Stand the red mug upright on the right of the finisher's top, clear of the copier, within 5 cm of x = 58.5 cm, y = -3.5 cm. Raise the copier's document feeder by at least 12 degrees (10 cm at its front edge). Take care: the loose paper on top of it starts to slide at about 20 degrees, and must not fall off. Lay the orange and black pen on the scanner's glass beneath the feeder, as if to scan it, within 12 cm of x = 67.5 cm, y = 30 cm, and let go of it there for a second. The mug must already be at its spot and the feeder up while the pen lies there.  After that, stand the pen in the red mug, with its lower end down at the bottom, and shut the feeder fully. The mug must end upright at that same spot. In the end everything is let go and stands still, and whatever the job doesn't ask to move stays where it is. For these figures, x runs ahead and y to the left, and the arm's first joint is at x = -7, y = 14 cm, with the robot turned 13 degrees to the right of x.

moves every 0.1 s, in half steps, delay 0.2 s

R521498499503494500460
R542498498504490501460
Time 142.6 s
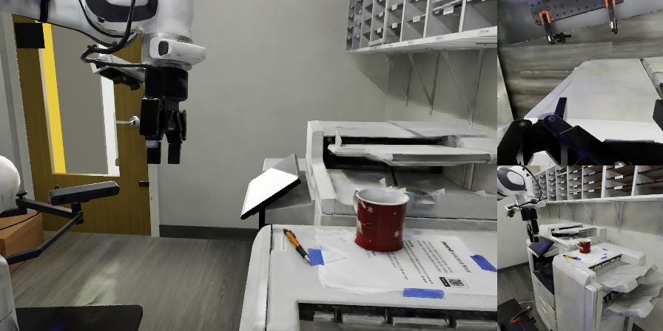C514 R462544422496597476518525595087e353475397

R572496497507482501460
R595494494510478504470
R605492493510476504480
R610490493510474504490
R613490493510474504500
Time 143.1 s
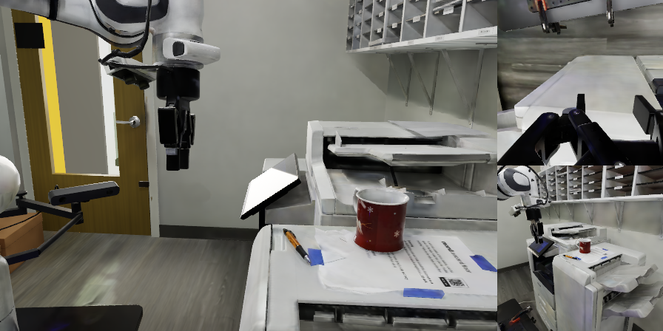C514 R472544422498598480510520597044e360472397

R615490494510472504500
R586490494506480503500
R586490494506480503500
R592490494506478503500
R603488494507474501500
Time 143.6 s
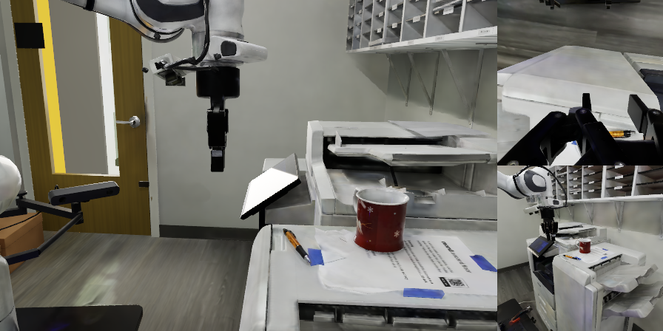C514 R488544421498599486496514599043e375467397

R584490491506480503500
R589492491506480503500
R595494491507478501500
R605492493508474500500
R585494492507480501500
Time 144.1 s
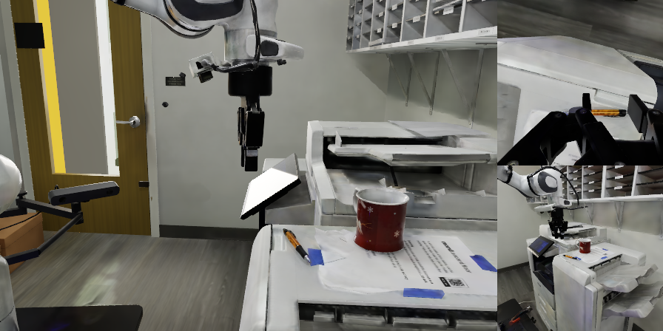C514 R504543420498600491482508598043e389466397

R588496492507480501500
R593498495508480503500
R605498495510476502500
R583498497507482501500
R588502498508482503500
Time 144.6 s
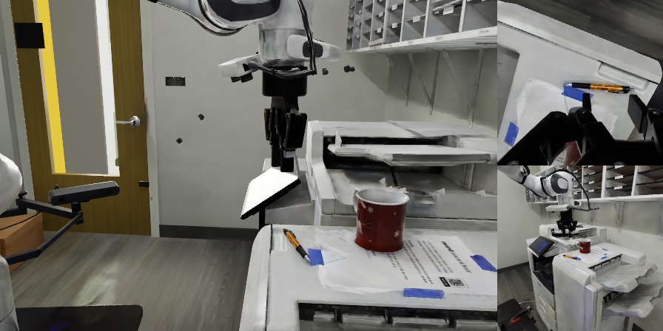C514 R518543419498600495471504596043e403467396

R592502500511480503500
R600502500511478503500
R578500499510482504500
R579506501511482506500
R583508502511482506500
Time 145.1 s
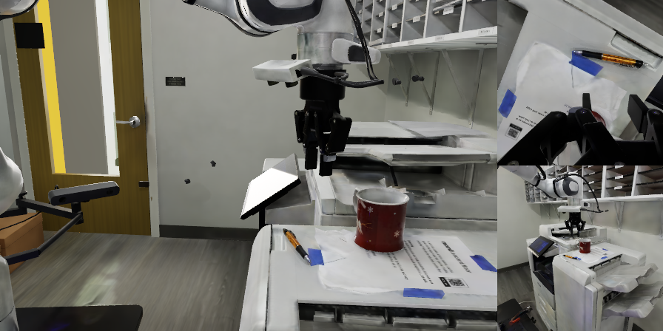C514 R532545418498600498461501592043e415470396

R593508501514480506500
R574504501511484506500
R576508501511484506500
R578510502511482506500
R579508504511482506500
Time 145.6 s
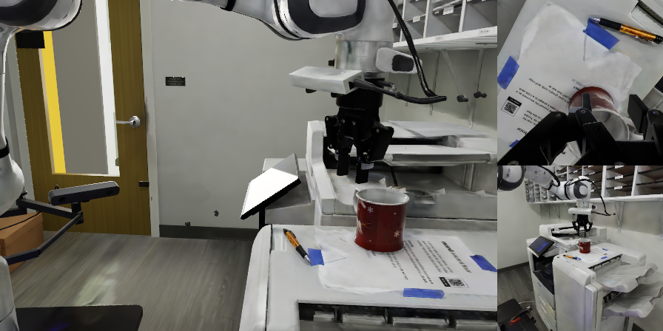C514 R546548417497600502453497588043e430476396

R572508502511484506500
R565506501511486506500
R555504502510488504500
R548500503508490503500
R538498505508490503500
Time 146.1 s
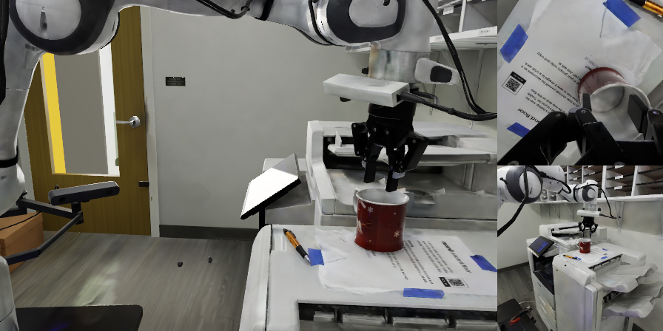C514 R558551417495600505446493584043e442483396

R531496506508492503500
R525494506507492504500
R523494506507494504500
R523496506508494503500
R521496504507494501500
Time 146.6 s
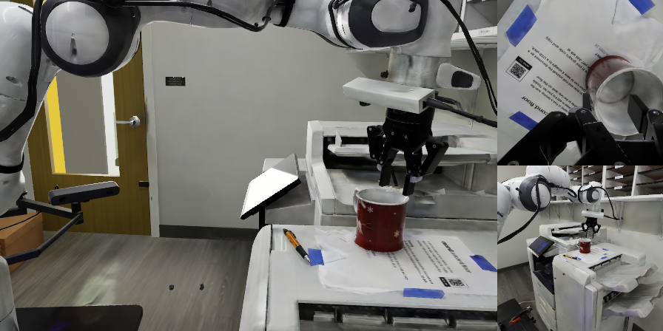C514 R563552417494600507443491581043e449490396

R514496506506494503500
R507494504506494503500
R503492506506496503500
R501492504504496501500
R499492504
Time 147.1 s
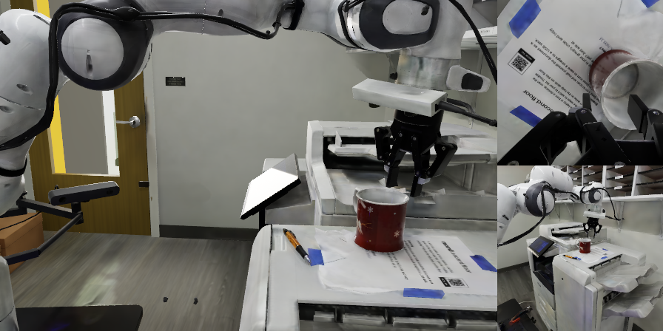C514 R566553417494600508442490581043e452493396

R499492504
R497494503
hold
hold
hold
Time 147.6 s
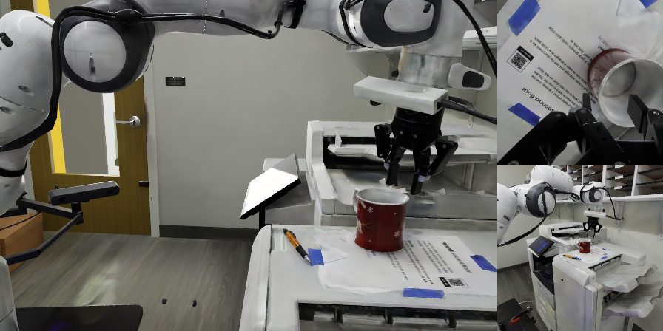C514 R566552417493599509440489580043e452493396

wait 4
R500506500
R500512500
R501518501
R500522503
R500518503
R501520501
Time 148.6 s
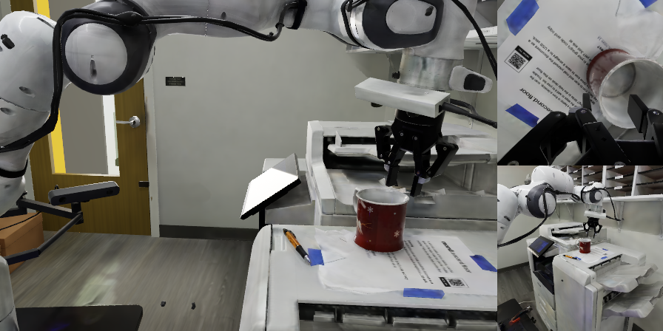C514 R566553417492599510440487579043e453494395

R501520501
R501524501
R503526503
R503522500
R503522500
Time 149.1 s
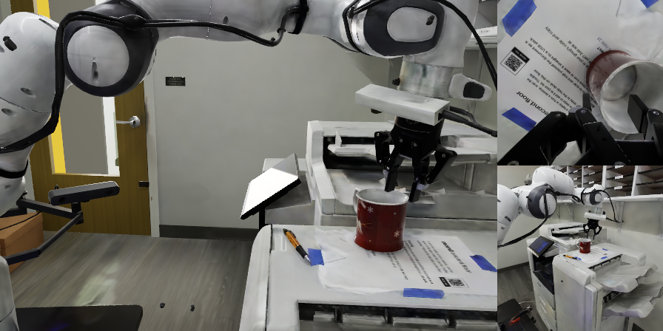C514 R565556418491599510440487579043e453494395

R503522500
R503524500
R501526501
R501522501
R501522501
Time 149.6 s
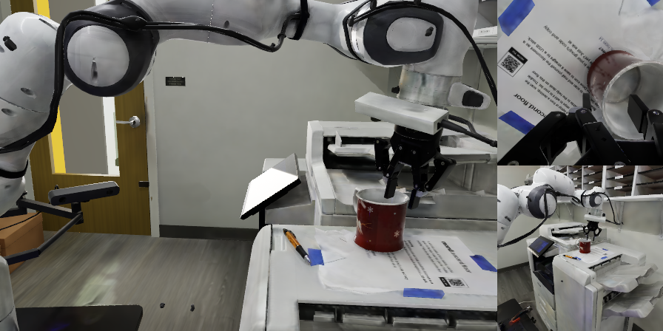C514 R566559418491599510440487579043e453494395

R501522501
R501524501
R501526501
R500522500
R501516499
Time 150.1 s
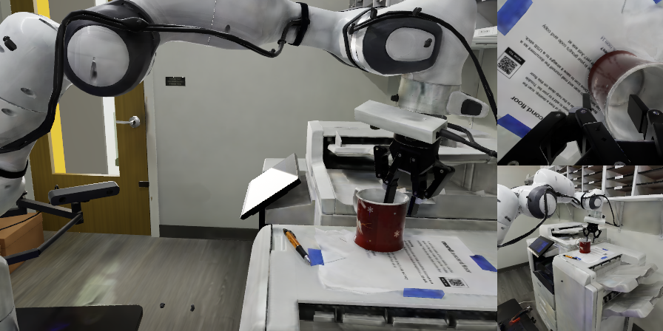C514 R566563418491599510441487579043e453494395

R501512499
R501508499
R501506499
R501506499
R499504499
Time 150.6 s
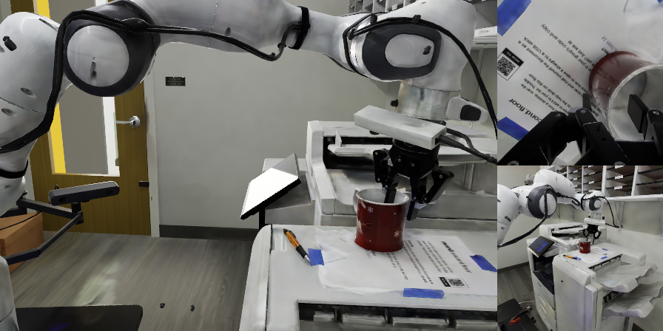C514 R566564418492599510441487579043e453494395

R496500499
R493496499
R493494499
R496494499
R497496500
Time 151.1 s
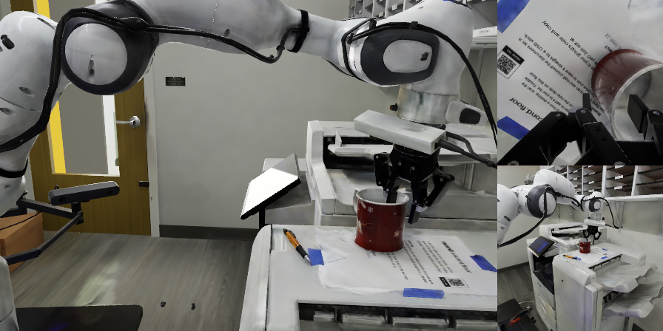C514 R566565418493599510440488579043e452493395

hold
hold
R503504500
R503502500
hold
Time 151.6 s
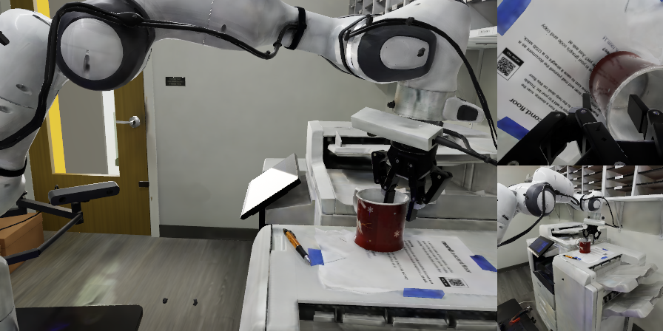C514 R565564418493599509440488579043e452493395

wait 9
R503502500500500500460
R503502500500500500460
R503502500500500500460
R503500500500500500470
R503500500500500500480
R503500500500500500490
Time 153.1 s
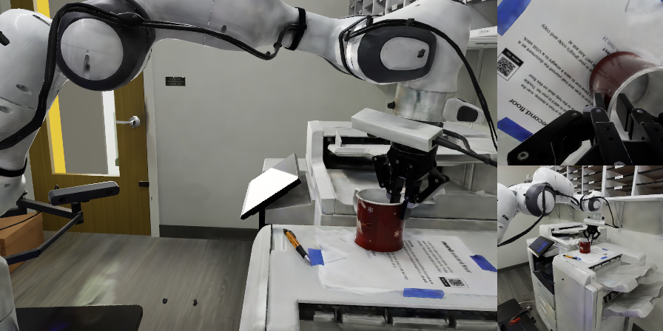C514 R565564418493599510440488579010e452493395

R501500501500500500493
R501500501500500500493
R500500500500500500493
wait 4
R500480500
R500460500
R502446484
R499438467
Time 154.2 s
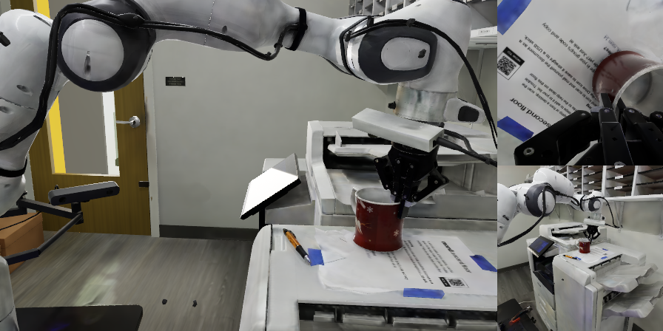C514 R567563418494599510440489580007e452493395

R502452439
R504468418
R504484424
R502494419
R504494418
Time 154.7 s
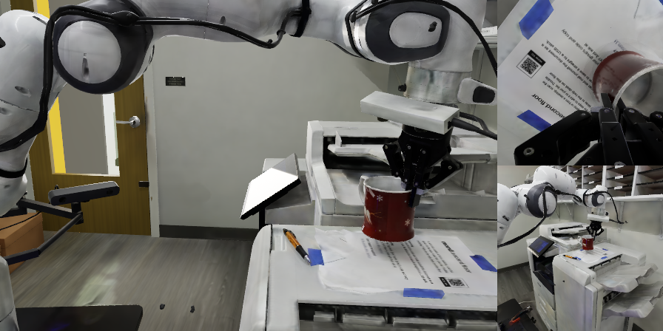C514 R568557407495599510441489580007e453494392

R501492432
R501490429
R501490432
R499490436
R499500448
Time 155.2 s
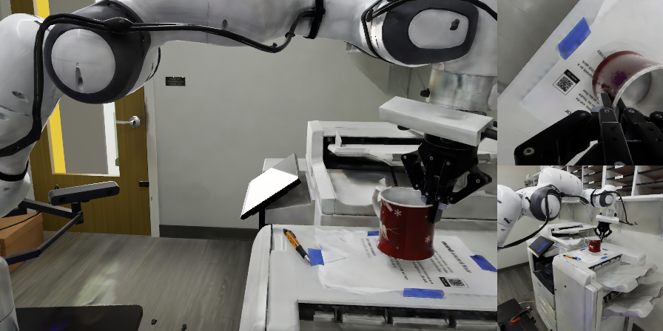C514 R570558393494599510441488580007e455497388

R496510462
R495514474
R494516486
R494512491
R494510494
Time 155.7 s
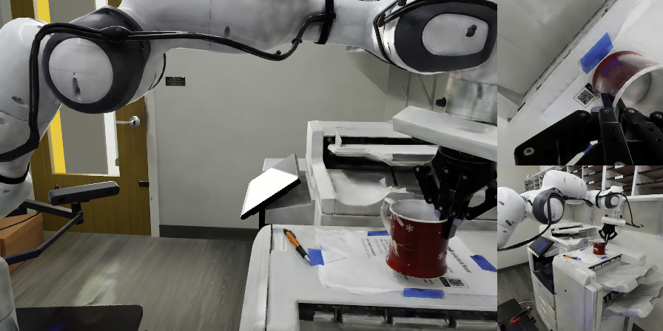C514 R571561387493599510441488580007e456499385

R496510496
R494510494
R493512496
R492506494
R492502494
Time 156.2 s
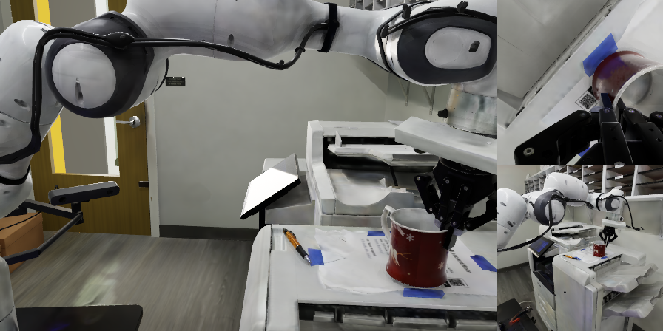C514 R571565387493599511441487579007e457500385

R492500494
R492500494497500500537
R492500494497500500537
R492500494497500500535
R490500496497500500525
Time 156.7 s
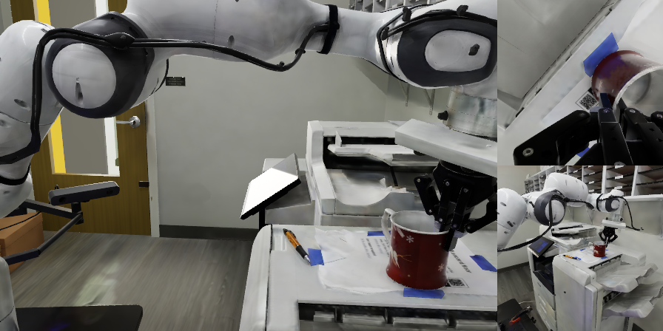C514 R571565387493599511441487579018e457499385

R490500496497500500516
R489496497499500501506
R490494498
R494496500
R496498501
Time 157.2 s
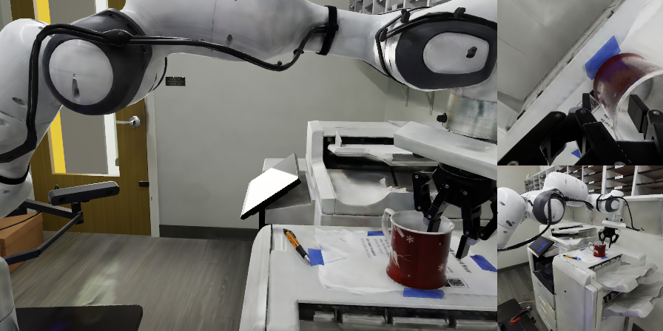C514 R571565386493599510441488580043e456499385

hold
hold
hold
hold
hold
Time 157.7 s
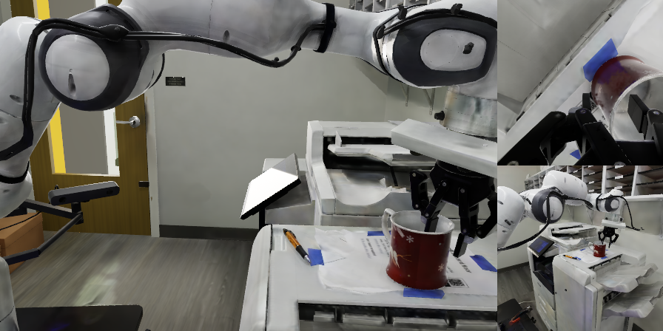C514 R570564386493599510440488579043e455497385

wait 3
R503480500501498499500
R503462500503494497500
R503428503506490494500
R499402504509488494500
R488404525511484494519
R480416545513482493519
R470450569516480493516
R459476584516478493507
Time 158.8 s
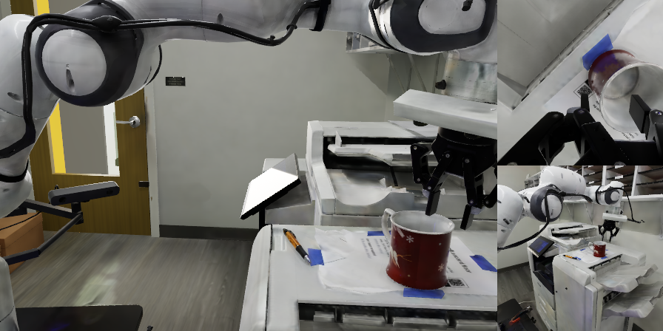C514 R570550389498599512433490573059e453494386

R455496586516480493500
R454504587516480493500
R448506587516480490500
R447504589516480490500
R455500566511484492500
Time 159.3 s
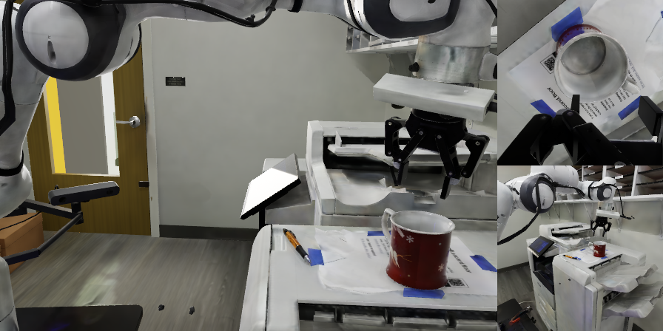C514 R565548406500598519423488562063e446487388

R454500565511484492500
R455498572513484490500
R454500582514482489500
R463500565511486492500
R461498566511486492500
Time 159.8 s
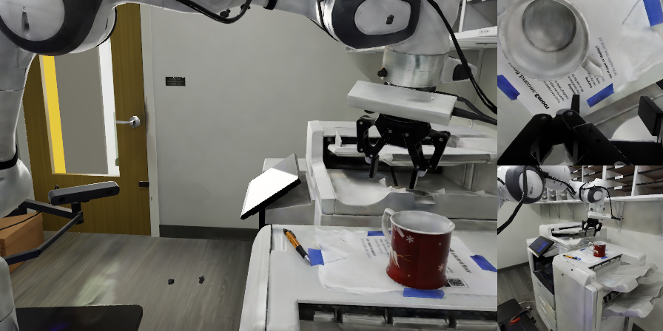C514 R559549418502597525416488553063e439481390

R461498572513484490500
R459498584516482487500
R467498566513486490500
R464498569511486489500
R465498573511484489500
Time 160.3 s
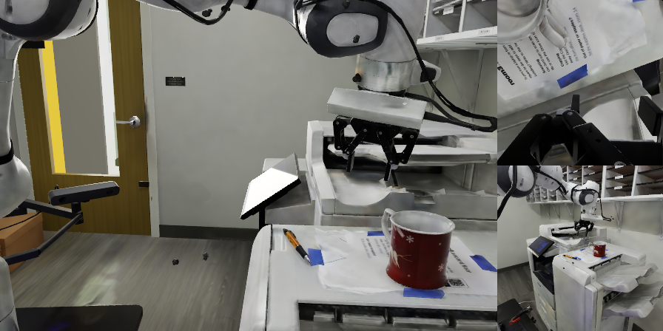C514 R552550432503595531410489543063e433477393

R462498587513480487500
R470498569510486490500
R474502573510486490500
R475504578513484490500
R476508587514482489500
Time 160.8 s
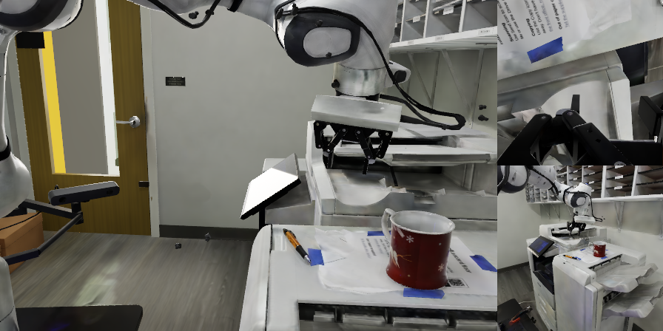C514 R547551444504593536406492533063e428475395

R481516595514480489500
R486522597513480487500
R491520585513484487500
R502528585514484489500
R509536586516484490500
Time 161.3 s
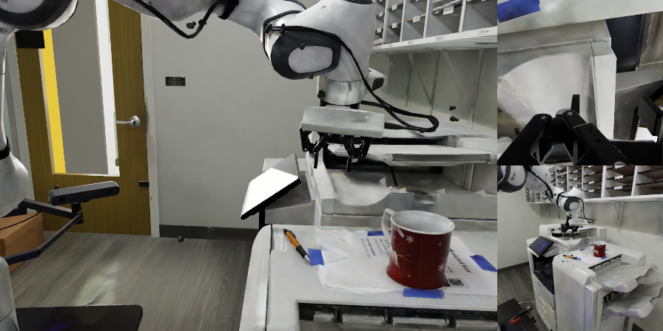C514 R543555461505590543402496520063e428475397

R515534578514486492500
R516538574513488493500
R518536567511490494500
R516526554510494496500
R516522545509496497500
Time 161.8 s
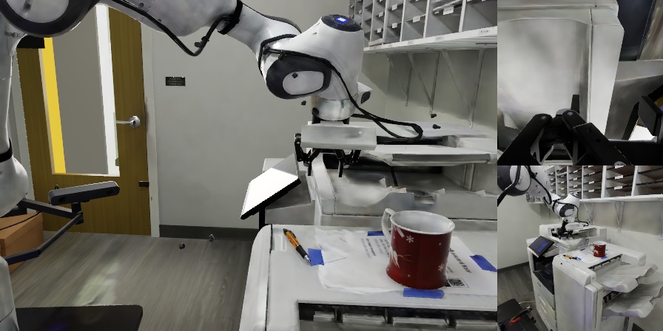C514 R543562471505588546401499512063e431476399

R517518540509498497500
R517516537507498499500
R515510533507500499500
R515508530507500499500
R517506528506500497500
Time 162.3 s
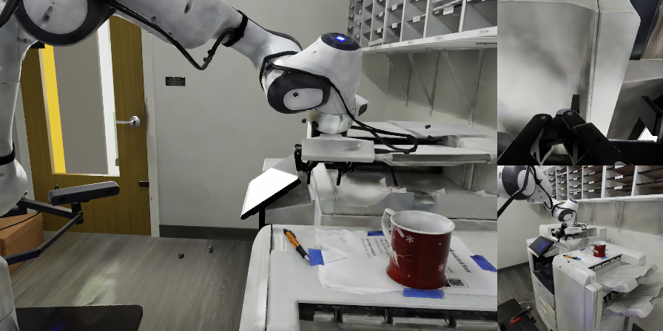C514 R543568476504588548400500510063e435478400

R515506527506500497500
R514508528
R514510528
R514508526
R514504523
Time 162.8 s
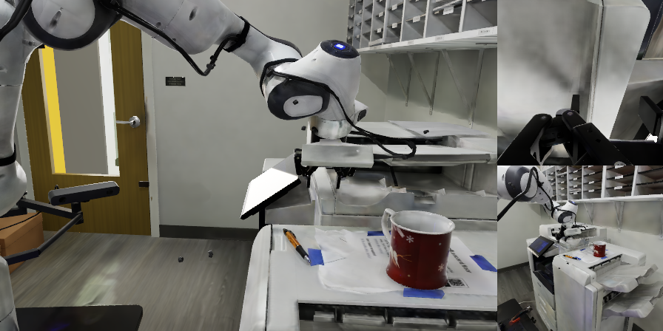C514 R543570477505588548401500510063e436479400

R514500520
R514496517
R514494517
R513492516
R511494514
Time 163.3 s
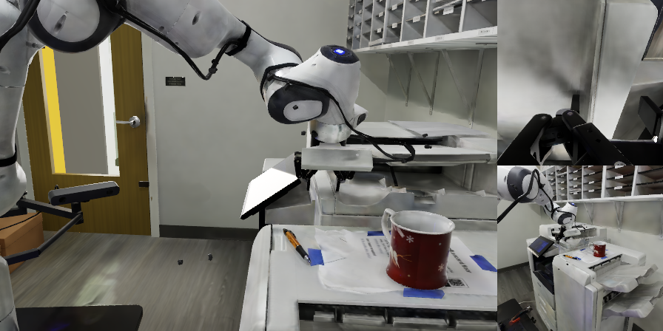C514 R543572478505587548401500510063e437480400

R510496510
R508498506
R506498500
hold
hold
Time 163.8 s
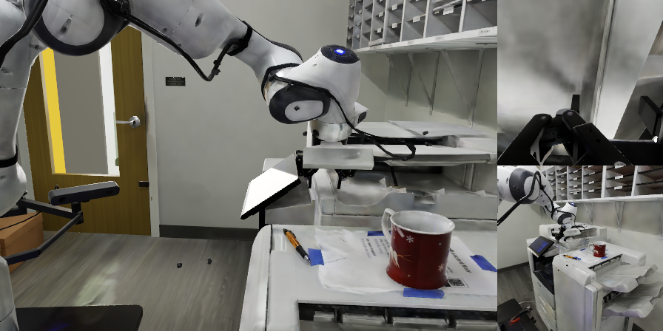C514 R545571480506587550400501510063e438481400

hold
hold
R496500499
R496500499
R496500499
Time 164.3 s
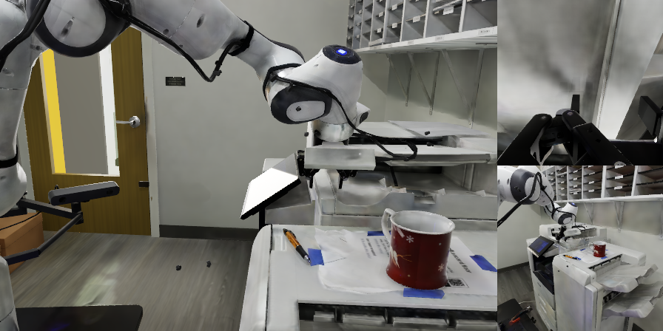C514 R545571480506586550401501510063e438481400

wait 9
R496500499499500501460
R496500499499500501460
R497500497499500501460
R499500499500500500460
R500500497500500500460
R503500497500500500467
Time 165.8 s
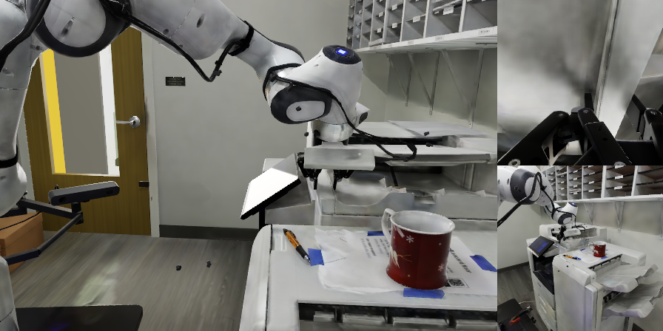C514 R545571480505586550400500510033e438481400

R503500497500500500466
R503500497500500500466
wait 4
R503488497
R503478497500500503490
R503462497501500507490
R506444497500500511490
R509422497501500516490
R511400497501502518490
R516382496503504520490
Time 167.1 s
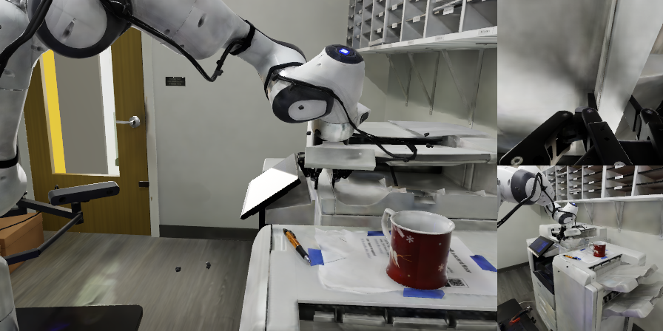C514 R545569480501587550400496508033e440482400

R520370497503504520490
R524366496504504521490
R527364496504504521490
R530366496503504520490
R533370496504504518490
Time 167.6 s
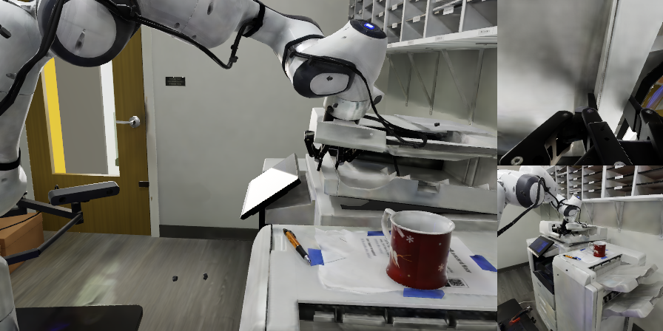C514 R546557480491586551401485508033e443485400

R535378496503504517490
R535384496503504514490
R535396496503504511490
R534404498503504509490
R528420497503504506490
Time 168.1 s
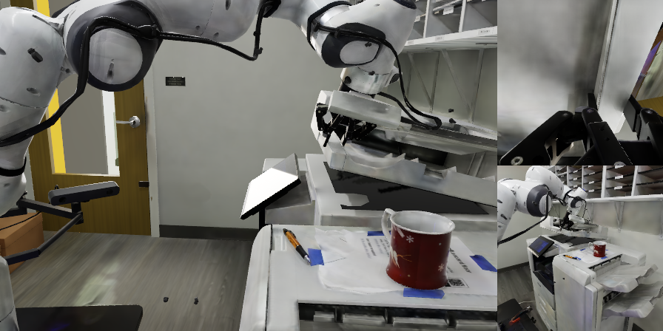C514 R549543480481584551404473508033e451493401

R525434497
R521446499503506497490
R520452500503506497490
R518454499504506496490
R518454499504506496490
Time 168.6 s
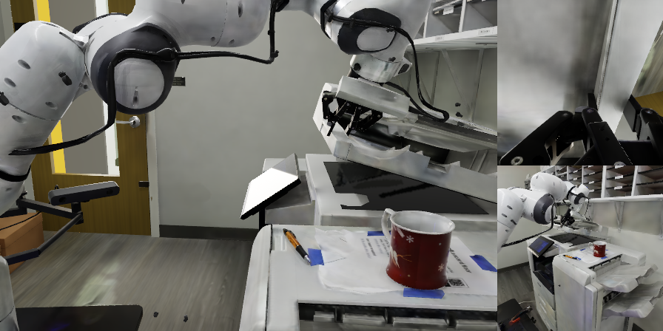C514 R550540480478583551405470507033e455498403

R518454499504506496490
R518456499503506494490
R517458500503506494490
R516464499503504494490
R511472500503504494490
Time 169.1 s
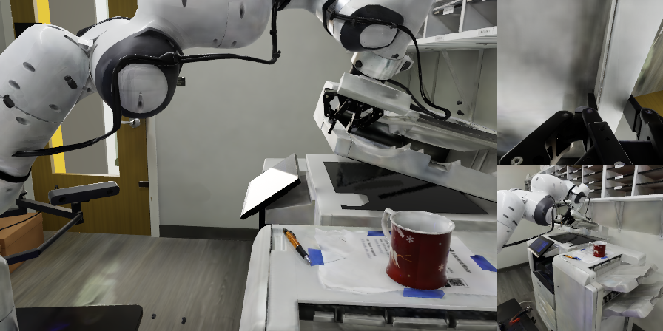C514 R551538479478583551405470508033e456499404

R510478502503502494490
R507484501
R507486501
R506488500
R504490501
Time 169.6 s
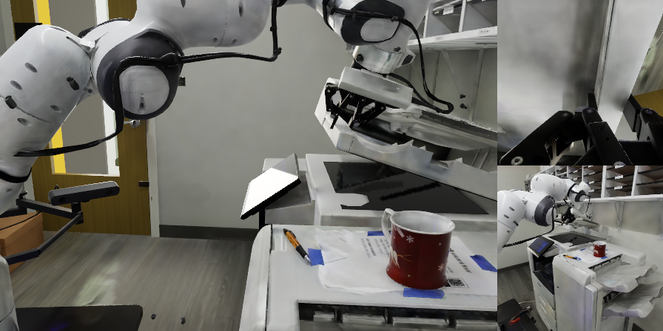C514 R552535479479583551405471509033e456499404

R504492501
R504494501
R504494501
R504496501
R503496500
R501496501
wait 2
R501498501501500499519
R501498501501500499519
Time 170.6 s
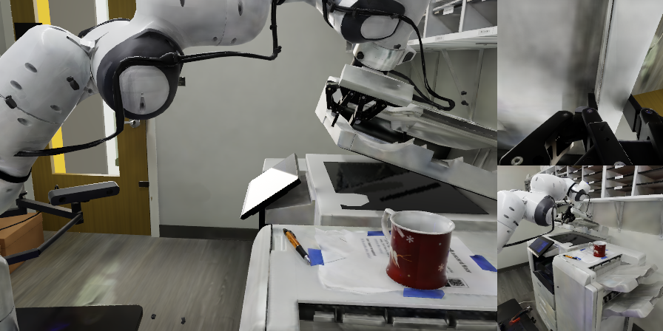C514 R552534479480583552405471510033e456499404

R501500501501500499519
R493516499497498503512
R489546503497496508500
R489562506496496510500
R491556503496496510500
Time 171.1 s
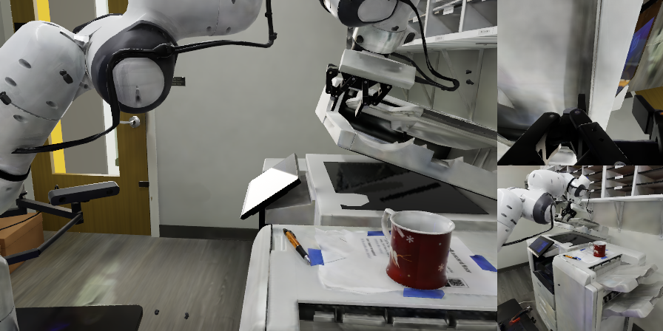C514 R553528479484583553404475510052e455498404

R497536503497498506500
R501514501
hold
R500490500
R500488500
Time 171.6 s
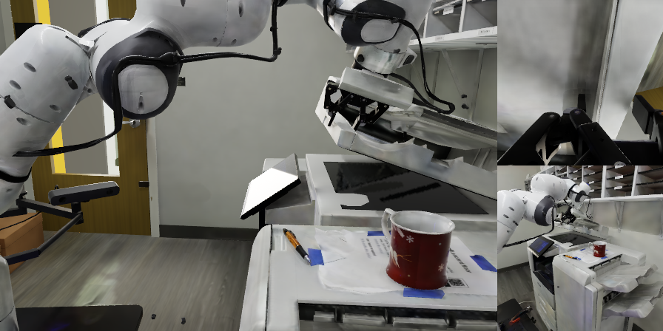C514 R553535479480583553405470510052e456499404

R504474487499500493500
R509460475499500487500
R503450449500498483500
R499446428500498480500
R480464411503496486500
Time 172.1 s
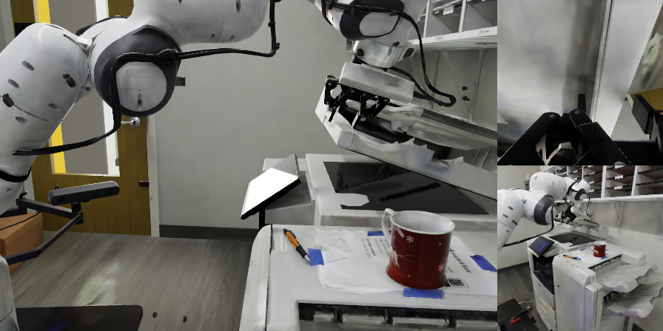C514 R554529477484583553403476508052e453495401

R459486406509496492500
R444502412511494497500
R436516414513494499500
R432520416514494500500
R429518419514494500500
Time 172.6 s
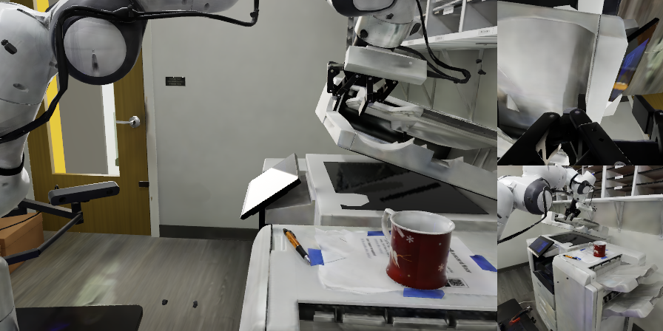C514 R551524461487582556402482503052e445487395

R443516439511498500500
R441514440511498500500
R440512439513496499500
R436512429514494497500
R444508440513496499500
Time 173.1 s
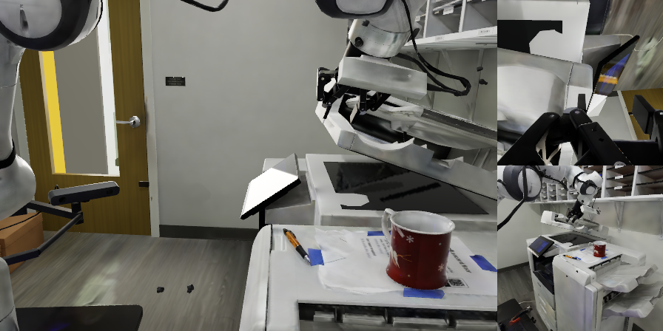C514 R542526446485578561401483497052e434478389

R441516437514494500487
R438524437517492497487
R437532433520492497490
R445526447517494497500
R450536451518494496500
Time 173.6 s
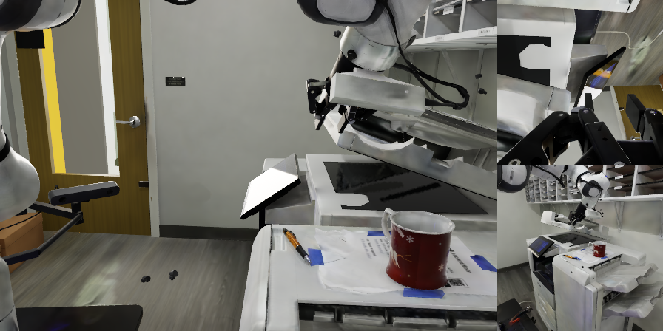C514 R535530434484574566401486492039e428475386

R450546457520492495500
R450558454521490493500
R457548464520492495500
R459552467521492493500
R462556470523490492500
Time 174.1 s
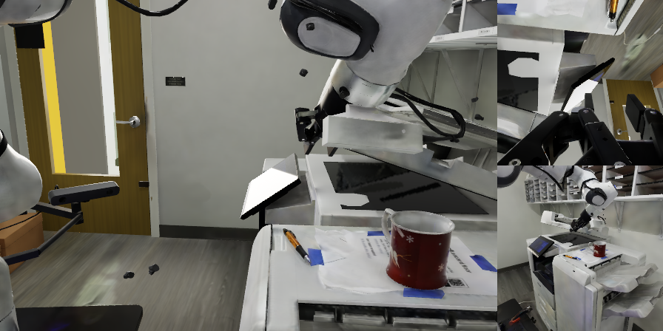C514 R529540423483568571402490485039e424473384

R462566467524490490500
R471552476521492493500
R479560481518494496500
R486568489517496495500
R492562494516498496500
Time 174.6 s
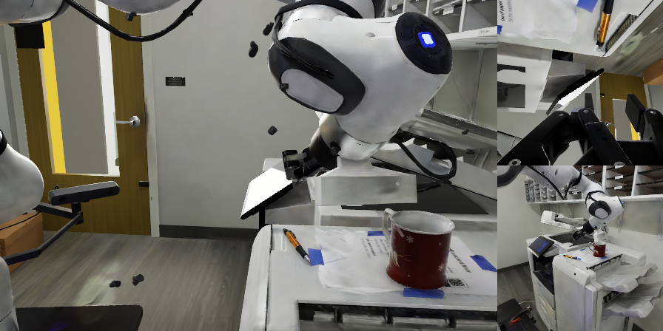C514 R523551416481562576402497478039e424473382

R499574501513500496500
R504580504509502497500
R507568507507502499500
R507564510507502499500
R507558510
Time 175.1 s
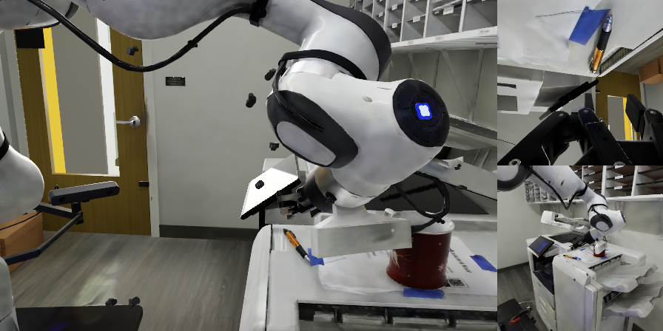C514 R522565414480559578403499476039e428476379

R508552511
R508538511
R507532513
R506528511
R506528511
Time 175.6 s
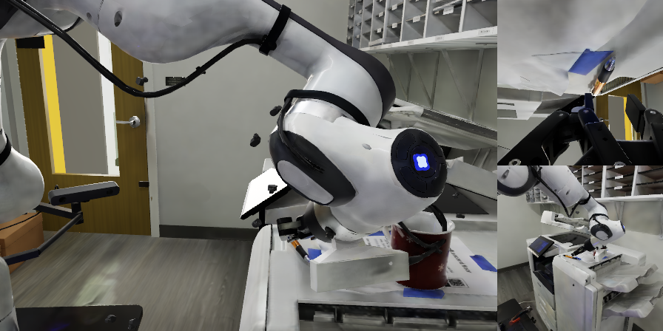C514 R522573414480557579403500476039e431478377

R506528511
R504522510
R504522510
R504522510
R504524510
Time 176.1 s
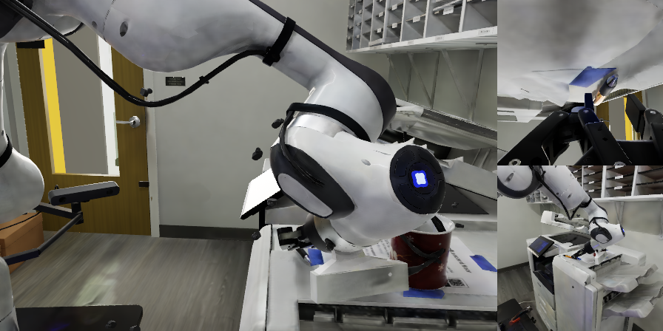C514 R522577414480557580403500476039e433479376

R504520510
R504516510
R503512509
R503508509
R503506509
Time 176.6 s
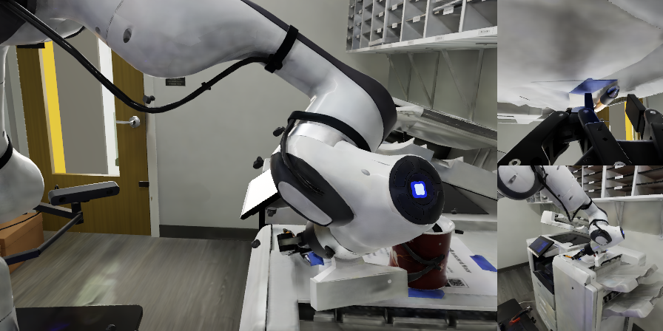C514 R522579414480557580403500476039e434480376

R501504507
R501502507
R501502507
R501502507
R501502504
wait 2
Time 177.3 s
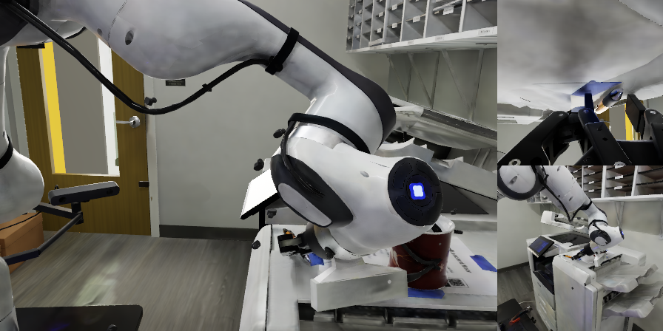C514 R523580415481557580403500476039e434480376

hold
R500502500500502500461
R500502500499502501461
R499504499499500501464
R499504499497500500474
R500504497497500500484
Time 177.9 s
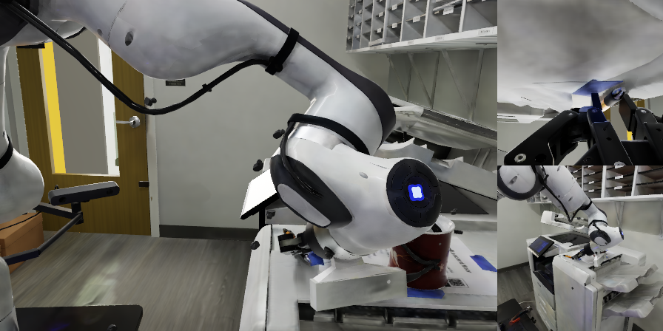C514 R523579416481556580403500477013e434480376

R500504497497500500489
R500504497497500500489
R500504497497500500489
R500504497
R500504497
R500504497
R500504497
R500486497497506500490
R500466497497512500490
R504446504497520500490
R504426510499528501490
R514430531499534501490
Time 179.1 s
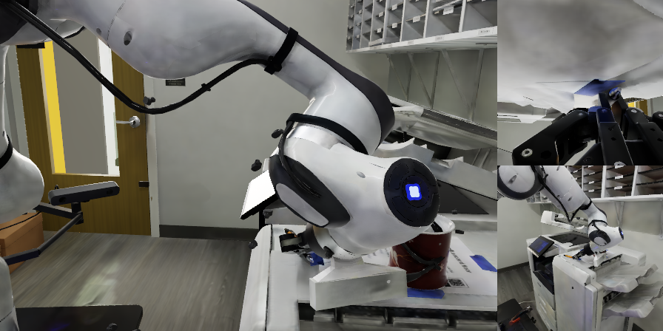C514 R524579416484557581402501480011e432479377

R522442551497540503490
R530460568497542503490
R533472580499542504490
R525478568499534504490
R528478565499536504490
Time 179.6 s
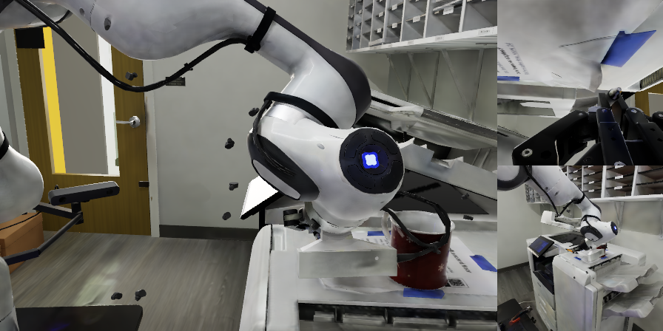C514 R532572427506557582400502506011e426474383

R535476567499538504490
R530474557500534503490
R533474565500534503490
R537472570503538503490
R535472561503532503490
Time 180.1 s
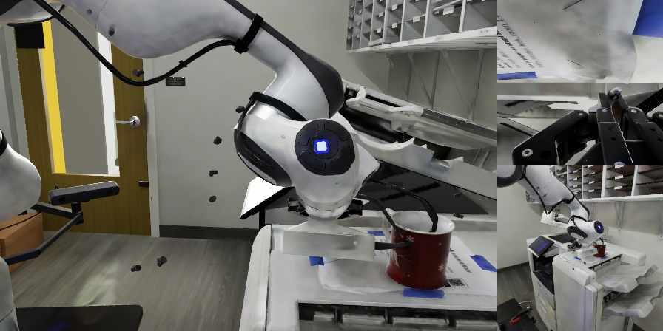C514 R538573438522558579403502526011e424472388

R535472567503532503490
R542472571503532503490
R542472568504530501490
R547476577504524501490
R557480581507518501490
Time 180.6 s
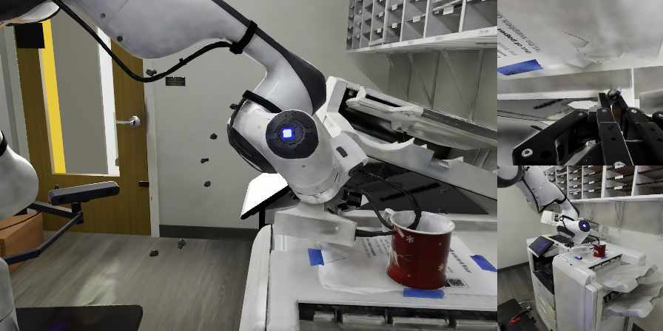C514 R544573450538559571411502546011e424472393

R554480564508512500490
R560482567508508500490
R562484563510506499490
R562482563511504500490
R557482561511502500490
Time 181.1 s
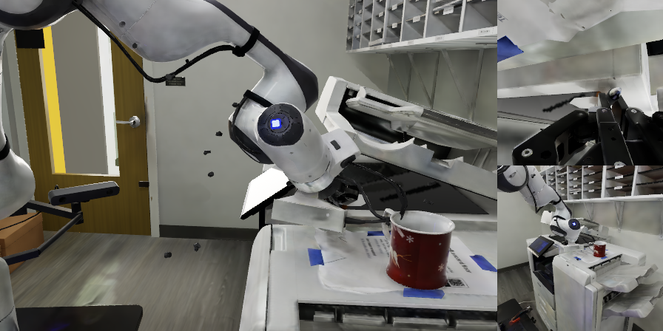C514 R549574460543560567415503553011e428475395

R553480554508502500490
R549480547508500500490
R543480541506500500490
R538480536506500500490
R534484529
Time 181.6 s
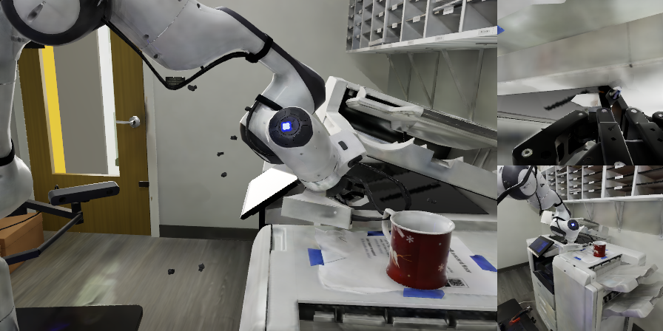C514 R555575468544559568416502554011e434478396

R529490527
R525490523
R522494520
R520500517
R518500516
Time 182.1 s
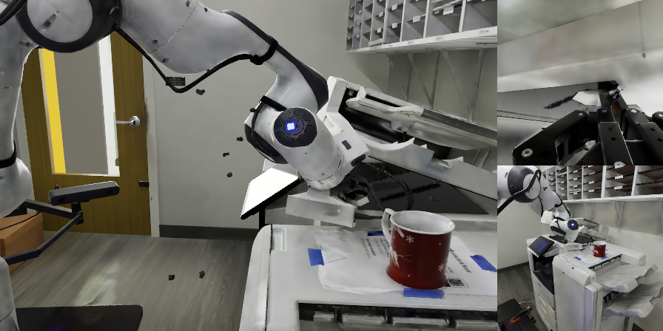C514 R557575470545559567416502554011e437480396

R517500514
R517500514
R517500514
R517500514504498501537
R515500513504498501537
R514500511504498501536
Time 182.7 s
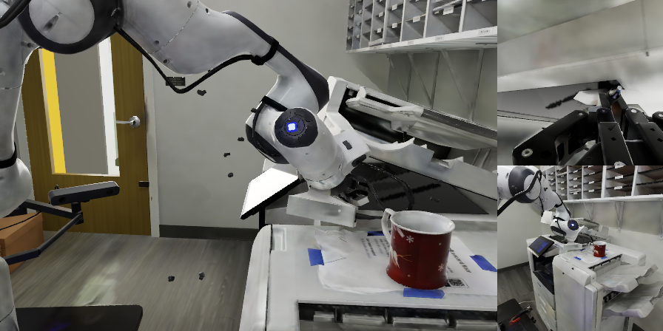C514 R557575470545558568416502555011e437480396

R508500511504496501527
R503500511503496500517
R498498510501496501508
R496498510
R494498506
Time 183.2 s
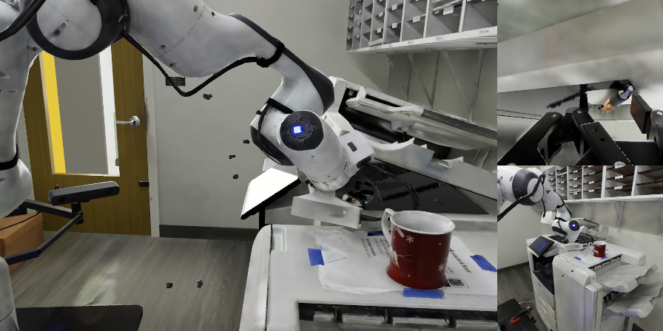C514 R560575471545558568416501554048e439481396

R496498504
R496498504
R496498501
R497498500
R497498500
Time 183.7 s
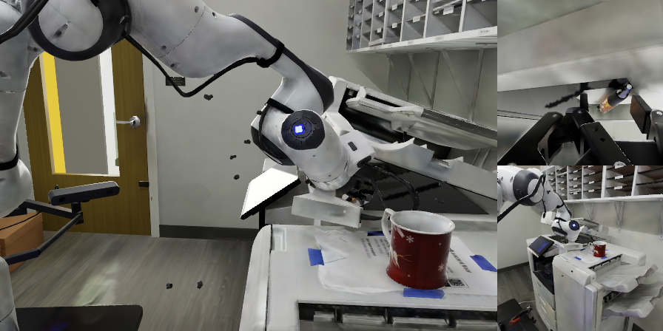C514 R559575472544558569416501554048e439481396

hold
R499496499
R499496496
R499496496
R499496496
R499496496
R499496496
R499496496
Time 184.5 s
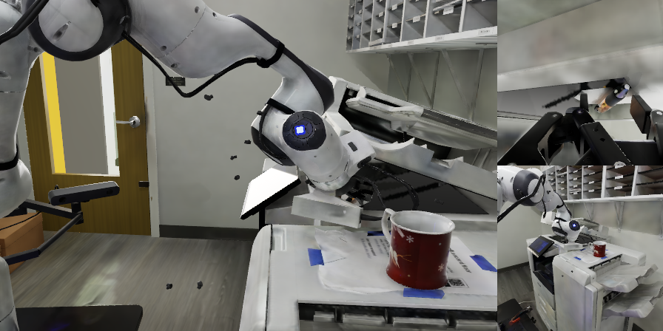C514 R559576472544557569415500553048e439481396

R499496496
R499496496
R500496497
R500496497
R500496497
hold
hold
R499496501
R499496501
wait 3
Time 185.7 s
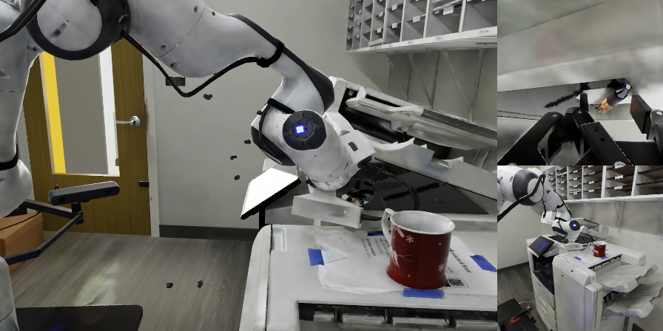C514 R559575471544558569415500553048e439481396

hold
hold
hold
R500502500500500500460
R500502500500500500460
R500502500500500500460
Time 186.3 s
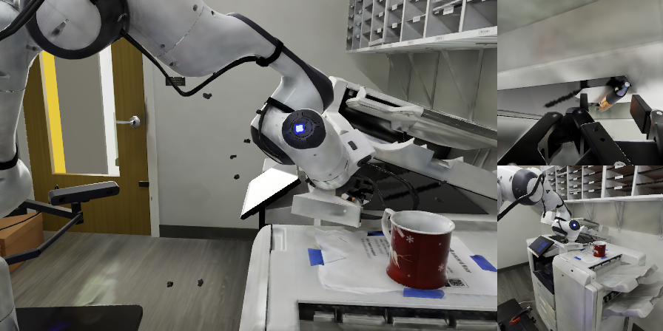C514 R559575472544558569415500553045e439481396

R500500500500500500465
R500500500500500500475
R501500501500500500486
R501500501500500500488
R500500500500500500488
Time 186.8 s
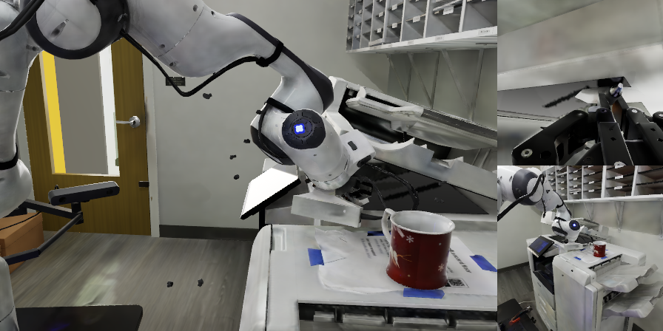C514 R559575472544558569415500553011e439481396

R501500501500500500488
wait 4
R500490497
R497480494
R485472473
R469468452
R454466430
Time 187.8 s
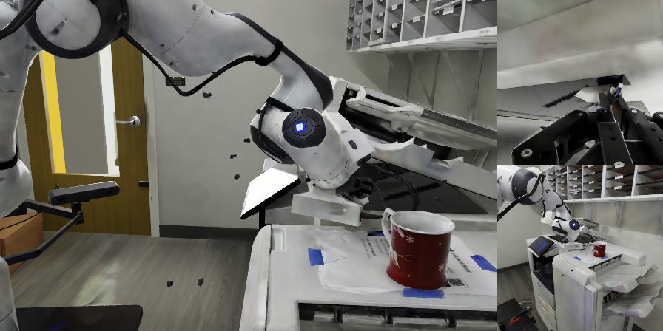C514 R559574471544558569416500554011e437480396

R443464416
R443466422
R441464423
R441462423
R447464432
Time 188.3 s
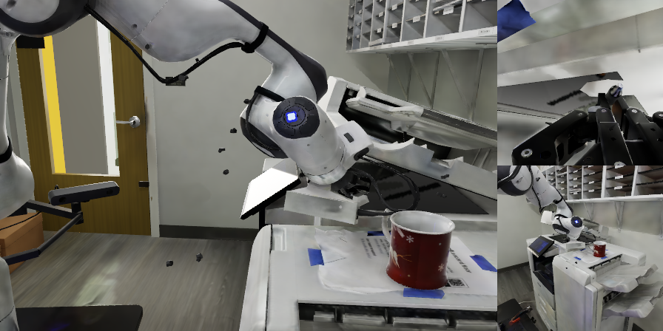C514 R553569459543559568415501553011e428474395

R456450417493498501490
R464436406484496504490
R481418392473490510490
R494404385466488511490
R507398384460486514490
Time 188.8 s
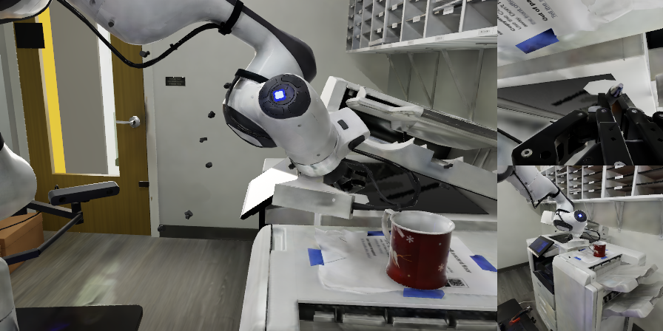C514 R547561443540565565414503551011e416470395

R520396386460486514490
R528404391459486515490
R535414393459484515490
R542430403459484515490
R549444413462484515490
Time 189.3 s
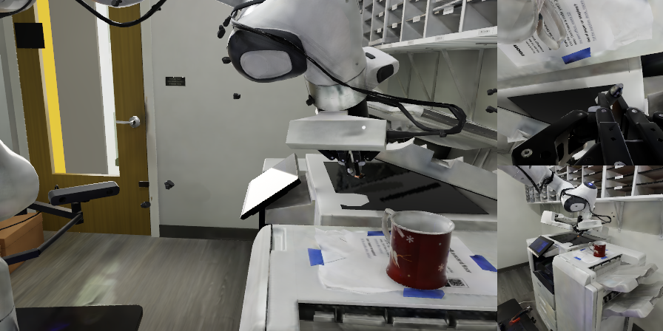C514 R547541418528587541409509541011e412468393

R547464440473486512490
R554476444474486514490
R557480441470484515490
R562482437466482517490
R566482441464482515490
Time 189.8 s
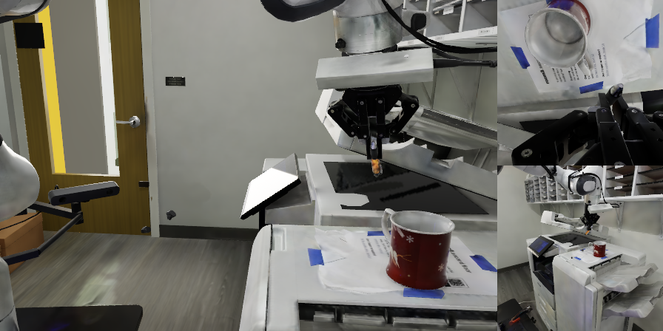C514 R551534403517597519406510531011e420471390

R558488462476486512490
R556492468480488511490
R550494471483488511490
R544494471483490511490
R541496476486490508490
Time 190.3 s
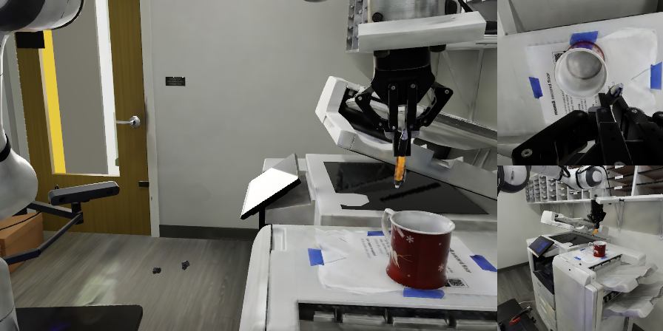C514 R556531394509600500403509523011e431476388

R538500482489492508490
R534502486493492507490
R531502489494492506490
R530504490494492506490
R527504490494490506490
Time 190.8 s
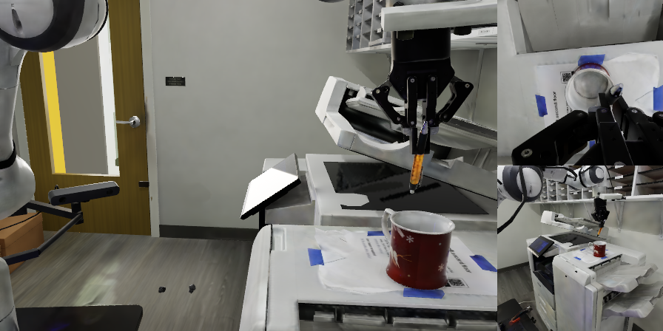C514 R560529388505599488402508520011e439481388

R526504492496490507490
R523506497500490506490
R520508500501490504490
R518510502504490504490
R516510502504490504490
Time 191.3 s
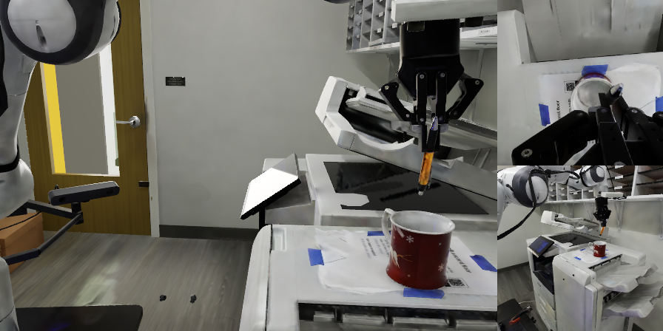C514 R562528386504599483402507519011e443484389

R514510503504490504490
R513512504506490503490
R513510504504492501490
R510508504504494501490
R504502504
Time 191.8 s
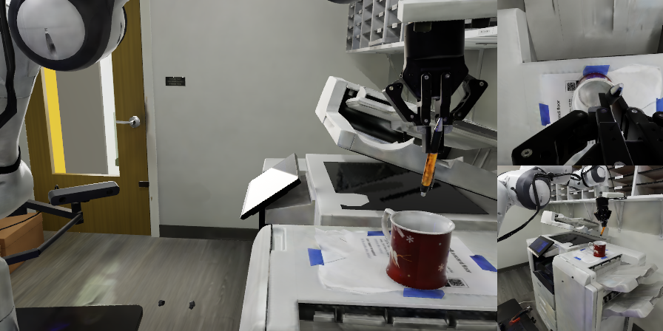C514 R563529386503599484401506516011e445486389

R500500506
R499498504
R496498504
R496498504
R496500504
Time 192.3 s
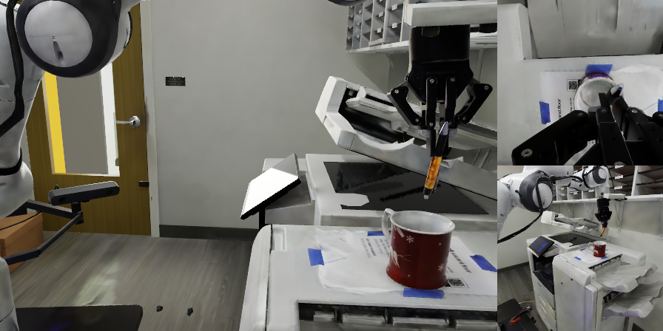C514 R564529386503599485401505515011e446487389

R496500501
R496500501
hold
R496500499
R496500499
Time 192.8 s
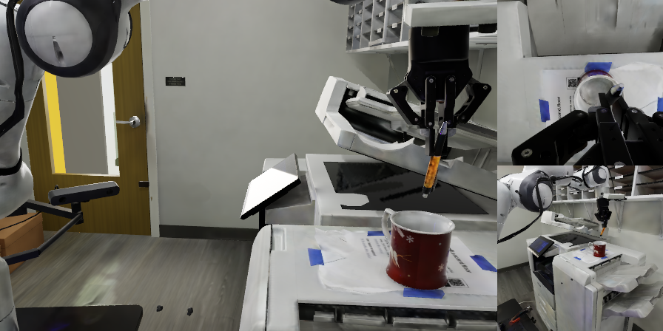C514 R564529387503599486401505515011e446487388

R496500499
R496500499
R496500499
R496500499
R496500499
R497500497
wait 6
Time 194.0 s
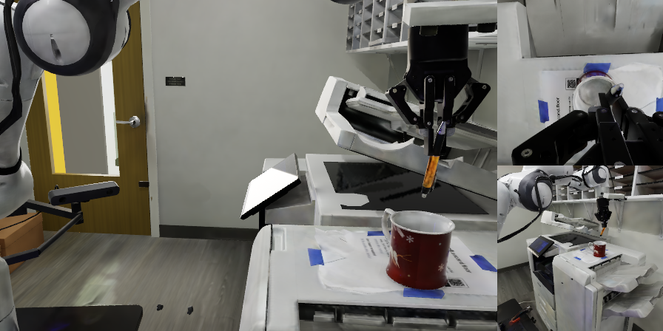C514 R563529387503599486401505515011e445486388

R501518504
R501536507
R506564511
R508582514
R507568510
R506566511
R506556511
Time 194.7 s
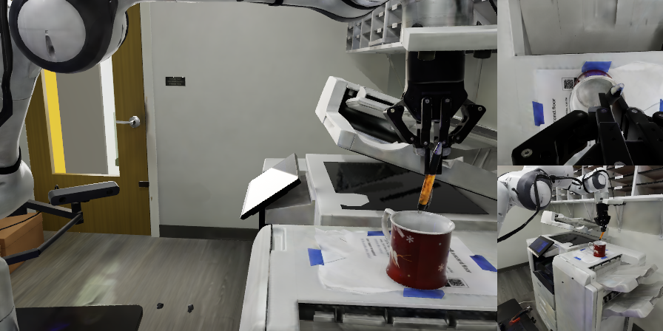C514 R564541388501599486401503514011e445486388

R506552511
R504536510
R506530509
R507526507
R507524507
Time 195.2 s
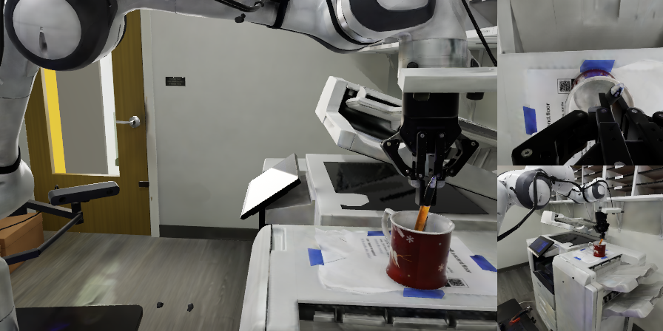C514 R563550389501599486401503514011e444485388

R510520507
R508516506
R510514504
R510512504
R510512504
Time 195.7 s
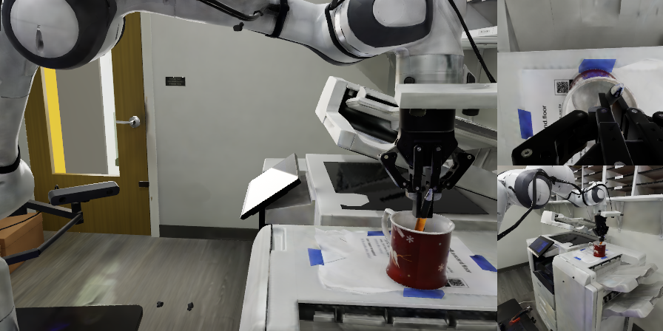C514 R563554390501599486401503515011e444485388

R511514506
R511512506
R511506506
R511502503
R511498503499502496522
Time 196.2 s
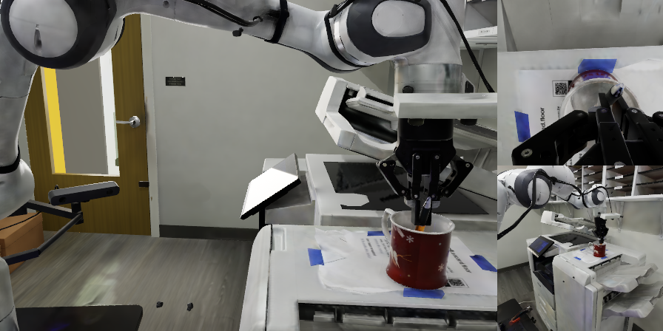C514 R563557390501599486401503515011e444485387

R511498503500502494522
R513496504500502494521
R511498503499500496512
R506498503
R504500501
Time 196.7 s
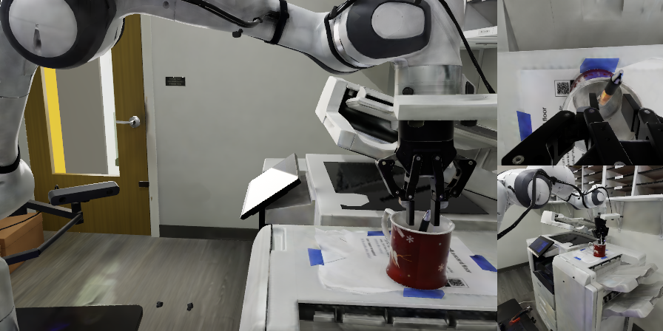C514 R564557390502599486401505515033e444485387

hold
hold
hold
hold
hold
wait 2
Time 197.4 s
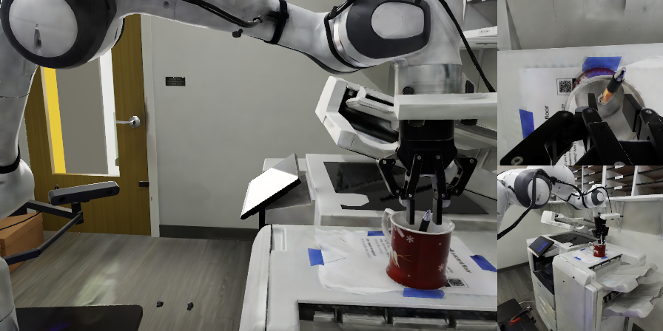C514 R564557391503599486401505515033e443485388

hold
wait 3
R500482500
R500464500
R499430507
R496402513504500501500
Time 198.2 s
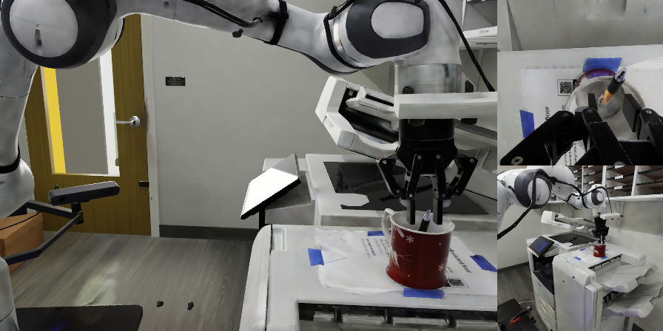C514 R565555390504599485401506515033e443485388

R485396542513500504530
R478402569523500509530
R474426590530500510527
R472446597534498512517
R473460599534498512507
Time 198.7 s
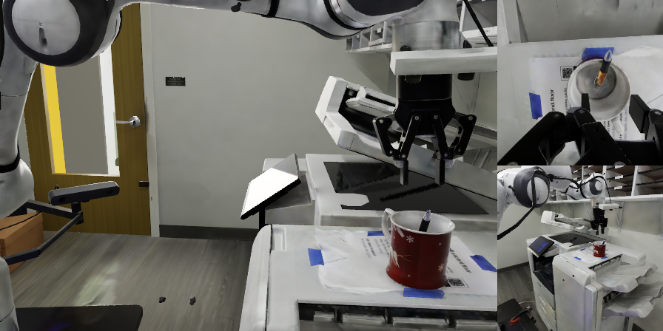C514 R563540398503600491401504516055e443484389

R481474572527500510500
R481474572527500510500
R479472579530500510500
R478466592534500512500
R482472571527500510500
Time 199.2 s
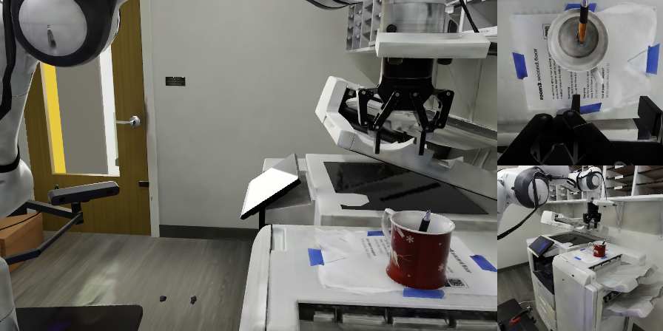C514 R558534413499600507401498516062e443484390

R484470572527498510500
R482468579530498510500
R481466592534498512500
R485472571527498510500
R488474573527498510500
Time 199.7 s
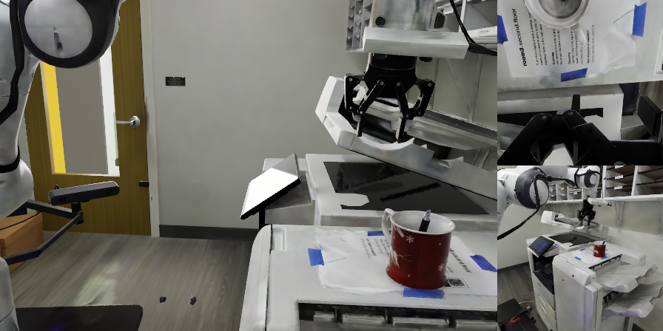C514 R555530426496598519401493516062e443484391

R491474582528498512500
R490474593531498512500
R493478602530498510500
R496482605530498510500
R500484589525498509500
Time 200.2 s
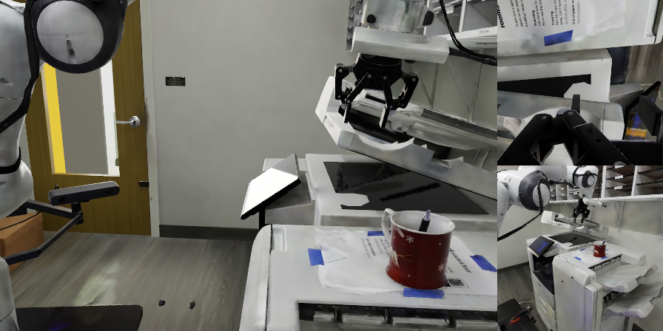C514 R552527442491594533402486514062e445486393

R507488591525498506500
R516492594524498505500
R517492586523500503500
R520494592524500505500
R522494596524500505500
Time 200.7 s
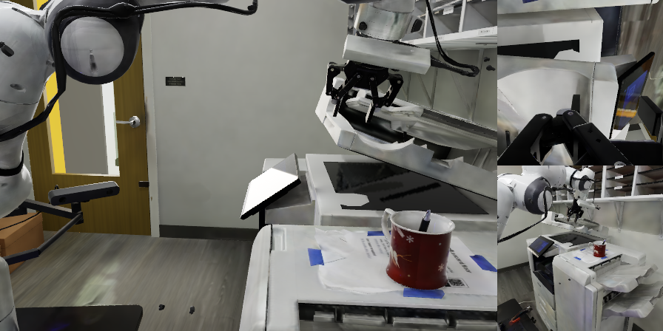C514 R551527458488591541402482512062e448489396

R520492584521500504500
R519500577521500507500
R515504567520500509500
R515502550518500507500
R511506540515500507500
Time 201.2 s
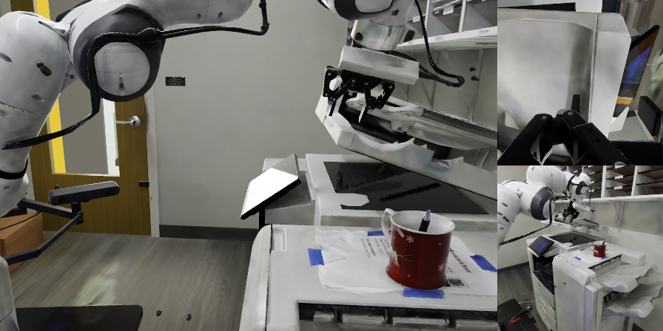C514 R552530471485587546403478511062e452494400

R508508534514500509500
R507508530513500507500
R507502524511500506500
R504500521511500506500
R505498520511500506500
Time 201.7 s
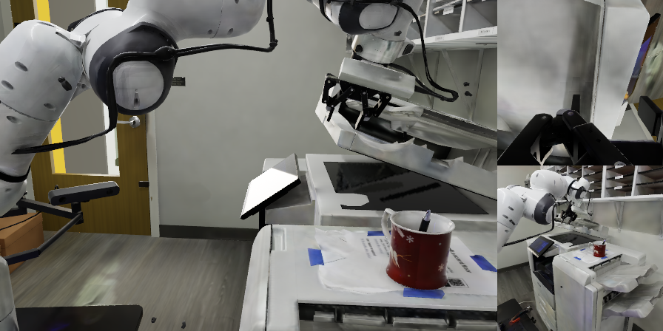C514 R552533476482586548404474510062e455497401

R504500518511500506500
R504502521511500506500
R503504520510500507500
R504500518511500506500
R504496516510500504500
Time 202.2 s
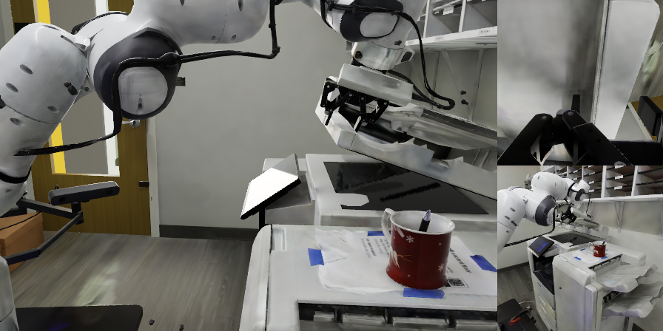C514 R551536478480585549405471510062e456498402

R507490513510500504500
R506490511510500504500
R507490510510500504500
R506490509508500503500
R504492504508500503500
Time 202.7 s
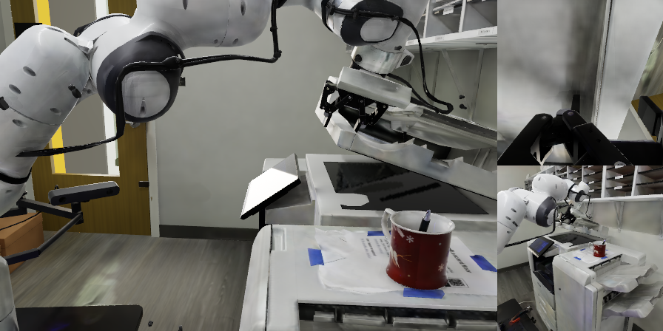C514 R552536479479584550405470511062e456499402

R500494503
R497496500
R496496499
R496498496
R497498497
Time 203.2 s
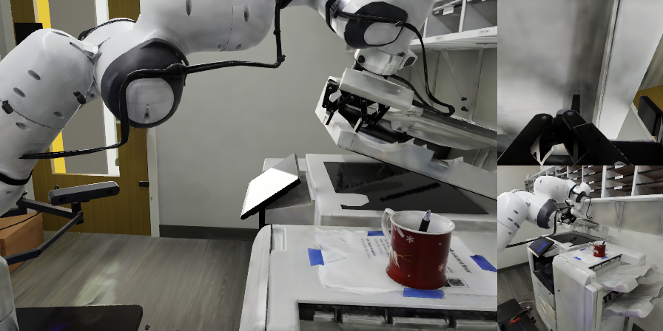C514 R552535480478582553406469510062e457501402

hold
hold
R499502499499498499460
R499502499499498499460
R499502499499498499460
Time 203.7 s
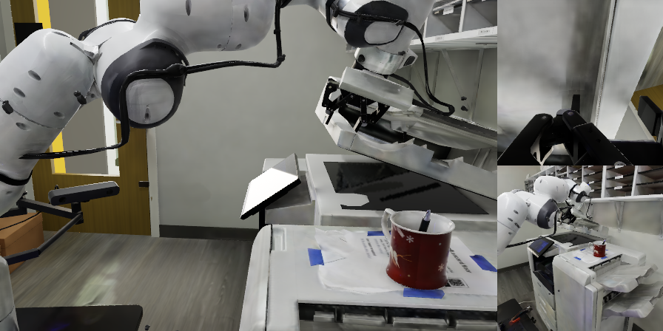C514 R552535480478582553406469510054e458501402

R499502499499498499460
R500502497499498499461
R500502497499498499466
R500502497499498499466
R500502497499498499466
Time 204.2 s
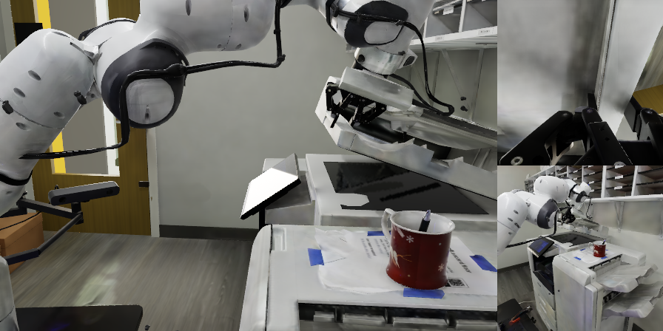C514 R552535480478582553406469510033e457500402

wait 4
R496510499499498496490
R493516499
R489532500499500490490
R484546498499500487490
R480562500497502483490
R477572500499502482490
R477582500499504479490
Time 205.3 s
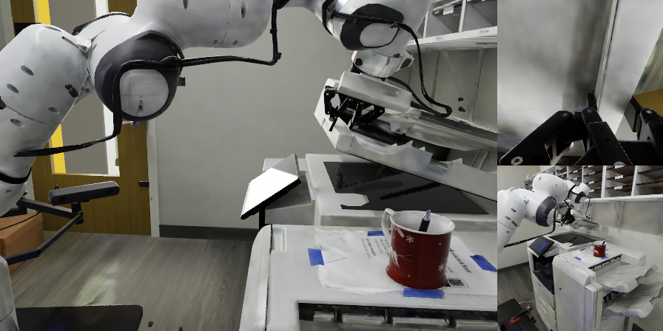C514 R550540480481584551404473507033e453496400

R477590500500506477490
R477594500502506476490
R480596500502506476490
R483594500502508476490
R486590500503508477490
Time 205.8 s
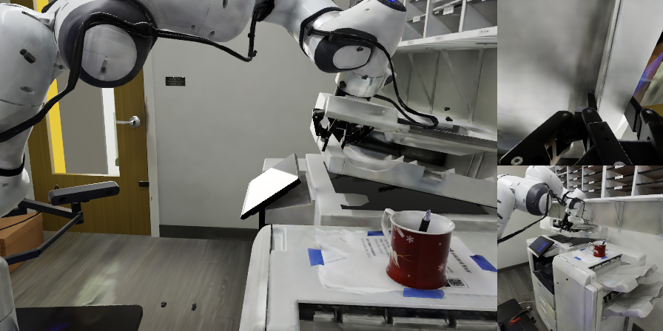C514 R547551480489586549402483506033e446488398

R490582498503508480490
R493572499504508482490
R496550499503508486490
R497542497504510487490
R497534497504510490490
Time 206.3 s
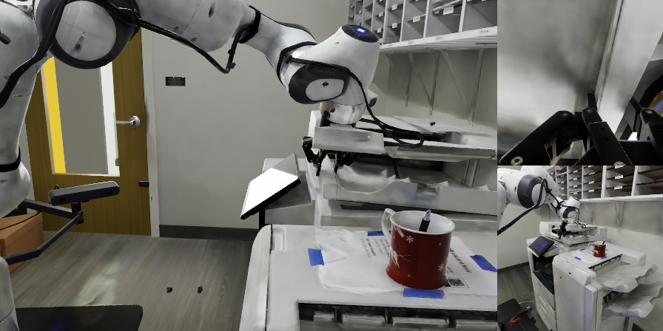C514 R545565480498588548400494506033e442483398

R500526497506510492490
R500522497506510492490
R500520497504510493490
R500516497504510493490
R500516497504510493490
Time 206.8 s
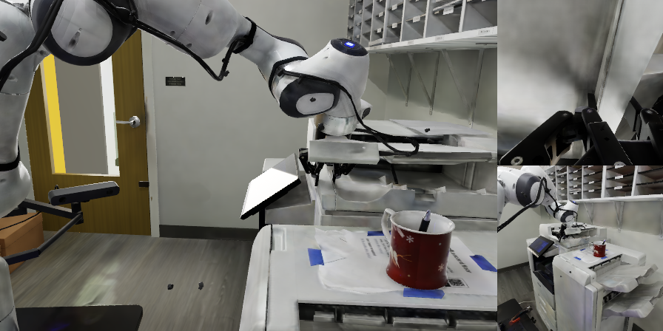C514 R545570480501588548400499506033e441483398

R500518497504510493490
R500518497504510493490
R500518497504510493490
R500518497504510493490
R500518497506508494490
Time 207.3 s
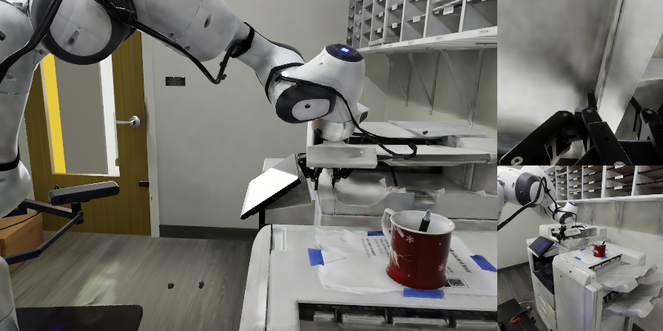C514 R545571481503588548400500506033e440482398

R500518497504508496490
R500518497504508496490
R500518497504508496490
R500518497504508496490
R500518497504508496490
R500518497504508496490
R499508499504508499525
R500500500504508501525
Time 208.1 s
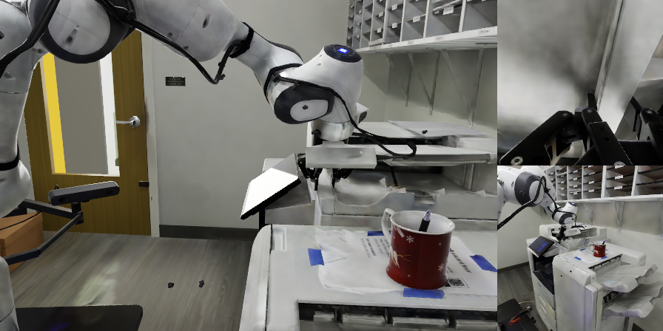C514 R545571481504587548400501506033e440482398

R500500500504508501528
R500500500504510501520
R500500500504510501510
R500500500504510501500
R500500500504510501500
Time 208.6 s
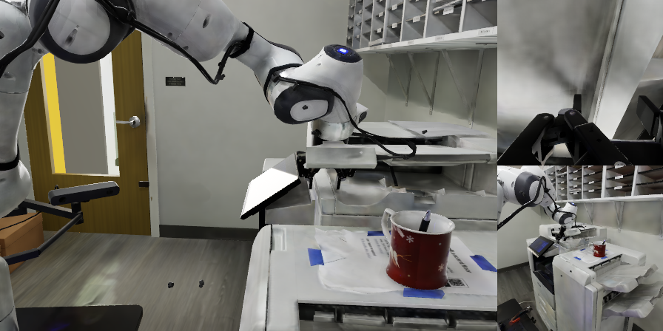C514 R545571481504587548400501506061e440482398

R500500500504510501500
R500500500504510501500
R499500499504508501500
R497498500501506501500
R497498500
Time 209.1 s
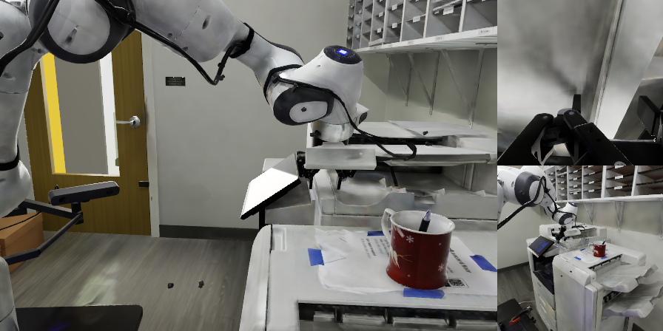C514 R545572481505586550400501508061e440482397

R497496500
R497482491
R496470482
R493444470500500500527
R488426465499498501527
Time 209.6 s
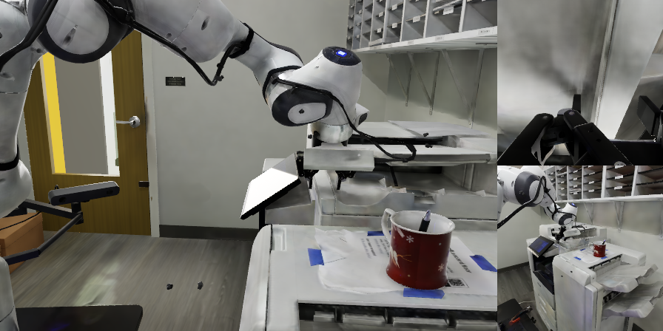C514 R545570480506586550401501511062e438481397

R479406470497496503523
R473392478497496503514
R475396491
R477406497
R484440498
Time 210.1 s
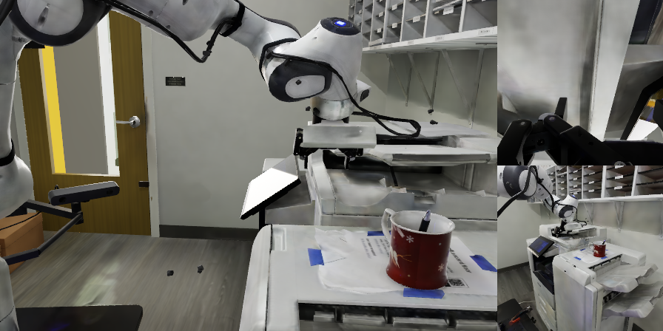C514 R544555476507586550401502511087e432477397

R490468498
R496488499501496504500
R499496499501496504500
R499496499501496504500
R499496499501496504500
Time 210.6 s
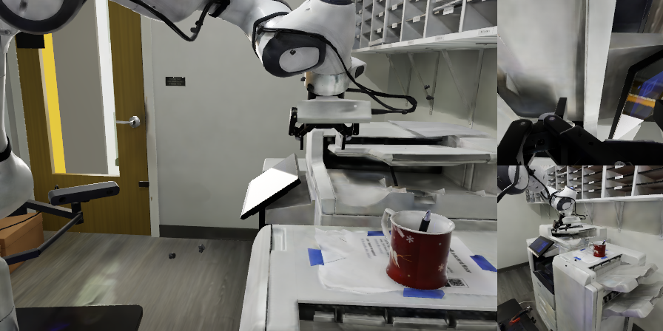C514 R542548476508587549401502512087e428475397

R500496500501496504500
R503494500
R506496503
R506498503
R506502503
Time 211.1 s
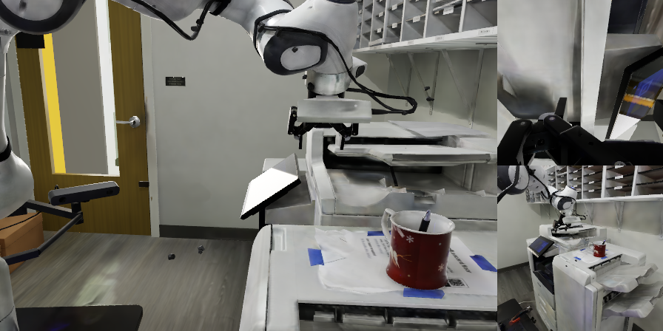C514 R541547476505587549401500511087e428475397

R503504503
hold
hold
hold
hold
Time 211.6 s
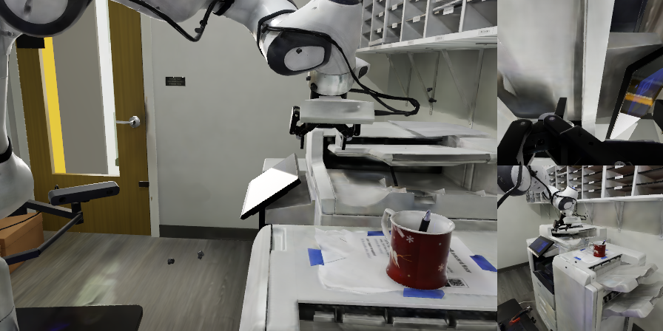C514 R542548476505586550401500510087e429475397

hold
hold
hold
hold
hold
hold
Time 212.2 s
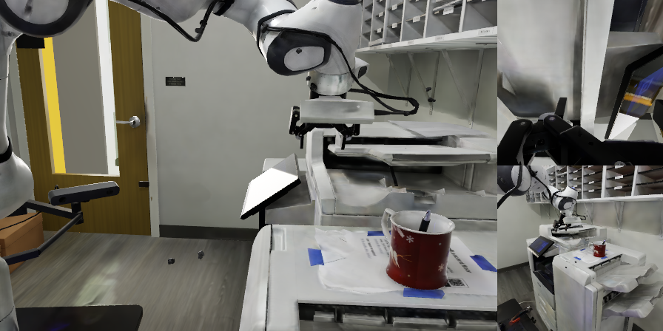C514 R541548476505586550400500510087e429475397

hold
hold
hold
hold
hold
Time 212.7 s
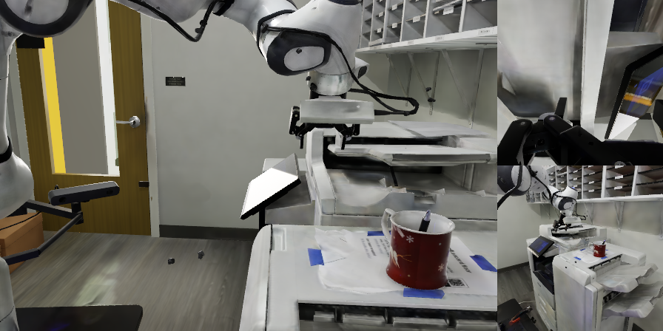C514 R541548476505586550400500510087e429475397

hold
hold
hold
hold
hold
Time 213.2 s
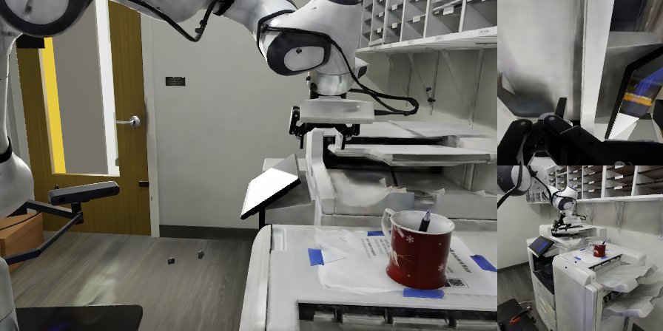C514 R541548476505586550400500510087e429475397

done
